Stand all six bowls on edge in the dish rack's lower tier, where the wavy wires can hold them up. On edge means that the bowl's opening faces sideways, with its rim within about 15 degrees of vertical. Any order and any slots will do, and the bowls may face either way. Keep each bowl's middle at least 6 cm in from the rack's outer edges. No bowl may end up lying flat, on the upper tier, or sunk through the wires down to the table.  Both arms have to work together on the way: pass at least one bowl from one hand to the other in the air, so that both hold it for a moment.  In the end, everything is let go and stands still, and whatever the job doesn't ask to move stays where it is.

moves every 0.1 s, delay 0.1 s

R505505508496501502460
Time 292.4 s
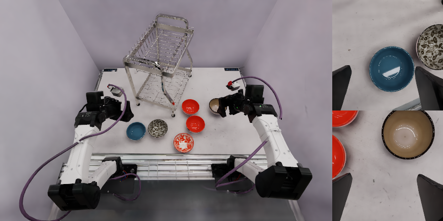C559 R576672356471569566591499541086 L444667346536567565592483466085

R510510516493501503460
R516516526489502505465
R518514532488502506491
R513505528492501506495
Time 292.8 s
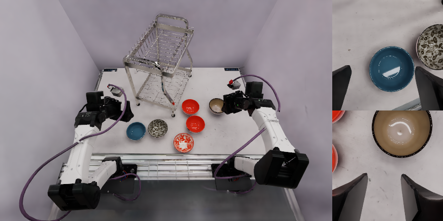C559 R581679360472576559593506536042 L444667346536567565592483466085

R512506529492501506500
R511508528492500507500
R513511531490501507500
R512515530490501507500
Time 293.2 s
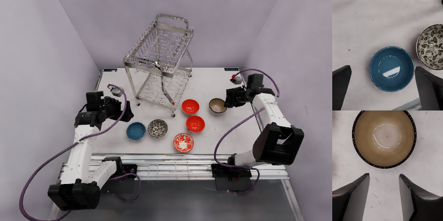C559 R587684369471581552594514530039 L444667346536567565592483466085

R508513525491501507500
R504509520494500507500
R501504516496500506500
R500503513497500506500
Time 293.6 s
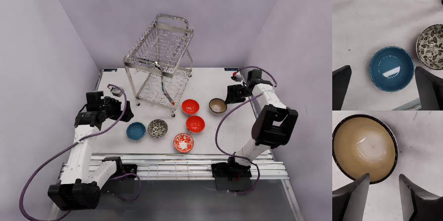C559 R592691377469585544594521526039 L444667346536567565592483466085

R498502511497500505500
R497502510498500505500
R497501509498500505500
R496500508498500505500
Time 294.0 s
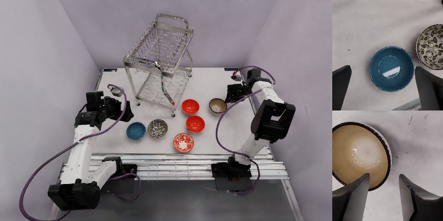C559 R593694380468586541594523524039 L444667346536567565592483466085

R497499509498500505500
R497500508498500506500
R496499507498500505500
R496498504499500505500
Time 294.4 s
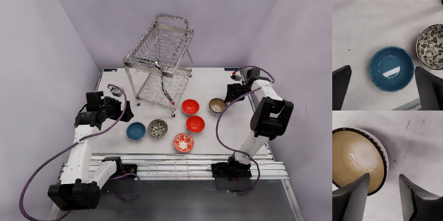C559 R593696382467586539594525523039 L444667346536567565592483466085

R495495503500500504500
R494494503501500504500
R495493503501500504500
R495493503501500504500
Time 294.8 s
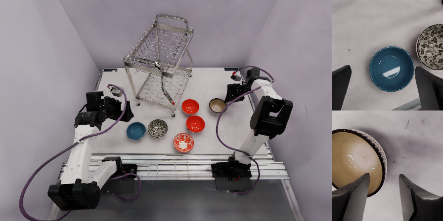C559 R593696382466586538594527523039 L444667346536567565592483466085

R495494503501500503500
R497496502
R498499500
hold
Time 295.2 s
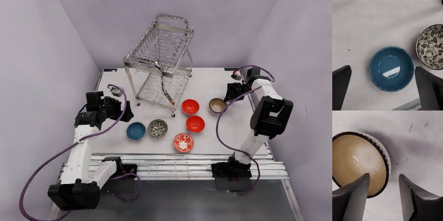C559 R592695383464585539593529523039 L444667346536567565592483466085

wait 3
R498511502501500499500
R496522504503500499500
R493532502
R491539498500500499500
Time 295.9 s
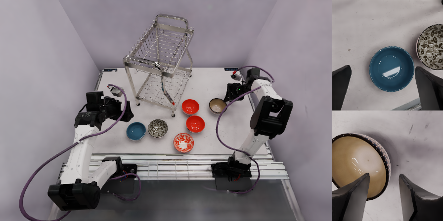C559 R592697383464585539593529522039 L444667346536567565592483466085

R490533498
R490528499500499499500
R493519500500499499461
R496512501501499499461
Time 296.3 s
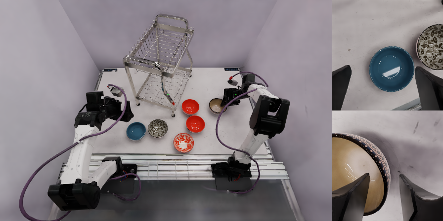C559 R590705381463585538593531522033 L444667346536567565592483466085

R497509501501499498475
R496507500501499499492
R496507499501499499492
R496507499500499499492
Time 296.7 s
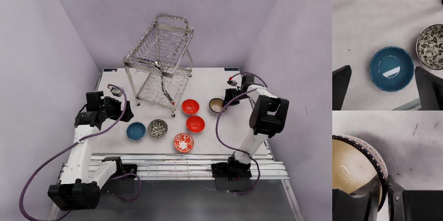C559 R590706382463585539593530522009 L444667346536567565592483466085

R496497499
R497487498
R490476494501501501493
R483465490504502503493
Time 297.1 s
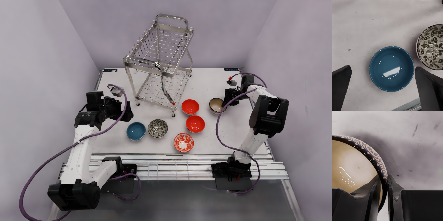C559 R589707382463585538593530522008 L444667346536567565592483466085

R478453487508504505493
R474444485512505505493
R476446489512505506493
R473450491514505506493
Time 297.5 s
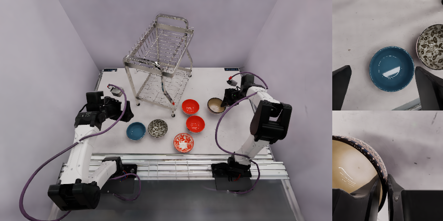C559 R584698377463583542593531520008 L444667346536567565592483466085

R471454492514505507493
R472460491513505506493
R469457492516506505493
R468456494519507504493
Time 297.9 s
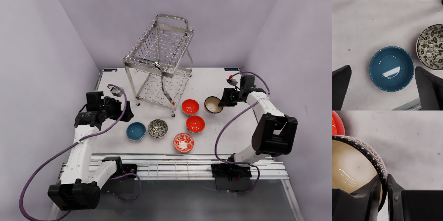C559 R576689372462578550592533518008 L444667346536567565592483466085

R473462495517508503493
R473463496518509502493
R473464498520511500493
R478470500518511500493
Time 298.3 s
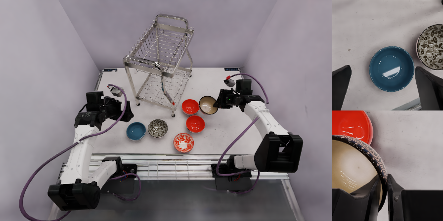C559 R566682366462571560592534519008 L444667346536567565592483466085

R475468499520512499493
R476466502522514499493
R478468503522514499493
R475466501523515500493
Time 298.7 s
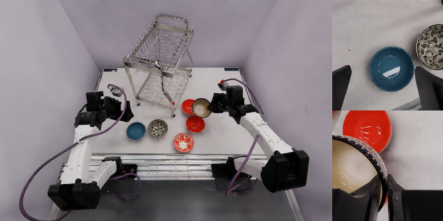C559 R555679360466566568594529519008 L444667346536567565592483466085

R477463503526517501493
R477463503526518501493
R474462502526516503493
R474459505526517504493
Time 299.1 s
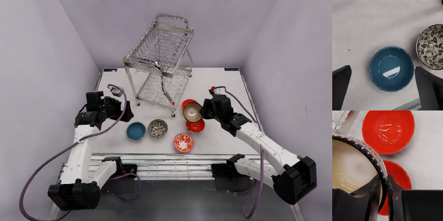C559 R544678354471558576596522519008 L444667346536567565592483466085

R472459504527517506493
R483461508523516507493
R482465508521515508493 L506497499502499499460
R480468507520515508493 L512494498505498498460
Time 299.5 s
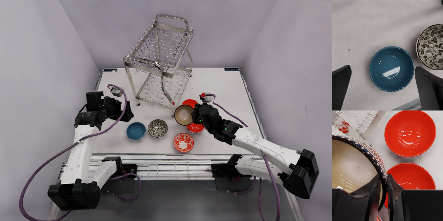C559 R533674350474547584596518520008 L444667346536567565592483466080

R473470502520514507493 L517492497507497498464
R464470499521512508493 L524488496511496497491
R465468502521514509493 L527484496513495497494
R469465505521516511493 L527485497513495496500
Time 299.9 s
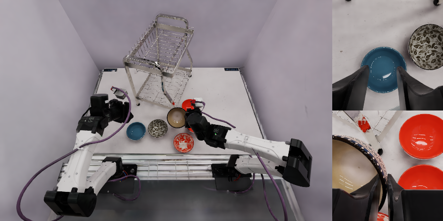C559 R522675346476539589597512521008 L450666343538564567592484464038

R467461506522517512493 L527484498513495496500
R467455508522517514493 L524485500513494496500
R468453509521516515493 L522486501512494496500
R476455509518515514493 L516486503511493496500
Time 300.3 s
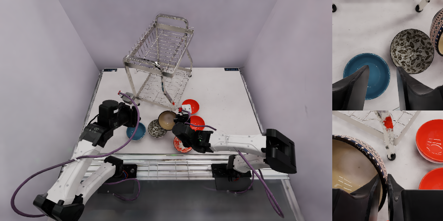C559 R510677343481529594598507518008 L460664338541557571590486459038

R483458508517515513493 L512486505510493496500
R488461508515514512493 L510487505509494496500
R489464506513513511493 L509488504508495496500
R491466506512511510493 L508489504507495496500
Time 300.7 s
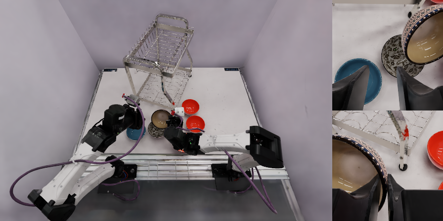C559 R502674344484519597599507514008 L465663337541552575590488459038

R493466505511511510493 L507489505506495496500
R495467505510510510493 L507490504506496496500
R495469504509510510493 L506490504506496497500
R494469503508510510493 L507491503506497497500
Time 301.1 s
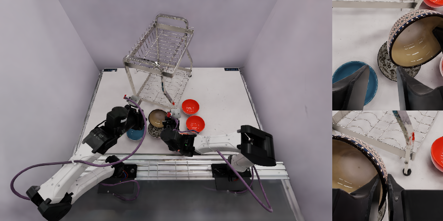C559 R499673344487514598599506512008 L468662336541549577591488459038

R495471503508509510493 L506490504506497497500
R498472503507509510493 L504491505505497496500
R502473503506508510493 L501491506504496496500
R504473503505508509493 L501492505504497497500
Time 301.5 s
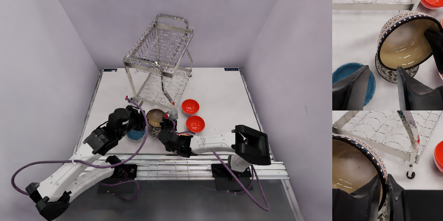C559 R497672344488510599599507511008 L469662336541548578590489459038

R504474503504508509493 L501492505504497497500
R504475503504507509493 L501492505504497497500
R503478503504506508493 L501493504503498497500
R504484502503505506493 L500495503502499498500
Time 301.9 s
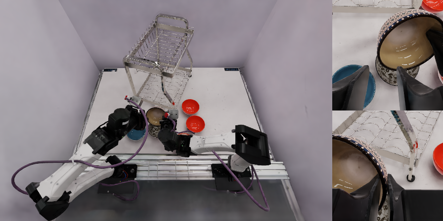C559 R497669345491508599599510508008 L470661337540545579591488460038

R504490500502503504493 L500497501
R502494500
R501496499
R500498500
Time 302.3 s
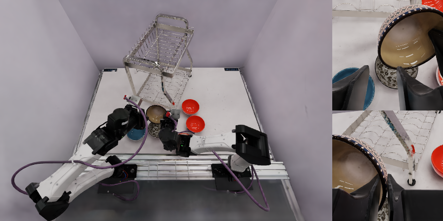C559 R497666345495505600599514504008 L470659337541543580591488461038

hold
hold
hold
hold
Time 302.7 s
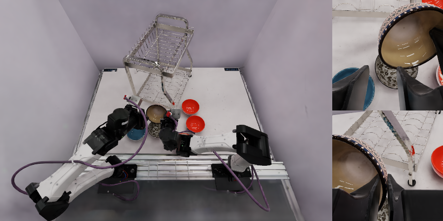C559 R498665345495505600599515504008 L470659337541543580591488461038

R499502500
R499503500
R499503500
R499503500 L505501511503498500500
R499503500 L509501523507496499500
R500502500 L512508530506497500500
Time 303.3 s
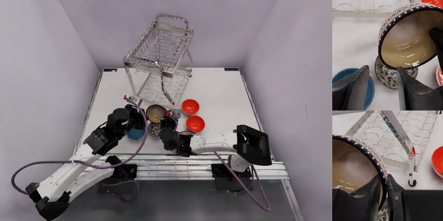C559 R497665345494505600599515505008 L470659338541542581591487461038

R500502500 L513513533504497501500
R501502500 L510513528
R501502500 L507509524502499501500
R501502500 L504503515503500500462
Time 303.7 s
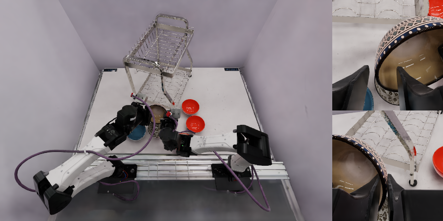C559 R497665345494505600599515505008 L474666345537544582592489463038

R501502500 L504495510503500499462
R501502500 L503494505503501499476
L502496504502501500491
L502496504502501500491
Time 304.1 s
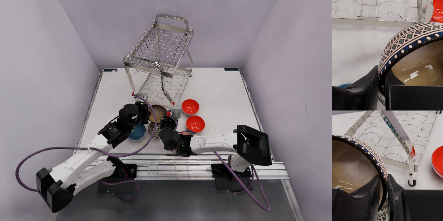C559 R498665345495505600599515505008 L474667348537544582593489464009

L502496504502501500491
L502496504
L502496504
L501496503
L501496503
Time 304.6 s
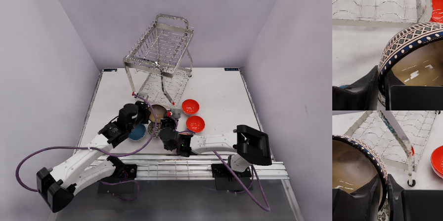C559 R498665345495505600599515504008 L474667348538543582592489463009

R499501499499499499540 L500496502
R498501499499499499540 L500496502
R499501499499499499534 L500496502
R500503499 L500493501502499497491
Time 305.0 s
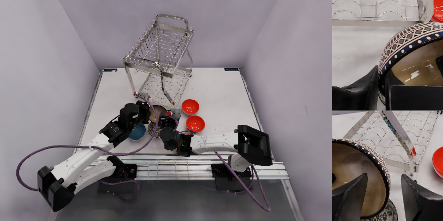C559 R497665345494505600599516505046 L475668348538544581592492462009

R500504499 L500492500502498497491
R500503500 L500492500502498497491
L500492500502498497491
R502499492500502499500 L500493500502499496491
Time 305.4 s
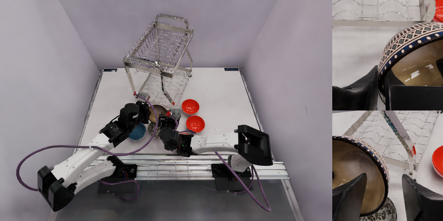C559 R497665345493506600599514506047 L474668349537544582592493463009

R503497484500503499500 L501494500501499497491
R504496476501503499500 L502497501
R507492475501504499500 L503500500
R508491476501504500500
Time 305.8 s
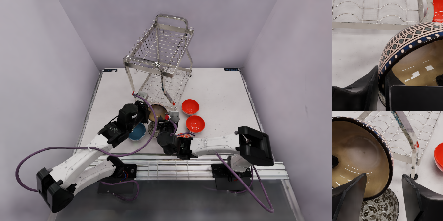C559 R496666341492506599599513508047 L474666349537542583593491464009

R507490476501504500500
R514496487495498498492
R521501497490492496492
R533506510485487495494 L499500504503504504491
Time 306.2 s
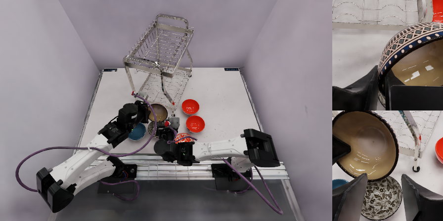C559 R496663332488508599598514511043 L474666349537542583593490464009

R537511516482483495500 L498499507506507508491
R539525523480481491500 L496497511509510512491
R534534524479479488500 L496498513510513516491
R520534515483482488500 L497501510508512514491
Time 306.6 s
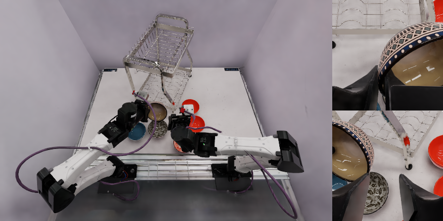C559 R508659338476522595596519520040 L473665351537539584592497461009

R516535514483480487500 L498501510509513515491
R515535515483479488500 L498500511510514516491
R516531517485482490500 L498500509510513514491
R519528521486483491500 L497502510509513515491
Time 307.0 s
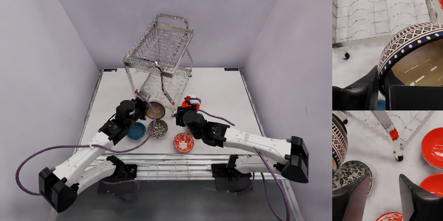C559 R516665346467539586594516529040 L471664355539537584588512454009

R515526519485481492500 L497503509509514515491
R515523521486481493500 L497504510509513515491
R517520527486482494500 L496505510509513515491
R514519527486480495500 L497505509509514516491
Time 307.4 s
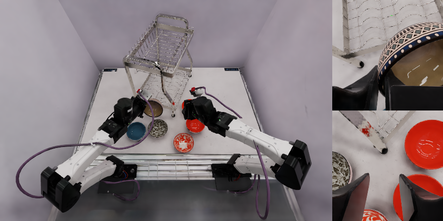C559 R524672354462554575592516536040 L469663359541535584582527449009

R513518527487480495500 L498505509509514515491
R515520528487481495500 L497505509509514515491
R517521528486481496500 L497505509508514515491
R517520527486482496500 L497505509508513515491
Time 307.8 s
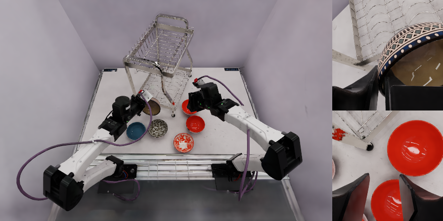C559 R531676363457566562588518543040 L467663363544533583573541445009

R518521528486483497500 L497505509508513515491
R519522529486484498500 L498504509508513514491
R519523528486485499500 L497503510509513514491
R518526527487486499500 L497502510509513514491
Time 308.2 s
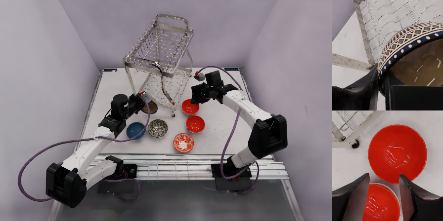C559 R538681374453575547584522549040 L464663366546533582563553443009

R515527522488487500500 L498502509508512513491
R511525517489488501500 L500502507507512511491
R508521512491490501500 L501501505506511509491
R506519508493491502500 L502500504505510508491
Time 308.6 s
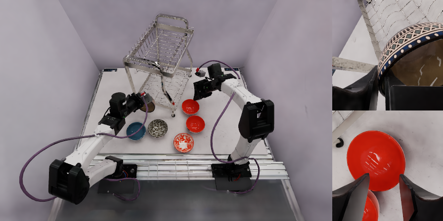C559 R543687383451580534580527553040 L462664370548533581554562443009

R505517506494492502500 L502499503505509507491
R504517505495494502500 L503499502504508506491
R505517506496495502500 L502498502504508505491
R504516505496495502500 L502498502504507505491
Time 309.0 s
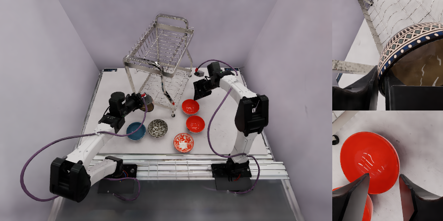C559 R543690385449582527578530555040 L461665371549533580548567443009

R504515506496495502500 L502498502504507505491
R504514507497496502500 L503498502503507504491
R504514506497496502500 L503498501503507504491
R503512503497497502500 L503498501502506503491
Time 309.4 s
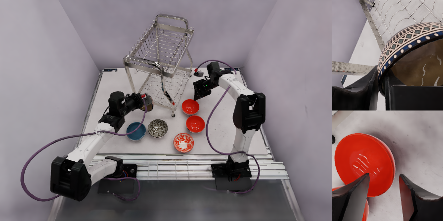C559 R544693386449583523577531556040 L460665372550533580544570444009

R503510503498497503500 L503497500502505502491
R503508502498498503500 L504497500502505501491
R502508502499498503500 L504497499502505501491
R502508502499498502500 L504497499502505501491
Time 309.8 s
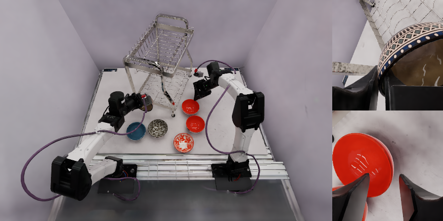C559 R544694387449583522576532556040 L460665372550534580543571444009

R502508502499498502500 L503498499501504501491
R502508502 L502499499
R502505502
hold
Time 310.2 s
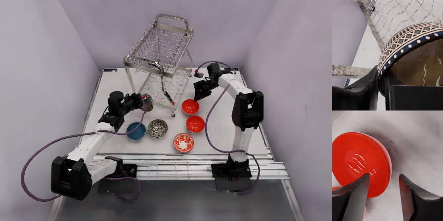C559 R545696387447583520575534556040 L461664372553533579540572443009

R499498501
R499498501
R499498501
R499498501
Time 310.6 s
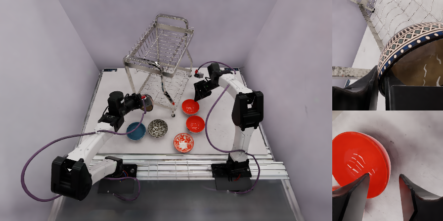C559 R545696387447582519574535557040 L461664372553532578540572443009

R499499501
R500499502
R500499502
R501499501
R500499501
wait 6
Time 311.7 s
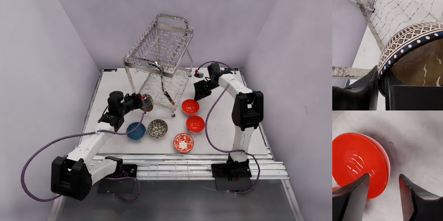C559 R545696387446582520574535557040 L461664372553533578540572443009

hold
R496509501502500500500 L503494508506501502491
R492520501503501501500 L506488515512503503491
R490530496 L511483524520505506491
R489535489499500500500 L515477530526507507491
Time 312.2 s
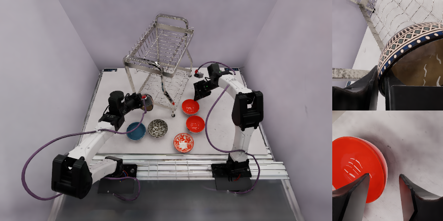C559 R544699388446581522574534557040 L462665374553532578538574444009

R488527489 L518475533530509509491
R489521492500499499500 L519475533532509509491
R493516493500500499461 L521478531532510510491
R496511494499500499461 L522479528532511509491
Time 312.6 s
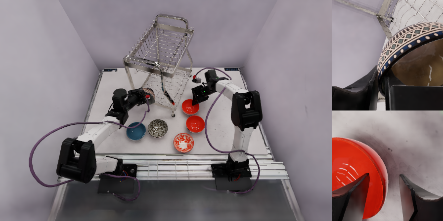C559 R542706385445581521574535558033 L464664384555521581529586457009

R498508495499500498475 L523482527532511510491
R498507494499500498494 L523484527532511510491
R498507494498500498494 L522488530530510510491
R498507494498500498494 L521491532528508510491
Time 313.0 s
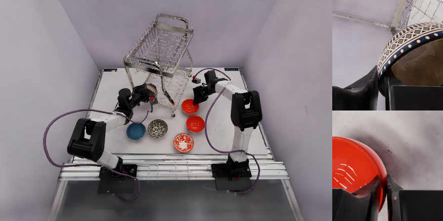C559 R542707386445581522574535557007 L469668394560512579518594472009

R498507493 L516487523523506507491
R499507494 L515488523521504507491
R499507493 L515490525519503506491
R500507493 L514490522516503505491
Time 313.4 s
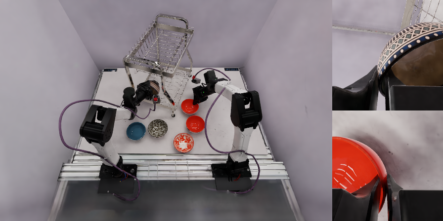C559 R541707386446581522574534557007 L472671404563505577510598485009

R503498494497499498494 L514494526513499505491
R505490494496499498494 L515495528511497504491
R506489495496499498494 L514490523511497503491
R510482501499498500494 L516493527508494503491
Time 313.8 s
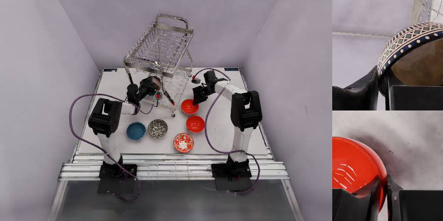C559 R541707385446582521575535557007 L476673414563502578506600493009

R514475510504497503494 L515498528505492503491
R514476512505497504494 L513497525504493503491
R519469517508498505494 L514501529501492503491
R523462520510498507494 L514506530498491504491
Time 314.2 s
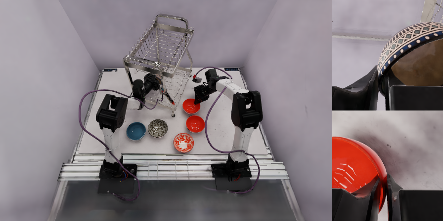C559 R544704386447582521575533558007 L480672424559498581505600498009

R517462518510498507494 L512506526498492504491
R516455522516498508494 L514507528497493504491
R515449523521498508494 L514509528496493504491
R511449522521498508494 L513507526497494503491
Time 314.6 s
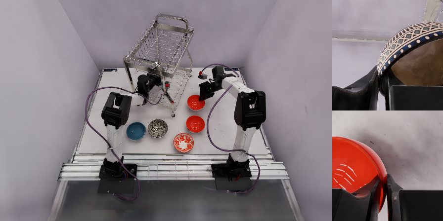C559 R551700390446580527575531558007 L483672433553501585504600496009

R508448522526498507494 L514506529497494503491
R507452520528499506494 L515506531496495503491
R504464515523498505494 L513504525497496503491
R503461519526499504494 L512502524497497503491
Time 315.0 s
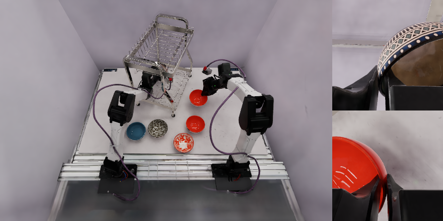C559 R554691394444572541575522563007 L486673445549503587503600494009

R502457523530499504494 L511503523497497503491
R502456521534500503494 L512498525499498502491
R501451521537501503494 L511496523501498501491
R500447524539501502494 L509505511
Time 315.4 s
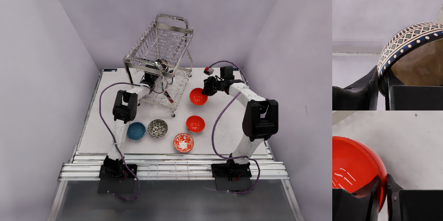C559 R554688396443563554574511566007 L488672454547504588503600493009

R501446527540503501494 L507512504501499501491
R500446526540503501494 L506516498
R498448523540503501494 L505515496
R497446521540503501494 L504510493
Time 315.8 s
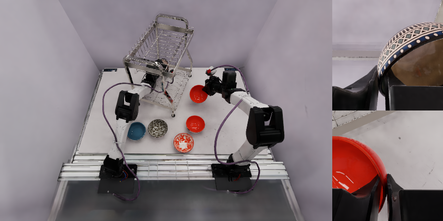C559 R554682399444545570575492565007 L488675456546505588503600492009

R497442521542503501494 L503508491
R497442519541503500494 L502511487
R497443516540503500494 L501514485
R498449513535503500494 L500517483
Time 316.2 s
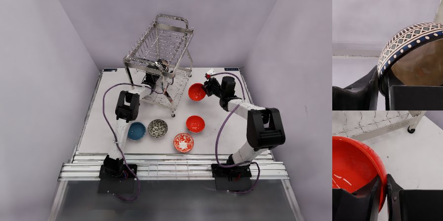C559 R552678401445526580576476560007 L488676455546501589504600496009

R499455512530503500494 L500518483497499502491
R500462511524503500494 L500519484495499503491
R502469510518502500494 L500519485493499503491
R503478508513502499494 L499520485493499503491
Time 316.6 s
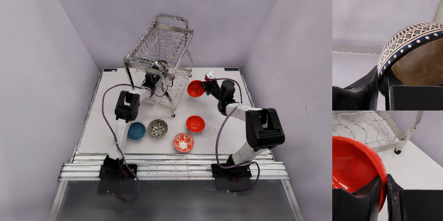C559 R550671402446509584577464553007 L487676453546497589505600500009

R504484507510502499494 L499521485492499503491
R504487506508502499494 L500520488489499504491
R504488506507502499494 L501518492485499506491
R503488506506502500494 L501517494486499506491
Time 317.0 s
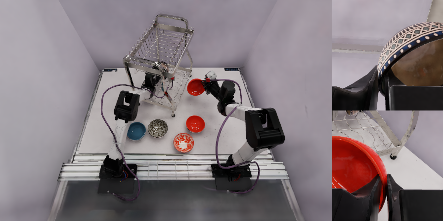C559 R550669403446505584577462551007 L487678451547499588504600499009

R503489506506502500494 L501516494487499505491
R502491505504501500494 L500514494490499504491
R502493503 L500513494492499504491
R501494502 L500513494492499503491
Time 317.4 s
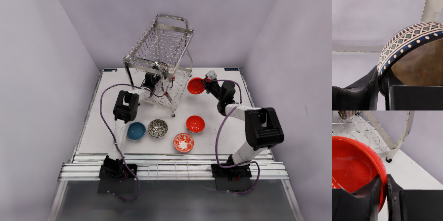C559 R550667404447502585577459549007 L487679450547504588502600494009

R501495502 L501513494492499503491
R501496502 L500512495493499503491
R501496502 L499510496495498502491
R501496502 L497507497497498502491
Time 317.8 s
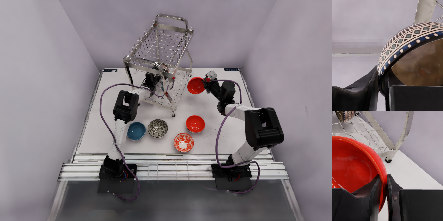C559 R550667404447502585577459549007 L488680450547509588501599490009

R501497501 L497507497
L498507499
L499506499
L499506500
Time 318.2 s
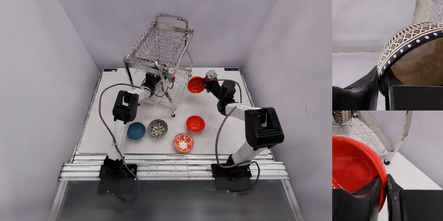C559 R550666404447501585577459548007 L488680449546510588500599488009

L499506500
L499506500
L499506500
L499506500
L500506500
L500506500
L500506500
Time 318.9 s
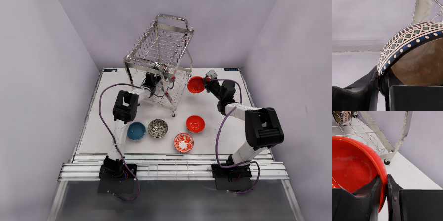C559 R550666404447501585577459548007 L488680449545510589500599489009

L500506500
L500505500
L500505500
L500505500
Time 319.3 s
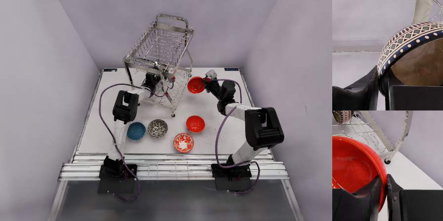C559 R550666404447501585577459549007 L488680449545510589500599489009

L500505500
L500505500499501500540
L500505500499501500540
L501504500499501500537
L504494501502502498505
L505489502503502498500
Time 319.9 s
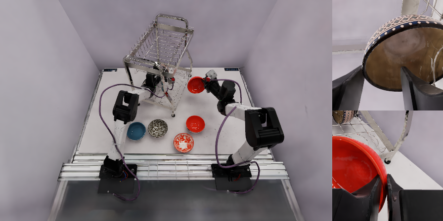C559 R550666404447501585577459549007 L487684448544515588498599485049

L504489502503502498500
L504489502503502498500
L503489503503501498500
L499487494504501498500
L496486486505501497500
L492490477504501498500
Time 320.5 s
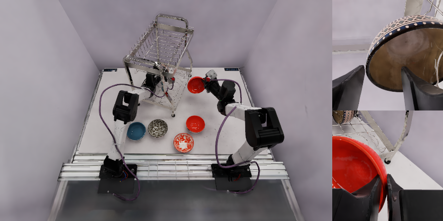C559 R550666404447501585577459549007 L487683448544513589499599486050

L489489471503501498500
L489484469502502499500
L488485469501502499500
R497497508504503496494 L490480463501504501487
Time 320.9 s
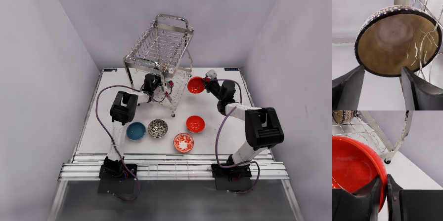C559 R550666404447501585577459549007 L484687440545514588498599485051

R493494516507506492494 L490474458502507502487
R488492525510508488494 L489469453503509503491
R481494531511510486494 L489467453504510503500
R483502528509509486494 L490471460503509503500
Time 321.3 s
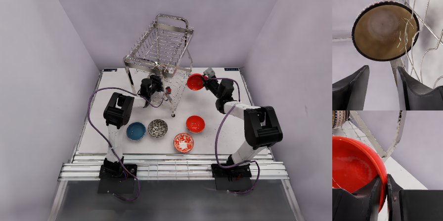C559 R548662408450498587576451542007 L481687428549519585495598481038

R483504529509510485494 L488478459500508503500
R483502531510511484494 L486485458497507504500
R484500528510509486494 L486491461496505503500
R481502527509509485494 L486495460493504503500
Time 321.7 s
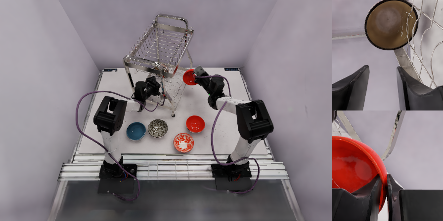C559 R542661417456496590571438532007 L478682416554521582491598481038

R482505527509510484494 L486500457490503503500
R484504525508509486494 L487506459489502503500
R482509524506509485494 L484506457486498502500
R483513523505509484494 L481508457483495501500
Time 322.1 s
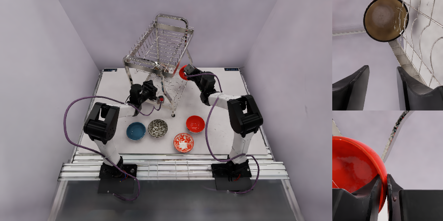C559 R536660425461493592564426522007 L474680406555527579489596475038

R485513522504509485494 L480513458481493500500
R482519524502509482494 L478512457479489499500
R481524525500511479494 L477513457476486498500
R479527528500511477494 L474518454473483497500
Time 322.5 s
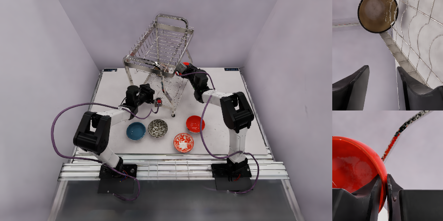C559 R531660432466493594554417513007 L470678396551535578491593464038

R478531527499511476494 L475520453471481496500
R480534523498511477494 L477525452469481496500
R482533520498510479494 L477530452468480496500
R484528516498508483494 L477527455469480496500
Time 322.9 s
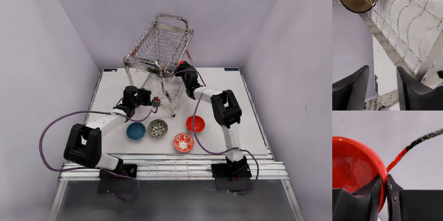C559 R524665440473496596538408507007 L464679386541550576503583444038

R485524513498506486494 L478518459472480495500
R490526509499505491494 L480510462474481495500
R494530505500503494494 L481508463476482495500
R496534502499502496494 L481510463476482495500
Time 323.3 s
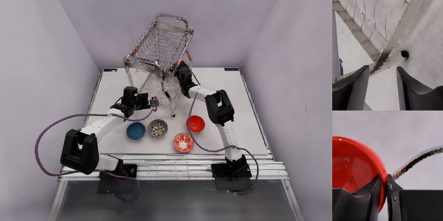C559 R521669444478499597528404505007 L458683377531566568517567428038

R496533500499501497494 L480511462476482496500
R495525497 L479511462475482496500
R495519493 L479509462475482496500
R493518489501502500494 L478510462474481495500
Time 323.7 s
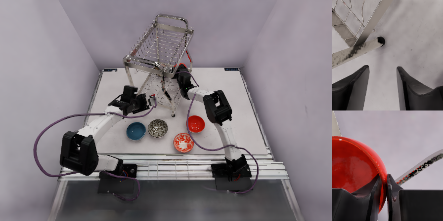C559 R521674445478500598526404506007 L456685370526577558531550419038

R492521485 L478512461473481495500
R490521482 L480515460472482495500
R490521480 L482517460471483495500
R492519480497501498494 L485517460471483494500
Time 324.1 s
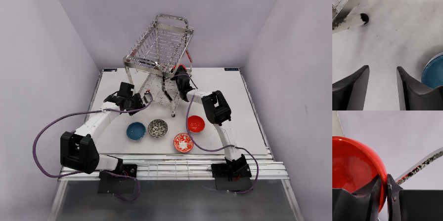C559 R519676442479498598526404504007 L449686364521586547547533418038

R493515481497501498494 L486515460472484493500
R500516489489501500494 L487514461472484493500
R504517497482501503494 L488512462473485493500
R506512504478502506494 L490512464473486493500
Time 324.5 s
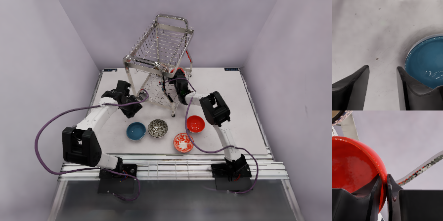C559 R517679439478500597526404506007 L444689357519593531561513422038

R508507511477502507494 L491511464474486493500
R506507508482501506494 L492512465474486493500
R504506503488500504494 L493511466474486493500
R501507498492499502494 L496508471479489494500
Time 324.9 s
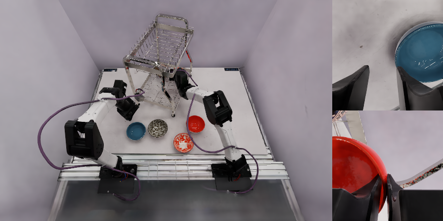C559 R518680442479515597531407521007 L441693352520597515572496431038

R501505497495500501494 L498507473480490494500
R501504497495500501494 L499505474481491495500
R502504497496500501494 L499505476481492495500
R502504497496500500494 L500504478484493495500
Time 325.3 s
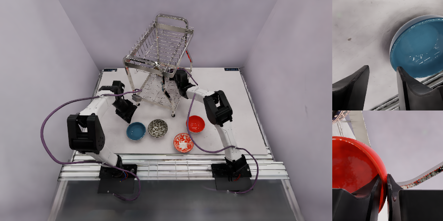C559 R518680441478517596532408524007 L439696350523597504578484439038

R502504498 L501503477484494495500
R501503498 L501502478484493495500
R501503499 L501503478483493495500
R501503499 L501504478484493495500
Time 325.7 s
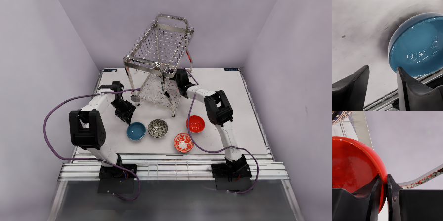C559 R518680441478519596532409526007 L438698348525597497581477445038

R501503499 L502501479486495496500
R501503499 L503497481489497496500
R501503499 L504495482491498497500
R501503499 L504495483492498497500
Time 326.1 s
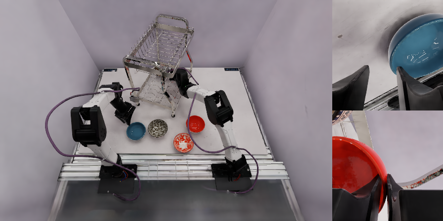C559 R518680441478519596532409526007 L437700348526596492582473450038

R501503500 L503495482492498497500
R501503500 L503495482492498497500
R501503500 L503496484493499498500
R501503500 L502497487494499498500
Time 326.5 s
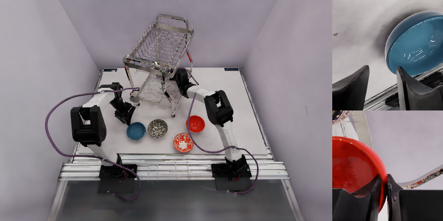C559 R518680441478519596532409526007 L438699346528596490582471451038

R501503500 L501498491496500499500
R501503500 L501499495
R501503500 L500500498
R501503500
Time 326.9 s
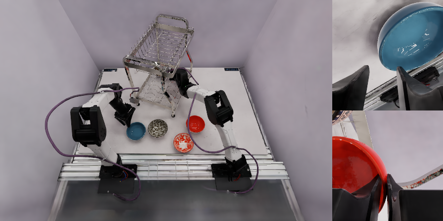C559 R518680441478519596532409526007 L438699343529595486582468453038

R501503500
R501502500
R501502500
R500502499
R501502500
R501502500
R501502500
R500502499
R501502500
R501502500
R501502500
R500502500
R501502500
R501502500500501500540
R501502500500501500540
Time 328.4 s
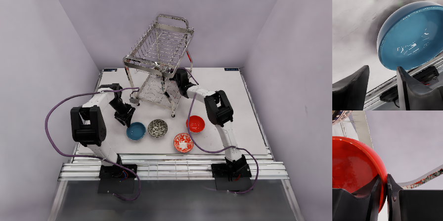C559 R518680441478520596532409526009 L438698343529595486582467453038

R499501500500500500539
R496494502503498502508
R495491503504497503500
R494491503504497503500
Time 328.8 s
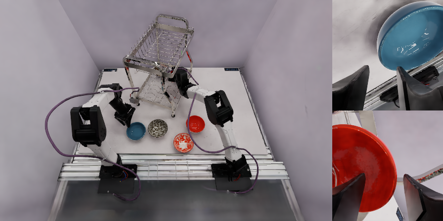C559 R520683440481524595530409529051 L438698343529595486582467453038

R494491502504497503500
R494492502503498503500
R495492493503498502500 L503512502501499500500
R496493484502499502500 L506525504503499500500
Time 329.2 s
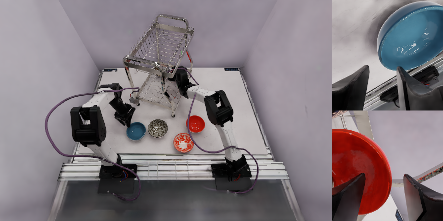C559 R519681441480521596532409526051 L438699343529595486582468453038

R498493476 L508533500
R496482472502500502500 L510536496500499500500
R491471471504499503500 L510529496
R489473470504499503500 L510524497499500500500
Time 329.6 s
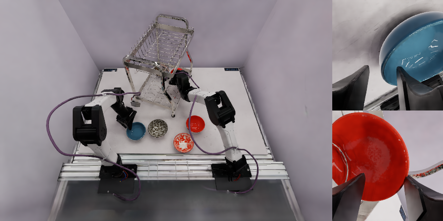C559 R520686435479523595530409529051 L439707342529595486583468454038

R496482468496501507488 L507515498500500500461
R504491466489502511488 L505509499500500500461
R512493464484503514491 L503505499500500500475
R515494461481502515500 L502504500500500500490
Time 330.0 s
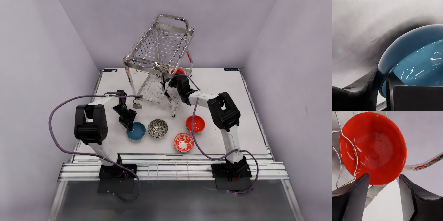C559 R519683426477526594535412533040 L441711341529595486583467454010

R516497458478501516500 L502504500500500500490
R517503456475500516500 L502504499500500500490
R518507454474500516500 L502504500
R519511453473500516500 L502504500
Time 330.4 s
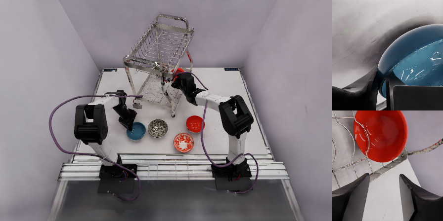C559 R523679415473537589547424546040 L441711341529595486583467454011

R518514452473500516500 L499495500
R517515451473499516500 L497485500498501500490
R516516451473499515500 L496475500501503498490
R515517451473499515500 L495466502504505495490
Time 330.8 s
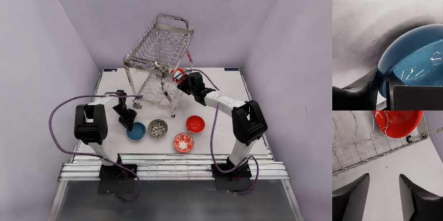C559 R529680403466549580558443559040 L441710341529595486583467454011

R514517450473499516500 L494456503509506493490
R514517448472499516500 L495447503512507491490
R514517447472499516500 L497439507518507490490
R513515447472498517500 L500435510521508489490
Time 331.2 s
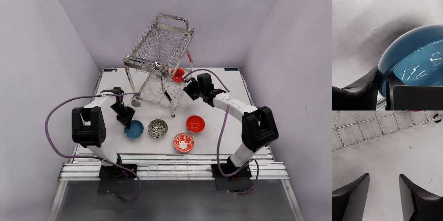C559 R535683392458559569565466568040 L439703343531595491579469448011

R507513458478498512500 L503450506516506491490
R507514458478498512500 L505454508517507492490
R507514456477498513500 L507457510519507494490
R510516450475498515500 L510455516524508495490
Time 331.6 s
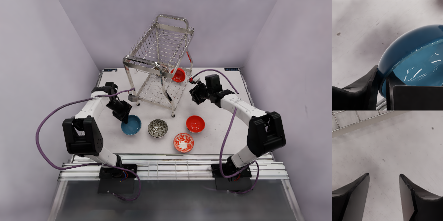C559 R539684384452564560568484572040 L438693346535594504575475439011

R513514449474498516500 L512452521530508496490
R512514449475498516500 L515454525533508497490
R509516448475497517500 L518458527534509498490
R509521449475498515500 L520465526532510499490
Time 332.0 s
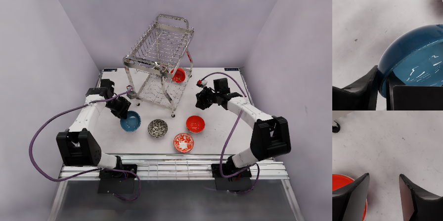C559 R545689372442567547569509572040 L440682350535590524571491430011

R510523451476499514500 L519469526531509500490
R505516463482499510500 L518470529533509501490
R500508472487498507500 L516468531535508502490
R495500481492498505500 L515465532536507504490
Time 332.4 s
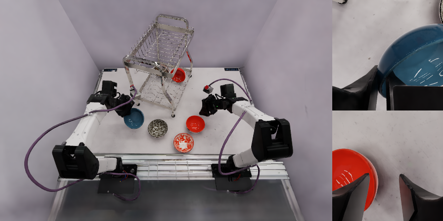C559 R549695363436568537568528567040 L446678354538583541564508424011

R494499484494497504500 L514462535537506504490
R495499485494498503500 L514460536538506504490
R495501485494498503500 L513459537539506504490
R496501487494499502500 L514458536539506504490
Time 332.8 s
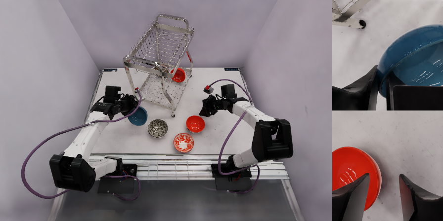C559 R549694361434567535567530568040 L451676358539572557557529423011

R497502490495499501500 L514456534538506503490
R498501494497499501500 L510457530533504502490
R499501497 L508456528531503501490
L507457526529502501490
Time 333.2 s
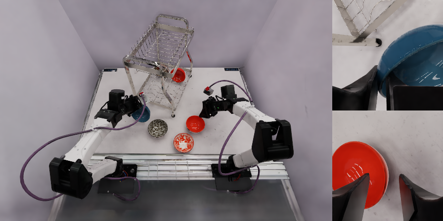C559 R548695358433567532566535567040 L455675363541561568550547427011

L508458524528503501490
L506459521525502500490
L505458520525502500490
L506458520525502500490
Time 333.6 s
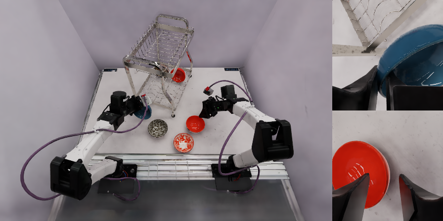C559 R548695358432567531566535567040 L457674366542553573546556432011

L507458519526502500490
L506459518523501500490
L503459516521500499490
L501459515518499498490
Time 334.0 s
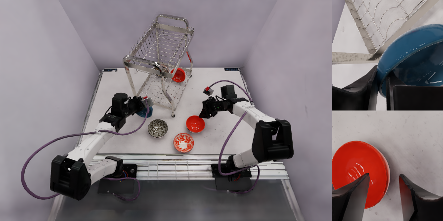C559 R548695358432567531566535567040 L459673368544548576543563436011

L500461513516499498490
L499464511515499498490
L499465511514499498490
L500466510513499498490
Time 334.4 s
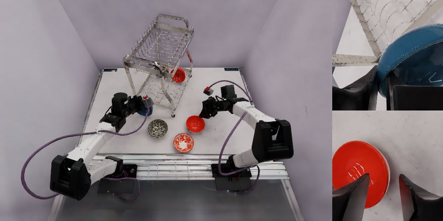C559 R548695358432567531566535567040 L459671369544544578543566438011

L500471508511499498490
L500478506508499498490
L500485505505500499490
L501491504503500499490
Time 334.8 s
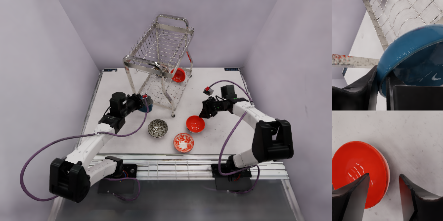C559 R548695358432567531566535567040 L459665371544537582544571445011

L501495502
L500496502
L500497501
hold
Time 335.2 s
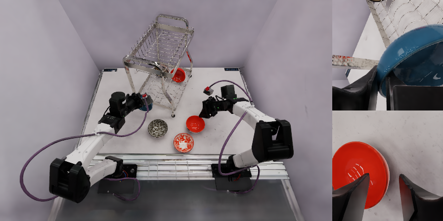C559 R548695358432567531566535567040 L459664371544535583545572447011

hold
L500503500
L500503500
L500503499
L500503499
L500503499
L500503499
L500503499
L500503499
L501503499
L501503499
R495510500501501500500 L504497506505502501490
R491521501503501500500 L507490514511504502490
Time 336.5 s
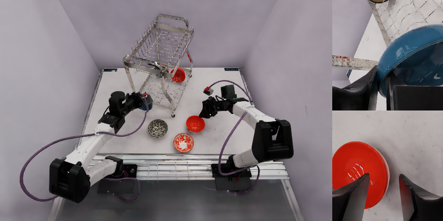C559 R548695358432567532566535567040 L459663372544534583545572447011

R489529497 L512486523519507504490
R490530497501502499500 L516484528525509505490
R494525499500503499500 L518485530528510507490
R496520501500503499500 L519487529530510507490
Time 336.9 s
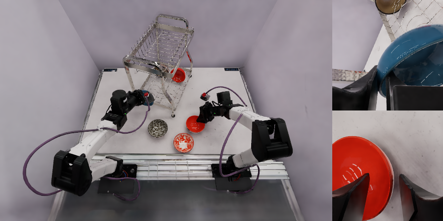C559 R545704354432567530564535568040 L462660378547524585540580455011

R499512503500503499461 L518489528529510508490
R500505505501503499461 L517489526530509508490
R500501506501503499475 L517495525528509508490
R501501504500502499492 L517500525528509509490
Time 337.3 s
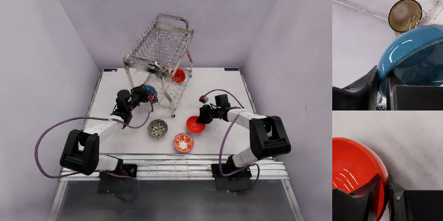C559 R544708354432567530564535568010 L468662388554510583531590469011

R501501504500502499492 L514508527524507509490
R501501503500502499492 L511510529521506509490
R501501503 L506498524518503506490
R501501503 L506488528518502504490
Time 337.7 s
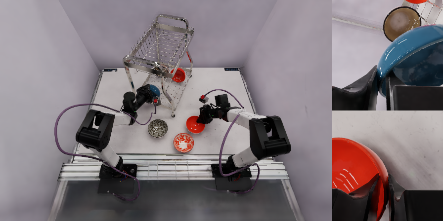C559 R544708354432567530565535568010 L473673397560505580521595478010

R500501502 L506487531516501503490
R501493500499501499492 L506492539511498503490
R501485497498500499492 L503502542505495503490
R503475504501499499492 L501507543497491503490
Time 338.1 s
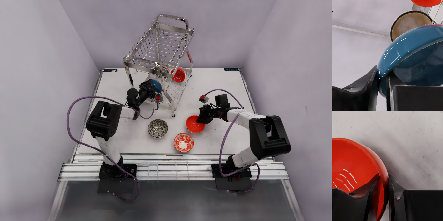C559 R544708354433567531566535566010 L476672407562498579518598488010

R503465512505497499492 L499510545491487502490
R502466513506496500492 L497512532491488502490
R503461519511495500492 L497514526489489501490
R504460521513495500492 L501516521488491500490
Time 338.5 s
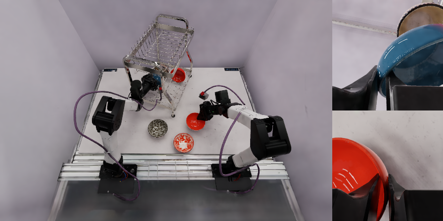C559 R544703357434568531566533568010 L476671420555500583518597487010

R504459522514494500492 L504514522488492500490
R504454528519494498492 L505506522491492499490
R505452530523493497492 L505501521493493499490
R504461522519494497492 L504502514495494499490
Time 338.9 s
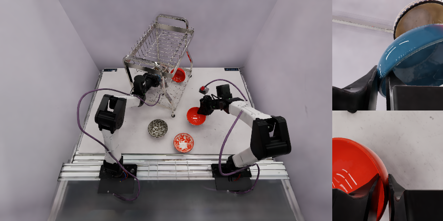C559 R544695365434565536563523574010 L477672427551507586520596481010

R504461525521494496492 L502511509496495499490
R503460528524494496492 L500520503497496499490
R502456533529493495492 L499524499498497500490
R501453537532493494492 L498521495
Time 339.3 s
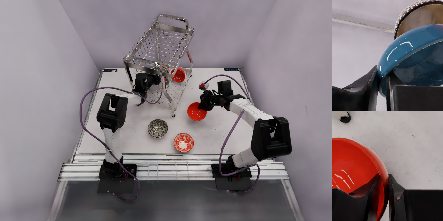C559 R545689371434562542560508580010 L478674430548509587521595479010

R499452537534492494492 L497514490
R497450538535492494492 L495515485
R495449537535491494492 L494517482
R495449536535491493492 L493519480497498500490
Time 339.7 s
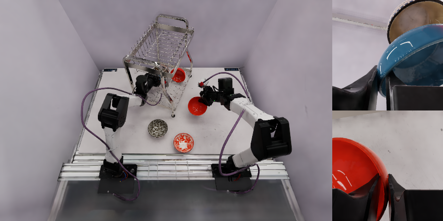C559 R546684379436556552555486583010 L477676429548506588522596481010

R495449536535491493492 L493520479495498501490
R495452535534492493492 L492519480494498501490
R495456534533492493492 L493522487487498504490
R495459533531492494492 L495522493481498507490
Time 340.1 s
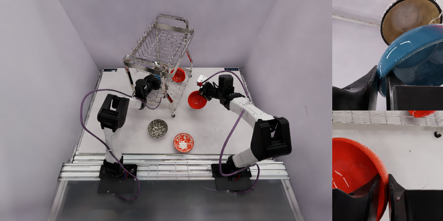C559 R545676387435546561547461579010 L477679425548506587522596481010

R496465527525494495492 L496521496481498507490
R496465524523494496492 L498515501481498507490
R496465522521495497492 L499512502483498507490
R496465521521495497492 L500510503483498507490
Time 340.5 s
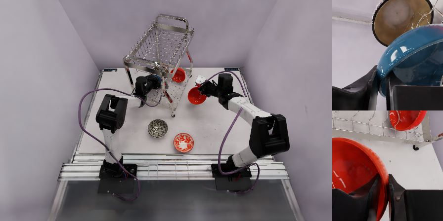C559 R544673393434539564540446574010 L477680426547518586518594471010

R496468518518496498492 L499509501486498506490
R497469516517496498492 L498510498489498505490
R497470515516496498492 L496510495493498504490
R497469515516496498492 L496509495494498503490
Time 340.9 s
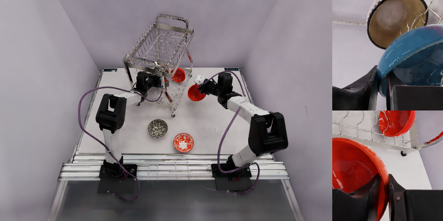C559 R544671397434534567537437569010 L478680428547527584516591462010

R497469515516496498492 L496508494495498503490
R497470513515496499492 L496508495495498503490
R497472511513496500492 L496508495496498503490
R497473508511497500492 L497508495496499503490
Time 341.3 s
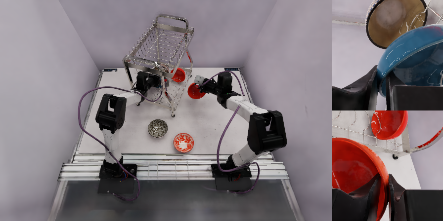C559 R543669400433531568534432565010 L477680428546528584515591461010

R498475506509497501492 L498508495496499502490
R498475505508497501492 L498505497
R498476505508497501492 L499505498
R498478505507497501492 L499505498
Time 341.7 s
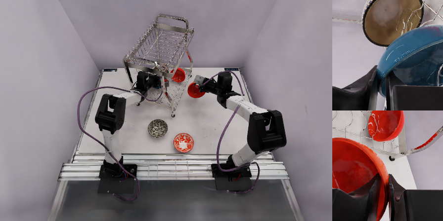C559 R543668401433529568533430563010 L477681427545531584514590459010

R499484503505498501492 L499505498
R501492500 L499505498
R501497499 L499505498
R501499499 L499505498
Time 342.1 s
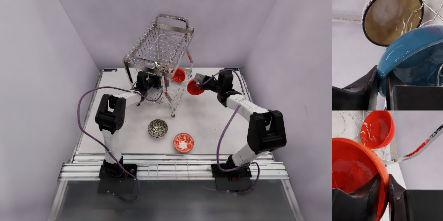C559 R542663402431525568532427560010 L477681427545531584514590459010

R502499499 L499505498
R502499499 L499505499
R502499499 L499505499
L499504499
L499504499
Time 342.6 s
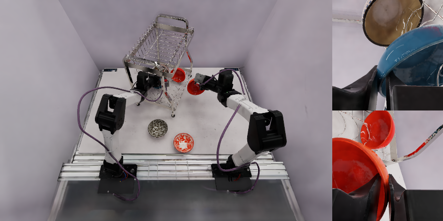C559 R542663402431525568532427560010 L477681427545531584514590459010

L500504499
L499504499
L500504499
L500504499
L500504499
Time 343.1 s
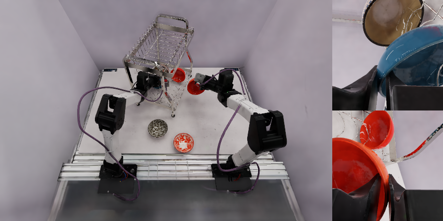C559 R542663402431525568532427560010 L477681427545531584514590460010

R501503500 L499504499
R501503500 L500504499
R500503500 L500504499
R500503500 L500504499
R500503500 L500504499
R500502500 L500504499
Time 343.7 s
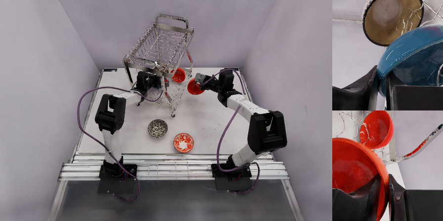C559 R542662401431525568532427560010 L477681427545531584514590460010

L500504499
L500504499499500500540
L500504499499500500540
L500502500499500500536
L502488505504500498500
L502487506505500498500
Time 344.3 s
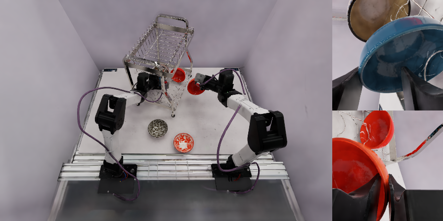C559 R542662401431525568532427560010 L476685425544536582512588455050

L502486506505500498500
L502486506505501498500
L499484499505501498500
L495482491505501498500
L493481483505501498500
L490480477504501498500
L490480476504501498500
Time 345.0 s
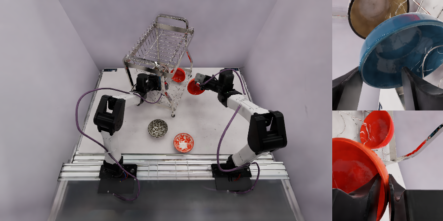C559 R542662401431525568532427560010 L475684422544535583512589455051

L489481477504501498500
L494484478509507502487
L499487479514513506487
L503490476516517510491
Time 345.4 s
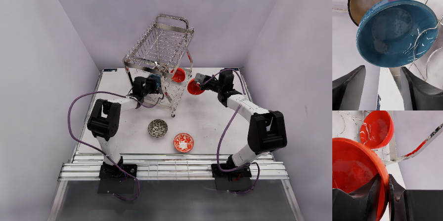C559 R542663401431525568532427560010 L472683414544536582511589455043

L506492473516519513500
L507489465512517512500
L507484460508515511500
L506482467506512507500
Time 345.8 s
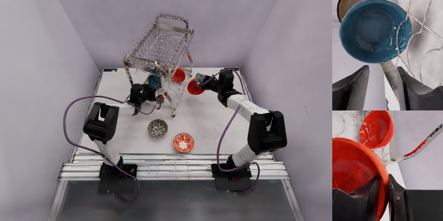C559 R542663401431525568532427560010 L472687404551537578494591460038

L505487465500506508500
L504499460493501509500
L503508459490499509500
L502508456487494508500
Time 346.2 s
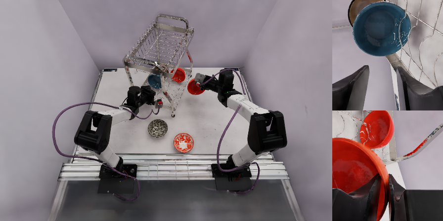C559 R542663401431525568532427560010 L472682395552540576486591461038

L498508456485489507500
L497510461485488506500
L498511457483485505500
L497514455481482504500
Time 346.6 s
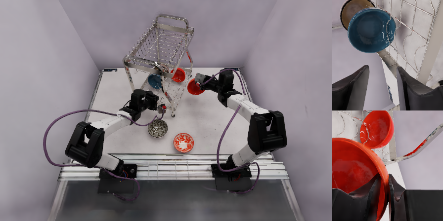C559 R542663401431525568532427560010 L475680383545550574483586452038

L496514464484484503500
L497507465485483503500
L497501468486481502500
L501498463485479502500
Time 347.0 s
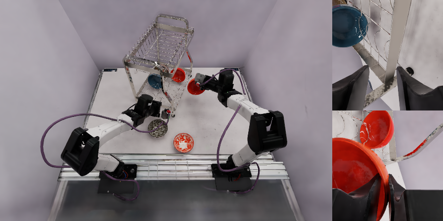C559 R542663401431525568532427560010 L475684371533564569486576436038

L505498456484479502500
L501501454482476503500
L499504453481475503500
L499508453481474504500
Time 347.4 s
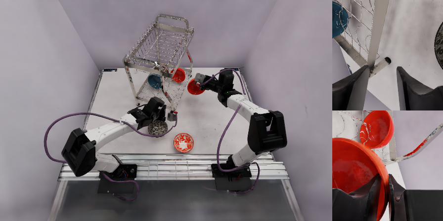C559 R542663401431525568532427560010 L480682359521574564496566425038

L499513452480475506500
L500515454480476507500
L501512457481477507500
L502512459482478506500
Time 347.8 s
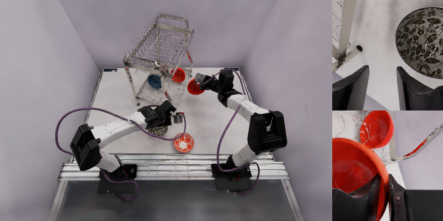C559 R542663401431525568532427560010 L484684346508585552510551415038

L503513459483479506500
L503517460484480506500
L503518463484482505500
L502518467485484504500
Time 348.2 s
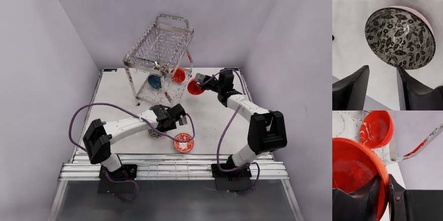C559 R542663401431525568532427560010 L487687336496592540524540411038

L500512477489489503500
L500511481491491503500
L501511483493493503500
L502512484493494503500
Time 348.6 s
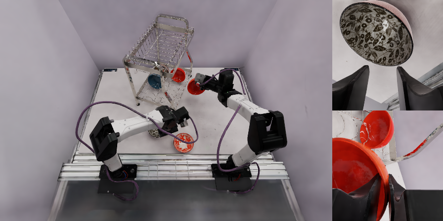C559 R542663401431525568532427560010 L487690331490594531533533412038

L502512485493495503500
L501511487493496503500
L501510488494496503500
L502510488494496503500
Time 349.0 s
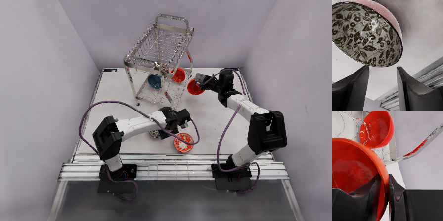C559 R542663401431525568532427560010 L488693328488595527537530412038

L502508488494497502500
L502506490495498502500
L501504492496499502500
L500503493496499502500
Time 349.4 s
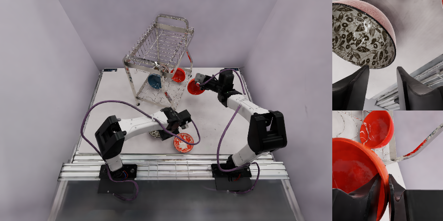C559 R542663401431525568532427560010 L488695327487596524540528412038

L500503494497500503500
L500503494497500503500
L499502495497500502500
L499501496
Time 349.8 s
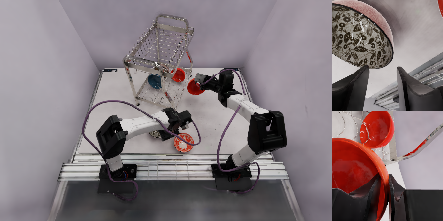C559 R542663401431525568532427560010 L489695326486596523540527412038

L498500498
hold
hold
hold
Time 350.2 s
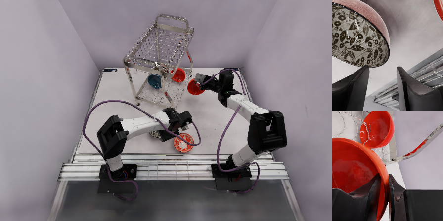C559 R542663401431525568532427560010 L488695325484597521539525412038

hold
L505511505501500499500
L509523509502500497500
L506532511502500498500
L501537510
L495534507500501501500
L493528508500501502500
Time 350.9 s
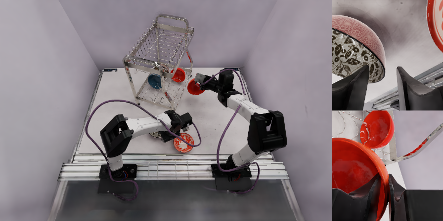C559 R542663401431525568532427560010 L490703326486597521540525412038

L495518507500501501461
L496512505500501501461
L496508503500501501475
L495507503501501501494
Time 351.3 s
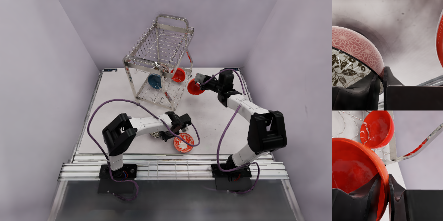C559 R542663401431525568532427560010 L490706327485597521540525412007

L495507503501501501494
L495507503501501501494
L495507503
L495507503
L495507503
L495507503
R493494509506505500492 L495507503
R486489518511509499492 L495507503
R475488525515512499492 L495498503
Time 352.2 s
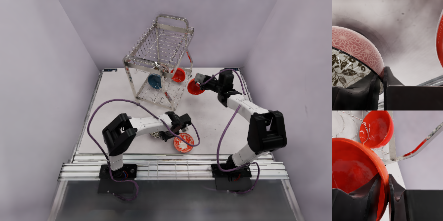C559 R542663402432524569533426558010 L490706327485597521540525412007

R464486528518513500492 L495489503
R473482523516511501492 L495490503
R476476525517512500492 L494480506503498497494
R477469528519514500492 L494471510506494492494
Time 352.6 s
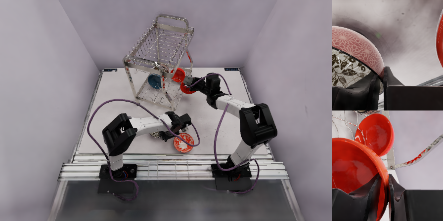C559 R532668407438522576534421551010 L490706327485597521540525412007

R470469532522514499492 L493461514509490486494
R463476531522514497492 L494454516512488482494
R467486530521514495492 L493457515512487480494
R472488530521515493492 L493465513511487481494
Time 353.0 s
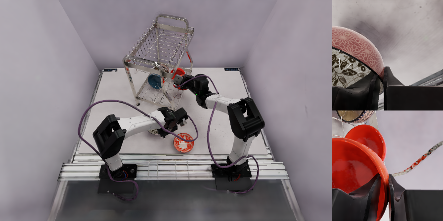C559 R522670415447515583534414537010 L488698330495596526550525417007

R479488529521513493492 L494473514509486481494
R483487528520512493492 L496475516509486480494
R487483525519510495492 L499474518509485477494
R489481522517508497492 L500473520510485475494
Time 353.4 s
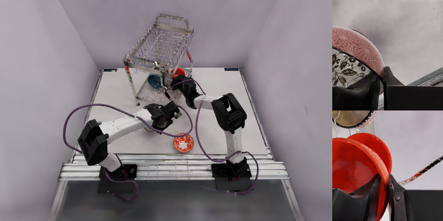C559 R515676423457509590528407523010 L485690333506595532564521426007

R492489514513506499492 L502473521510485474494
R494495508510503501492 L503474522510485474494
R497501504507502501492 L503475522510485474494
R498507503505502501492 L504475522510485474494
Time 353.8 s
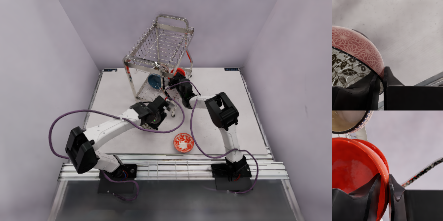C559 R513677427460501592526404513010 L482685338518590539578510438007

R498508500502502500492 L504474522510486474494
R498510497 L506473523510486474494
R497512493499503499492 L506472525511487474494
R496513489499503499492 L506472525511487474494
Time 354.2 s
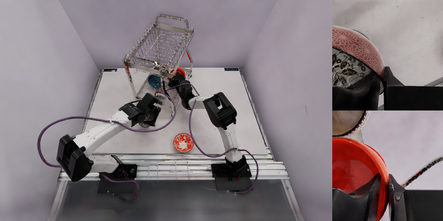C559 R513676428460496592528404508010 L480682341528585545587497451007

R494515485498503499492 L506471526511486474494
R493515483498502498492 L506469527512486473494
R493514483497501498492 L506467529512485472494
R494511483497501498492 L506465530513485472494
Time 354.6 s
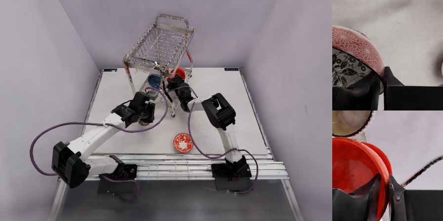C559 R511679424461496592527404508010 L478679346535578553592483465007

R499511492490502501492 L506463531514485471494
R503516499481502503492 L506461531515485471494
R505512506476502505492 L504461531515485471494
R506507511474502505492 L502460531515485472494
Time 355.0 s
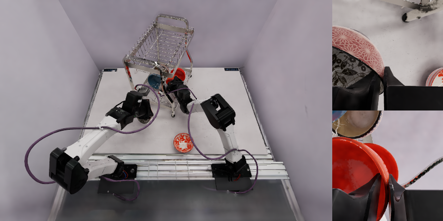C559 R510680422460499592529405511010 L476677351539568562592465480007

R505507509479501504492 L502460531515485472494
R503506504485501502492 L502460529516486473494
R501504499491500501492 L504462524515490478494
R500503498493500500492 L504461522515491480494
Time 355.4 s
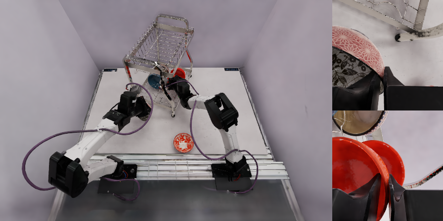C559 R511681425462510592533409524010 L474675356540559570586450494007

R500503497494500500492 L504461521515492482494
R500503497494500500492 L502462521515492482494
R501503497494500500492 L501465518515494485494
R501503498495500499492 L501464518515493485494
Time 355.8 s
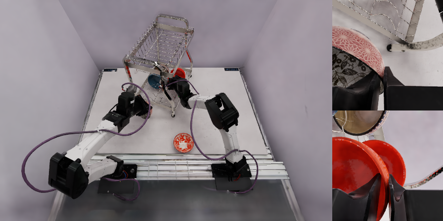C559 R511681425462512592534410526010 L474673360539553575580440500007

R501503499497500499492 L501463518515493485494
R501502498 L500462518515493485494
R501502499 L500463517515494488494
R501502499 L500465514515496490494
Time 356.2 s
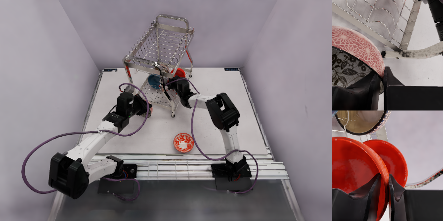C559 R511681425462515591535411529010 L474672362539549578575434504007

R501502499 L502467512514498492494
L501468510514498493494
L501469510513499494494
L501469510513499495494
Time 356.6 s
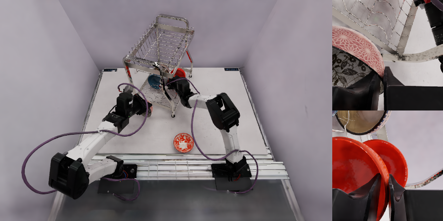C559 R511681425462515591535411529010 L474671362539547579573432505007

L501470510513499495494
L502475509511499496494
L502482508509500497494
L501489506506500498494
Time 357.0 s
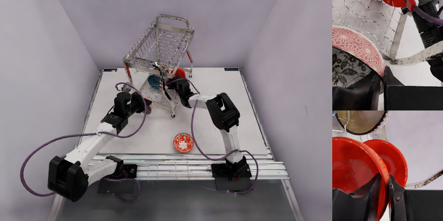C559 R511681425462515591535411529010 L474665364540540583570429500007

L501495504503500499494
L501498501
hold
L501502499
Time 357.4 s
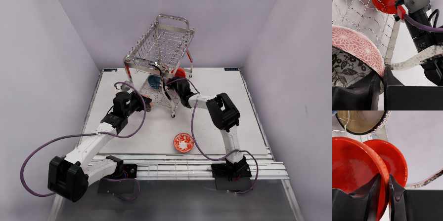C559 R511681425462515591534411529010 L474663365540535584569428497007

L501502499
L501502499
L500502499
L500502499
hold
L500502499
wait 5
R500501500499500499540
R500501500499500499540
R500499501500500501537
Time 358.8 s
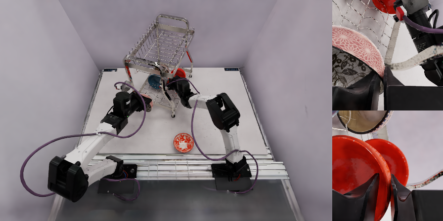C559 R511683424462518591530410531030 L474663365540536584569428497007

R498486504504500506506
R497482505505500507500
R496482504505500507500
R496483504505501507500
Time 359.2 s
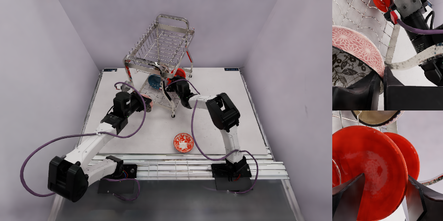C559 R512686423462522590527410533052 L474663365540536584569428498007

R496484504504501506500
R498485494504501505500
R500486485503501504500
R501489475502501502500
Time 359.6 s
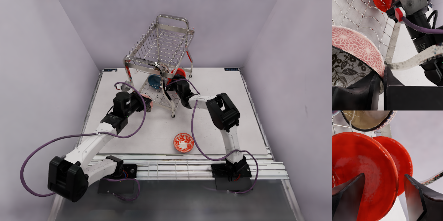C559 R511683424462517591532410530052 L474663365540536584569428498007

R501490467
R498489464
R498491464
R508497475496506497500
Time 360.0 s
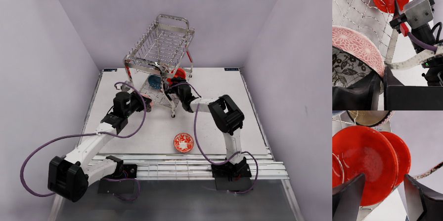C559 R512681416461516591533410530052 L474663365540536584569428498007

R517503486491512493500
R525502494488517492500 L504493506503499495494
R529502496486519491500 L508487512506497489494
R533494494488519492500 L512482518510496482494
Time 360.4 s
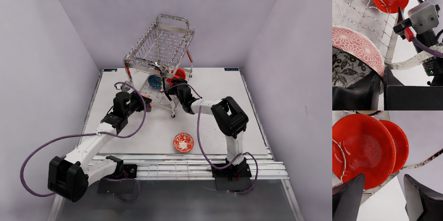C559 R516680412470521593534411531052 L474663365540535584569427498007

R537487491490518493500 L515480522512495478494
R544486485492516494500 L516478525514494474494
R549486483494514495500 L517474526515494472494
R539492486496511496500 L514472520514496477494
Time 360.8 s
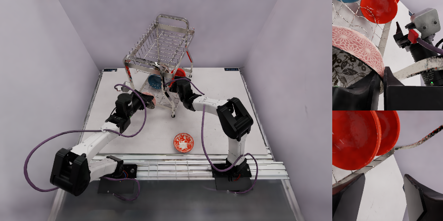C559 R523675411484528595535412532052 L477663370541524588556417496007

R542500482496509496500 L513472518513496478494
R541506478496506496500 L512473516513496478494
R535510478496504496500 L511478513512496481494
R535499477500502497500 L511487512509497480494
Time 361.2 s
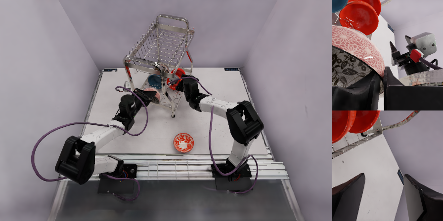C559 R535672406491528595538412530052 L481660376541509591540409491007

R535492477503501499500 L510489512509496480494
R532495478 L509486512509496481494
R532494477503497499500 L510491511507497480494
R530494476504495499500 L511492510506497480494
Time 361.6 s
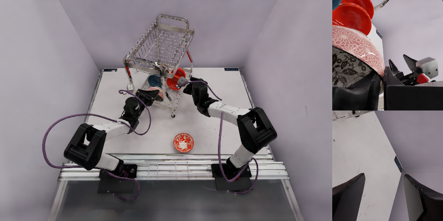C559 R546669400494526596540412526052 L484663380539502592528404490007

R531499473503494498500 L511494510505497479494
R532498473504494498500 L514501510503498480494
R530496473504493498500 L516503511501499479494
R526499476503493498500 L515499511501499480494
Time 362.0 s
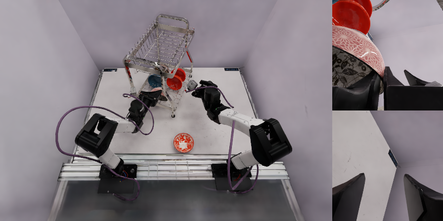C559 R557666392492521598542412522052 L488668383537498593514401493007

R527500476503495498500 L517495516501500480494
R527502477503497498500 L518487521502500479494
R524507480501498497500 L517487521502501482494
R514508487499497497500 L518492524498502485494
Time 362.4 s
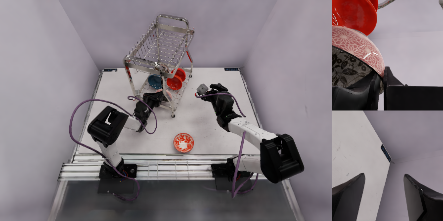C559 R568663385490514599543411517052 L492674387536499593501400498007

R503509494498497496500 L520494528494503488494
R497513497497497496500 L521499535490503492494
R496515497496497496500 L520506538485503496494
R497515497496497496500 L517506537485503499494
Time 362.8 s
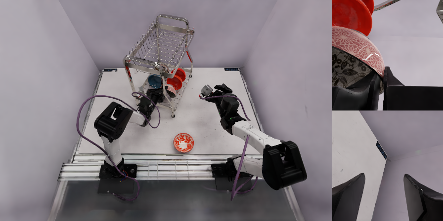C559 R571661383491512599544411515052 L497673396536499593491400502007

R497516497496497496500 L516505534486503501494
R498514498496498496500 L512501531489502501494
R498510499497499497500 L510498529492501501494
R499505500 L507505519495501500494
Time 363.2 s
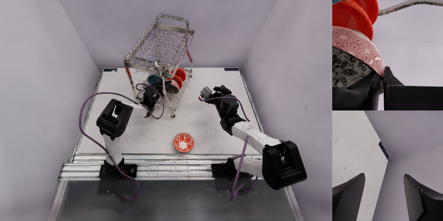C559 R571664383489514598541411517052 L502672406538509592492401513007

R499505500 L504512512
R499505500 L501515504
R499505500 L499513501
R499504500 L497506495501500497494
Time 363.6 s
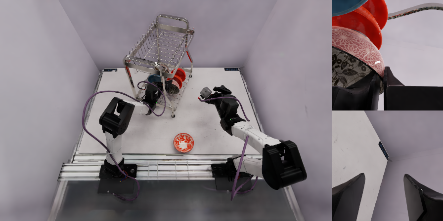C559 R571664383489514598540410518052 L503676409538513592493402517007

R499503500 L495509491
L493512487
L493513486
L494512486
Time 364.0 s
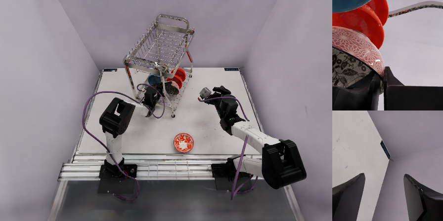C559 R570665383489516598540410519052 L502677406539510592491402515007

L494510486498501501494
L497510492493501503494
L498511497489500505494
L499511499488500506494
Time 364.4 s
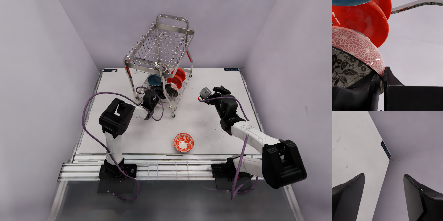C559 R570665383489516598540410519052 L501679403539510591490402515007

L500511503487500506494
L502510505487500506494
L502510507486500507494
L502509507485500507494
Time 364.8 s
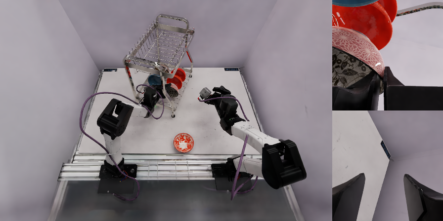C559 R570665383489516598540410519052 L502679404539518590492403522007

L501509505487500506494
L500508501490500505494
L499508499493500504494
L499507498494500503494
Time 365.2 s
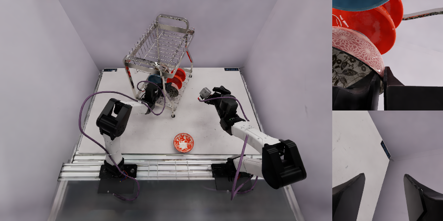C559 R570665383489516598540410519052 L503679406538526589496404529007

L499507498494500503494
L499507498495500503494
L499507498495500502494
L499506498496500502494
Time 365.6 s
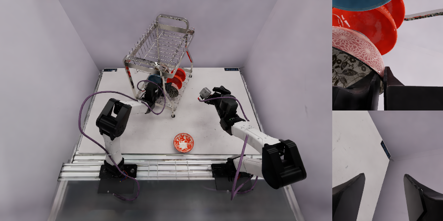C559 R570665383489516598540410519052 L503680406538528588496405531007

L499506498497500502494
L499506498
L499505498
L499505499
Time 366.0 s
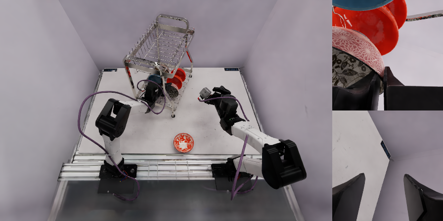C559 R570665383489516598540410519052 L502680406537530588497406533007

L499505499
L499505499
L499505499
L499505499
L499505499
L499505499
L500505499
L499505499
L499505499
L500504499
L500504499
L500505499
L500504499
L500504499
L500504499499501501540
L500504499499501501540
L500503499499500500539
L501492503502499497507
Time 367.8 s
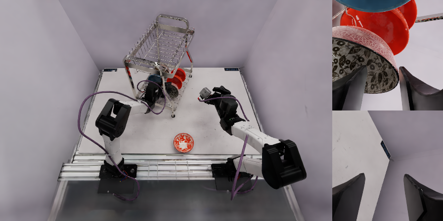C559 R570665383489516598540410519052 L502684405537534586501407537045

L501487505504499496500
L502486505504499495500
L502486504504500495500
L502487504504500496500
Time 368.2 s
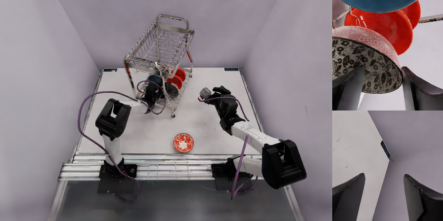C559 R570665383489516598540410519052 L502684405537535586501407537050

L498487496503499497500
L494489488502499497500
L491490480
L490487475
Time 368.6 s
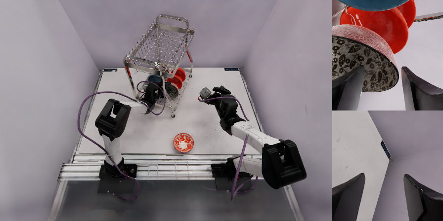C559 R570665383489516598540410519052 L501683404537533587499407536050

L491480476503500498500
L491481475
L491486471505500497488
L492489466506499496488
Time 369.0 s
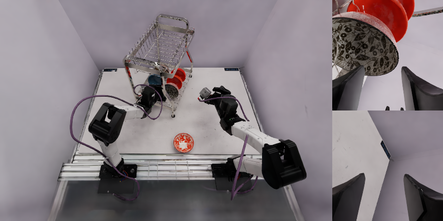C559 R570665383489516598540410519052 L498681397537532587498406535049

L491496461506500497491
L492498458505501498500
L494494470505501498500
L494491469505505501500
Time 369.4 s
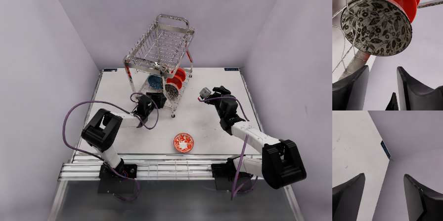C559 R570665383489516598540410519052 L494683386538531587498406534039

L495490466506509503500
L496494466505510505500
L496499462504515510500
L497505460503518514500
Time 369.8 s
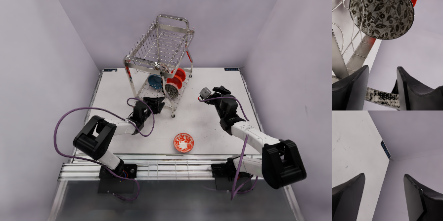C559 R570665383489516598540410519052 L491682376542528586500405531039

L498509467501515513500
L499515467499516516500
L501520466498518519500
L501524462497521522500
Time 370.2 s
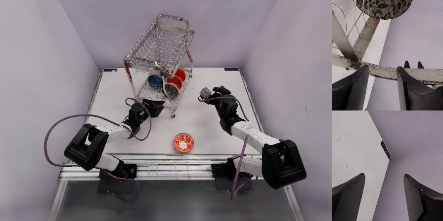C559 R570665383489516598540410519052 L491680367552529581513404526039

L501523460497522524500
L503523461497522524500
L504523462497522524500
L507519463498523523500
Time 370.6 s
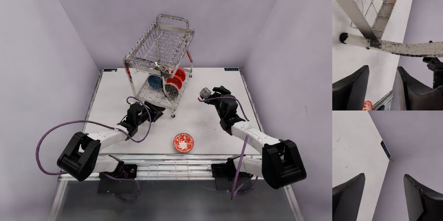C559 R570665383489516598540410519052 L491684358558539571535409522039

L509513465500523523500
L511508465501524522500
L511507464501524522500
L509508465500524522500
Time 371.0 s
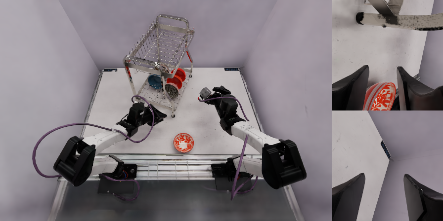C559 R570665383489516598540410519052 L493687349562551560555418513039

L509508465500524522500
L508509466499523521500
L506509467499523521500
L505511467498523522500
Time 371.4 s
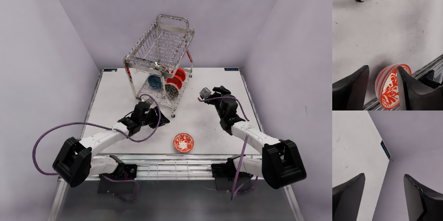C559 R570665383489516598540410519052 L497687342564561548570428498039

L504514468498523523500
L505516469497523523500
L505516471496522523500
L505515474496521523500
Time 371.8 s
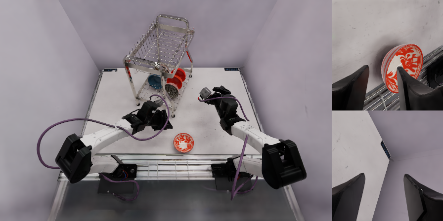C559 R570665383489516598540410519052 L501688334562571534578440482039

L505514476496521522500
L504514479496520521500
L502514481495517519500
L500513484496515517500
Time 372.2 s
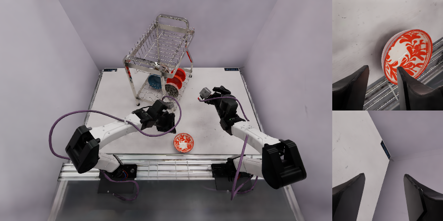C559 R570665383489516598540410519052 L506691329555581521582453468039

L496510486496511514500
L495509487497509512500
L496508488497508511500
L499509489497509511500
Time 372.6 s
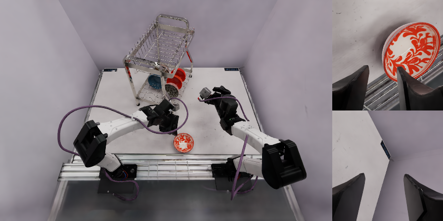C559 R570665383489516598540410519052 L507693327549586514583459461039

L501509489497510511500
L499508490497508510500
L496506491497506508500
L494504492498504507500
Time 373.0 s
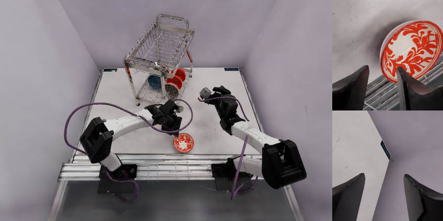C559 R570665383489516598540410519052 L509695326545589510582463457039

L494502493498503506500
L495502493498503505500
L495502494498503505500
L496503494499503505500
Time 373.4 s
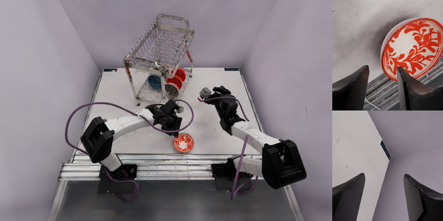C559 R570665383489516598540410519052 L508695325543590508582465456039

L496502495499502504500
L497501497
hold
hold
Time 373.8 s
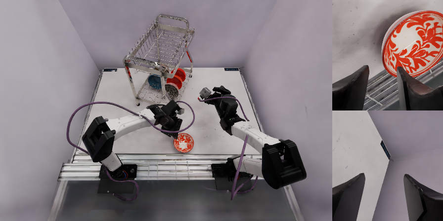C559 R570665383489516598540410519052 L507695324540592506583467454039

hold
L501499502
L501499502
L501500501
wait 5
L509509502501499498500
L517518503502499496500
L517528499501499497500
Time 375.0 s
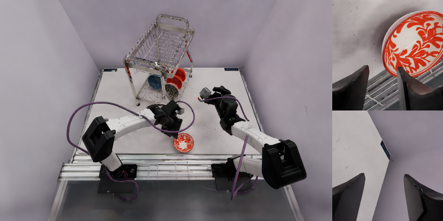C559 R570665383489516598540410519052 L508696324540591507582467454039

L513535493500499500500
L506534489
L503529490498499502500
L501519493499499501461
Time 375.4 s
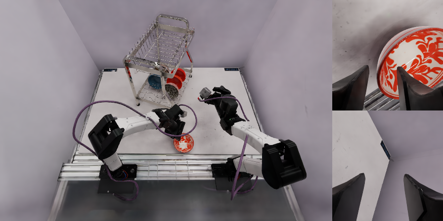C559 R570665383489516598540410519052 L512704324541591507582467453039

L500512495499499501461
L498508494499499501475
L497507493499500501493
L497507493498500501493
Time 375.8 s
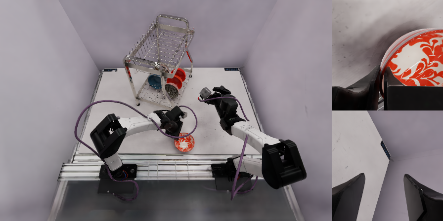C559 R570665383489516598540410519052 L513706324541591508582467454007

L497507493498500501493
L495499492498500502493
L492490491497500503493
L486480497501503504493
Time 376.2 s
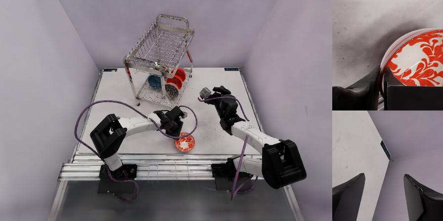C559 R570665383489516598540410519052 L513706324541591509582467454007

L479470503505505503493
L473458515513508503493
L471447527520511500493
L471444536525512499493
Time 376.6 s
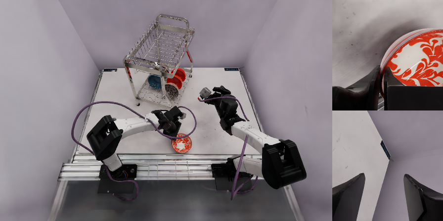C559 R570665383489516598540410519052 L508703323537593510582473449007

L470445541527512499493
L470452540528512501493
L470456539528512502493
L470460538528512503493
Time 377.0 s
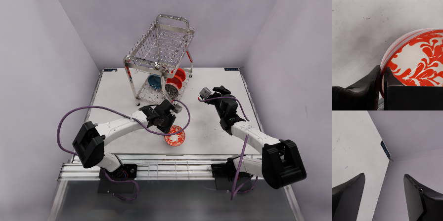C559 R570665383489516598540410519052 L499691333538589526576487436007

L469463537528511504493
L469466536528511504493
L471466538529511503493
L472464540531511503493
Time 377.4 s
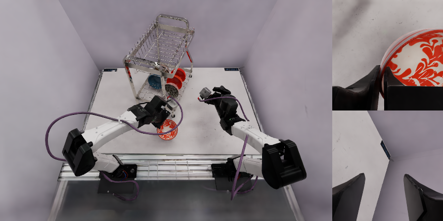C559 R570665383489516598540410519052 L490685340537584540568505427007

L473462542532511503493
L474460543533511503493
L475459543533511503493
L474459542533511502493
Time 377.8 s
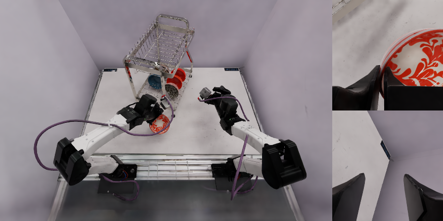C559 R570665383489516598540410519052 L480680349538575554560525424007

L475458541533511502493
L475457540532511502493
L479457538531511501493
L489460530526510499493
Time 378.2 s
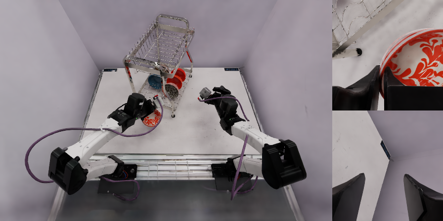C559 R570665383489516598540410519052 L470677358537564567553544428007

L492462527525510499493
L494462524523509499493
L492462523522508499493
L492463521520506498493
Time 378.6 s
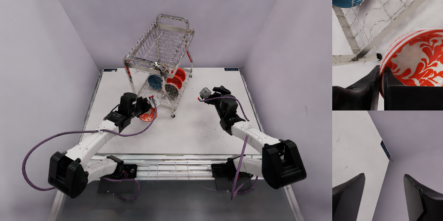C559 R570665383489516598540410519052 L465675363540556572547555431007

L495463518519506498493
L497465516518506497493
L497466515517505498493
L496466515517505498493
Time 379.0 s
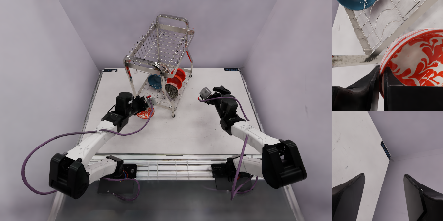C559 R570665383489516598540410519052 L462673367542551575544561434007

L496466515517505498493
L496466515517504498493
L498467513516504497493
L500467510514504497493
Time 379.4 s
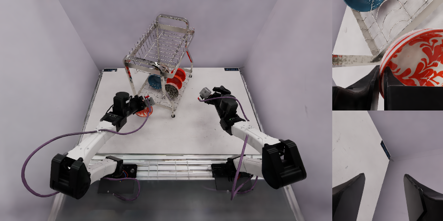C559 R570665383489516598540410519052 L459672369542548577542564436007

L502468509513503497493
L502469508512503497493
L502469508512502497493
L502469508512502497493
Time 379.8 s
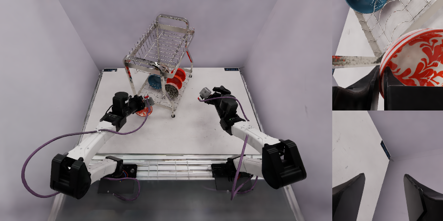C559 R570665383489516598540410519052 L459672369544546577541566437007

L501472507511502497493
L500478506508501498493
L500486504505500499493
L501493503
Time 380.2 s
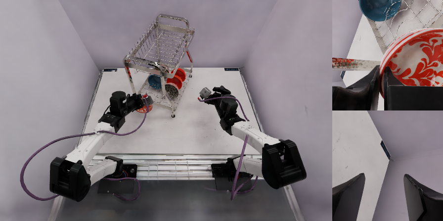C559 R570665383489516598540410519052 L460666371546539580542570442007

L501496502
L501497501
L501497501
L500497501
L499497502
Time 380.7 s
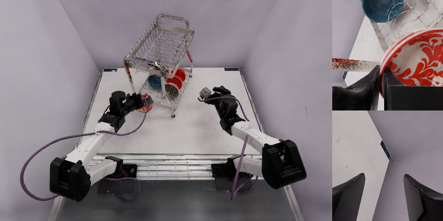C559 R570665383489516598540410519052 L460665371546538580542570443007

L499499501
hold
L498503500
L499503500
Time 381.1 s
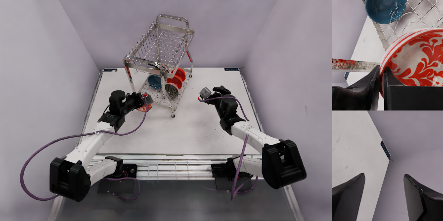C559 R570665383489516598540410519052 L460664371546537581542571444007

L499503500
L500503500
L500503500
L500503499
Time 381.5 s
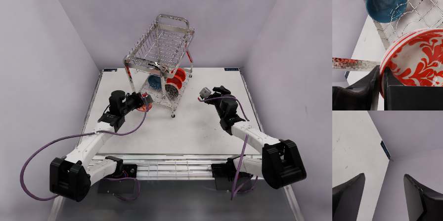C559 R570665383489516598540410519052 L459664372545537581543571444007

L500503499
L500503499
L500503499
L504498506504503502493
L509492513509505505493
L515487522515507508493
L520480528520509509493
L524475532524511511493
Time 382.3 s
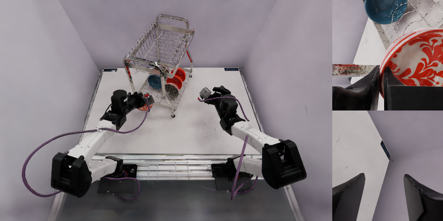C559 R570665383489516598540410519052 L461666375546537581537575445007

L525471535527512511493
L524472534528513512493
L524475531528513511493
L522480528527514512493
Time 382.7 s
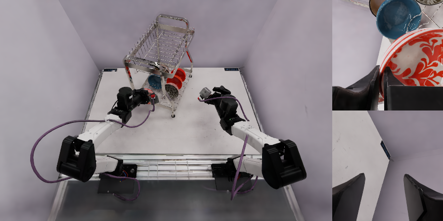C559 R570665383489516598540410519052 L466665384550530582522587455007

L521484526526514512493
L518490524525514513493
L514495524524514514493
L510499521522512513493
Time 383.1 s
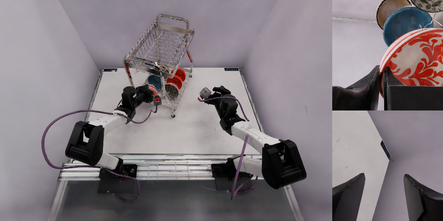C559 R570665383489516598540410519052 L471669392556524579505595468007

L506500520521511512493
L503497517519508509493
L502493515517507507493
L502494510514506504493
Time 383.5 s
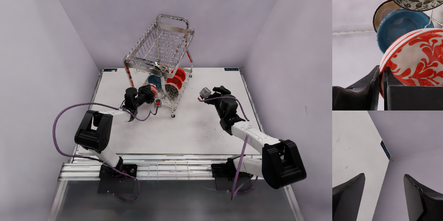C559 R570665383489516598540410519052 L473675398560522577491597479007

L502501506510504502493
L500503500508503501493
L499503495507503500493
L497509488504503500493
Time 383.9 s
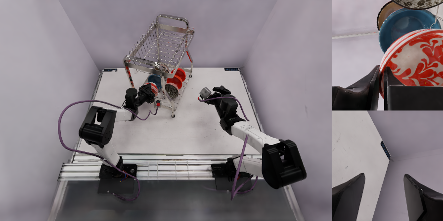C559 R570665383489516598540410519052 L473676400561518577488598486007

L495514483502502500493
L493517480
L492518479498502501493
L493516479498502501493
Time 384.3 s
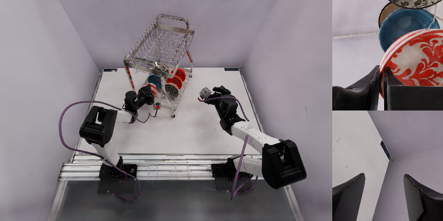C559 R570665383489516598540410519052 L472678398562514577488599491007

L493514479497502501493
L495516485490501503493
L497515491485501505493
L498513495485501505493
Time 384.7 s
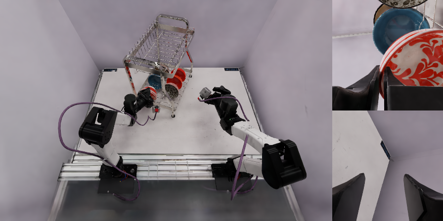C559 R570665383489516598540410519052 L471680395562517577487599489007

L500511498485501505493
L501510499486501504493
L501509500486501505493
L501508500486501505493
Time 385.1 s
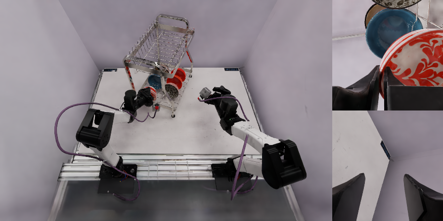C559 R570665383489516598540410519052 L472681396562526574484596479007

L500508500488500505493
L498509497491500504493
L497509495494500503493
L497509494495500502493
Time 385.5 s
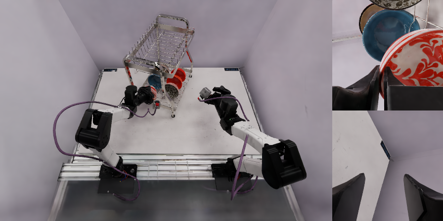C559 R570665383489516598540410519052 L472680398561533572482594472007

L496509494495500502493
L496509494495500502493
L496509494496500502493
L498508494496500502493
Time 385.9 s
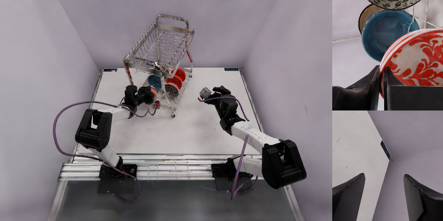C559 R570665383489516598540410519052 L472680398561534571481594471007

L498507495497500501493
L499506496
L498504497
L499504497
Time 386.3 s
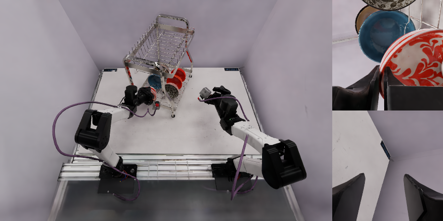C559 R570665383489516598540410519052 L472681397561536570479593470007

L499504497
L500504497
L500504497
L500504497
L500503498
L500503498
L500503498
L500503499
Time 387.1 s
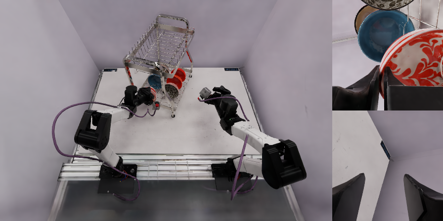C559 R570665383489516598540410519052 L472681397561536571479593470007

L500503499
L500503499
L500503499
L501503499
L500503499
L501503499
L501503499498500500540
L500503499498500500540
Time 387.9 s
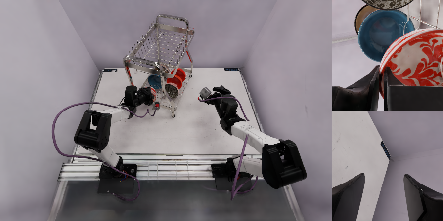C559 R570665383489516598540410519052 L472681397561536571479593470009

L500502499499500500538
L501494503503500500507
L502491504504500500500
L502491504504500500500
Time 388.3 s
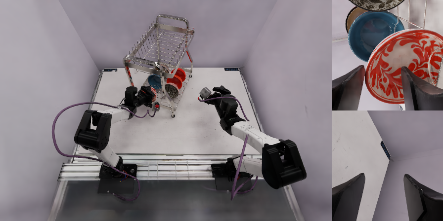C559 R570665383489516598540410519052 L472684395560540569479591465050

L500491505504500500500
L500491505504500500500
L496490497504500500500
L493490489503501500500
L489490482
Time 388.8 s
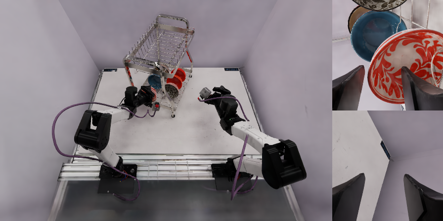C559 R570665383489516598540410519052 L472683395560539570480592467050

L486491478
L486494477
L486499476
L485498471497502501500
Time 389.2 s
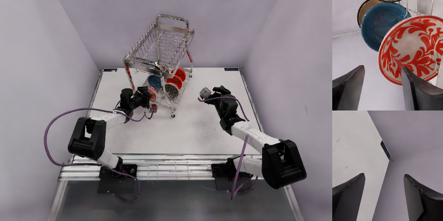C559 R570665383489516598540410519052 L468678390560535572481594470050

L484496467495502502500
L482488461495502502500
L481484456495502501500
L480486455495502501500
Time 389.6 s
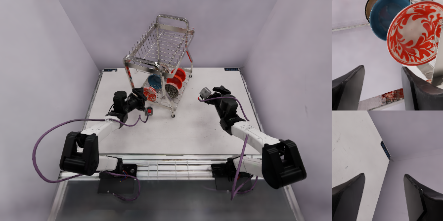C559 R570665383489516598540410519052 L462671382560533573481594473050

L481491456494502502500
L488505469492503502500
L496517481490503502500
L501526490489503502500
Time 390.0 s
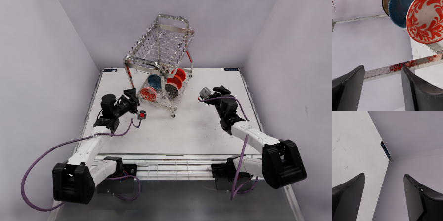C559 R570665383489516598540410519052 L456659371560529575482596477050

L502526494490502502500
L501521496492502501500
L501519497493502501500
L501516498494502501500
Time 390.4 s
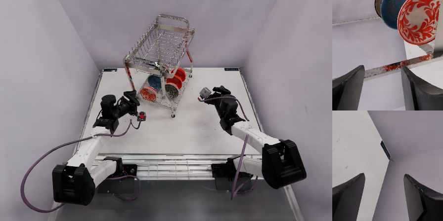C559 R570665383489516598540410519052 L456662370560534573481594472050

L500511498496501501500
L500506499
hold
hold
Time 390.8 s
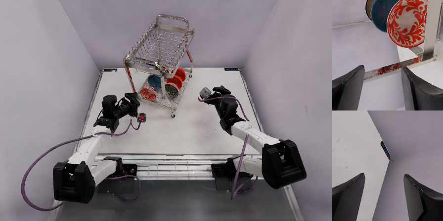C559 R570665383489516598540410519052 L456666369561537570479593468050

hold
hold
hold
hold
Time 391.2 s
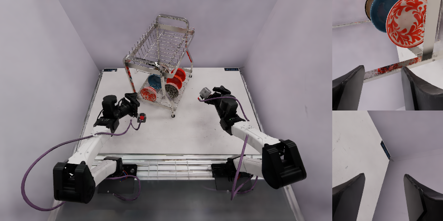C559 R570665383489516598540410519052 L456666369561538570479593468050

hold
hold
hold
hold
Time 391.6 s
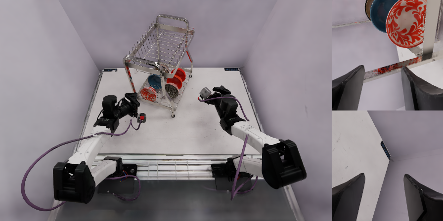C559 R570665383489516598540410519052 L456666369561538570479593468050

hold
hold
hold
hold
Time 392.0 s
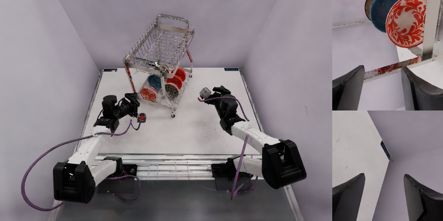C559 R570665383489516598540410519052 L456666369561538570479593468050

done
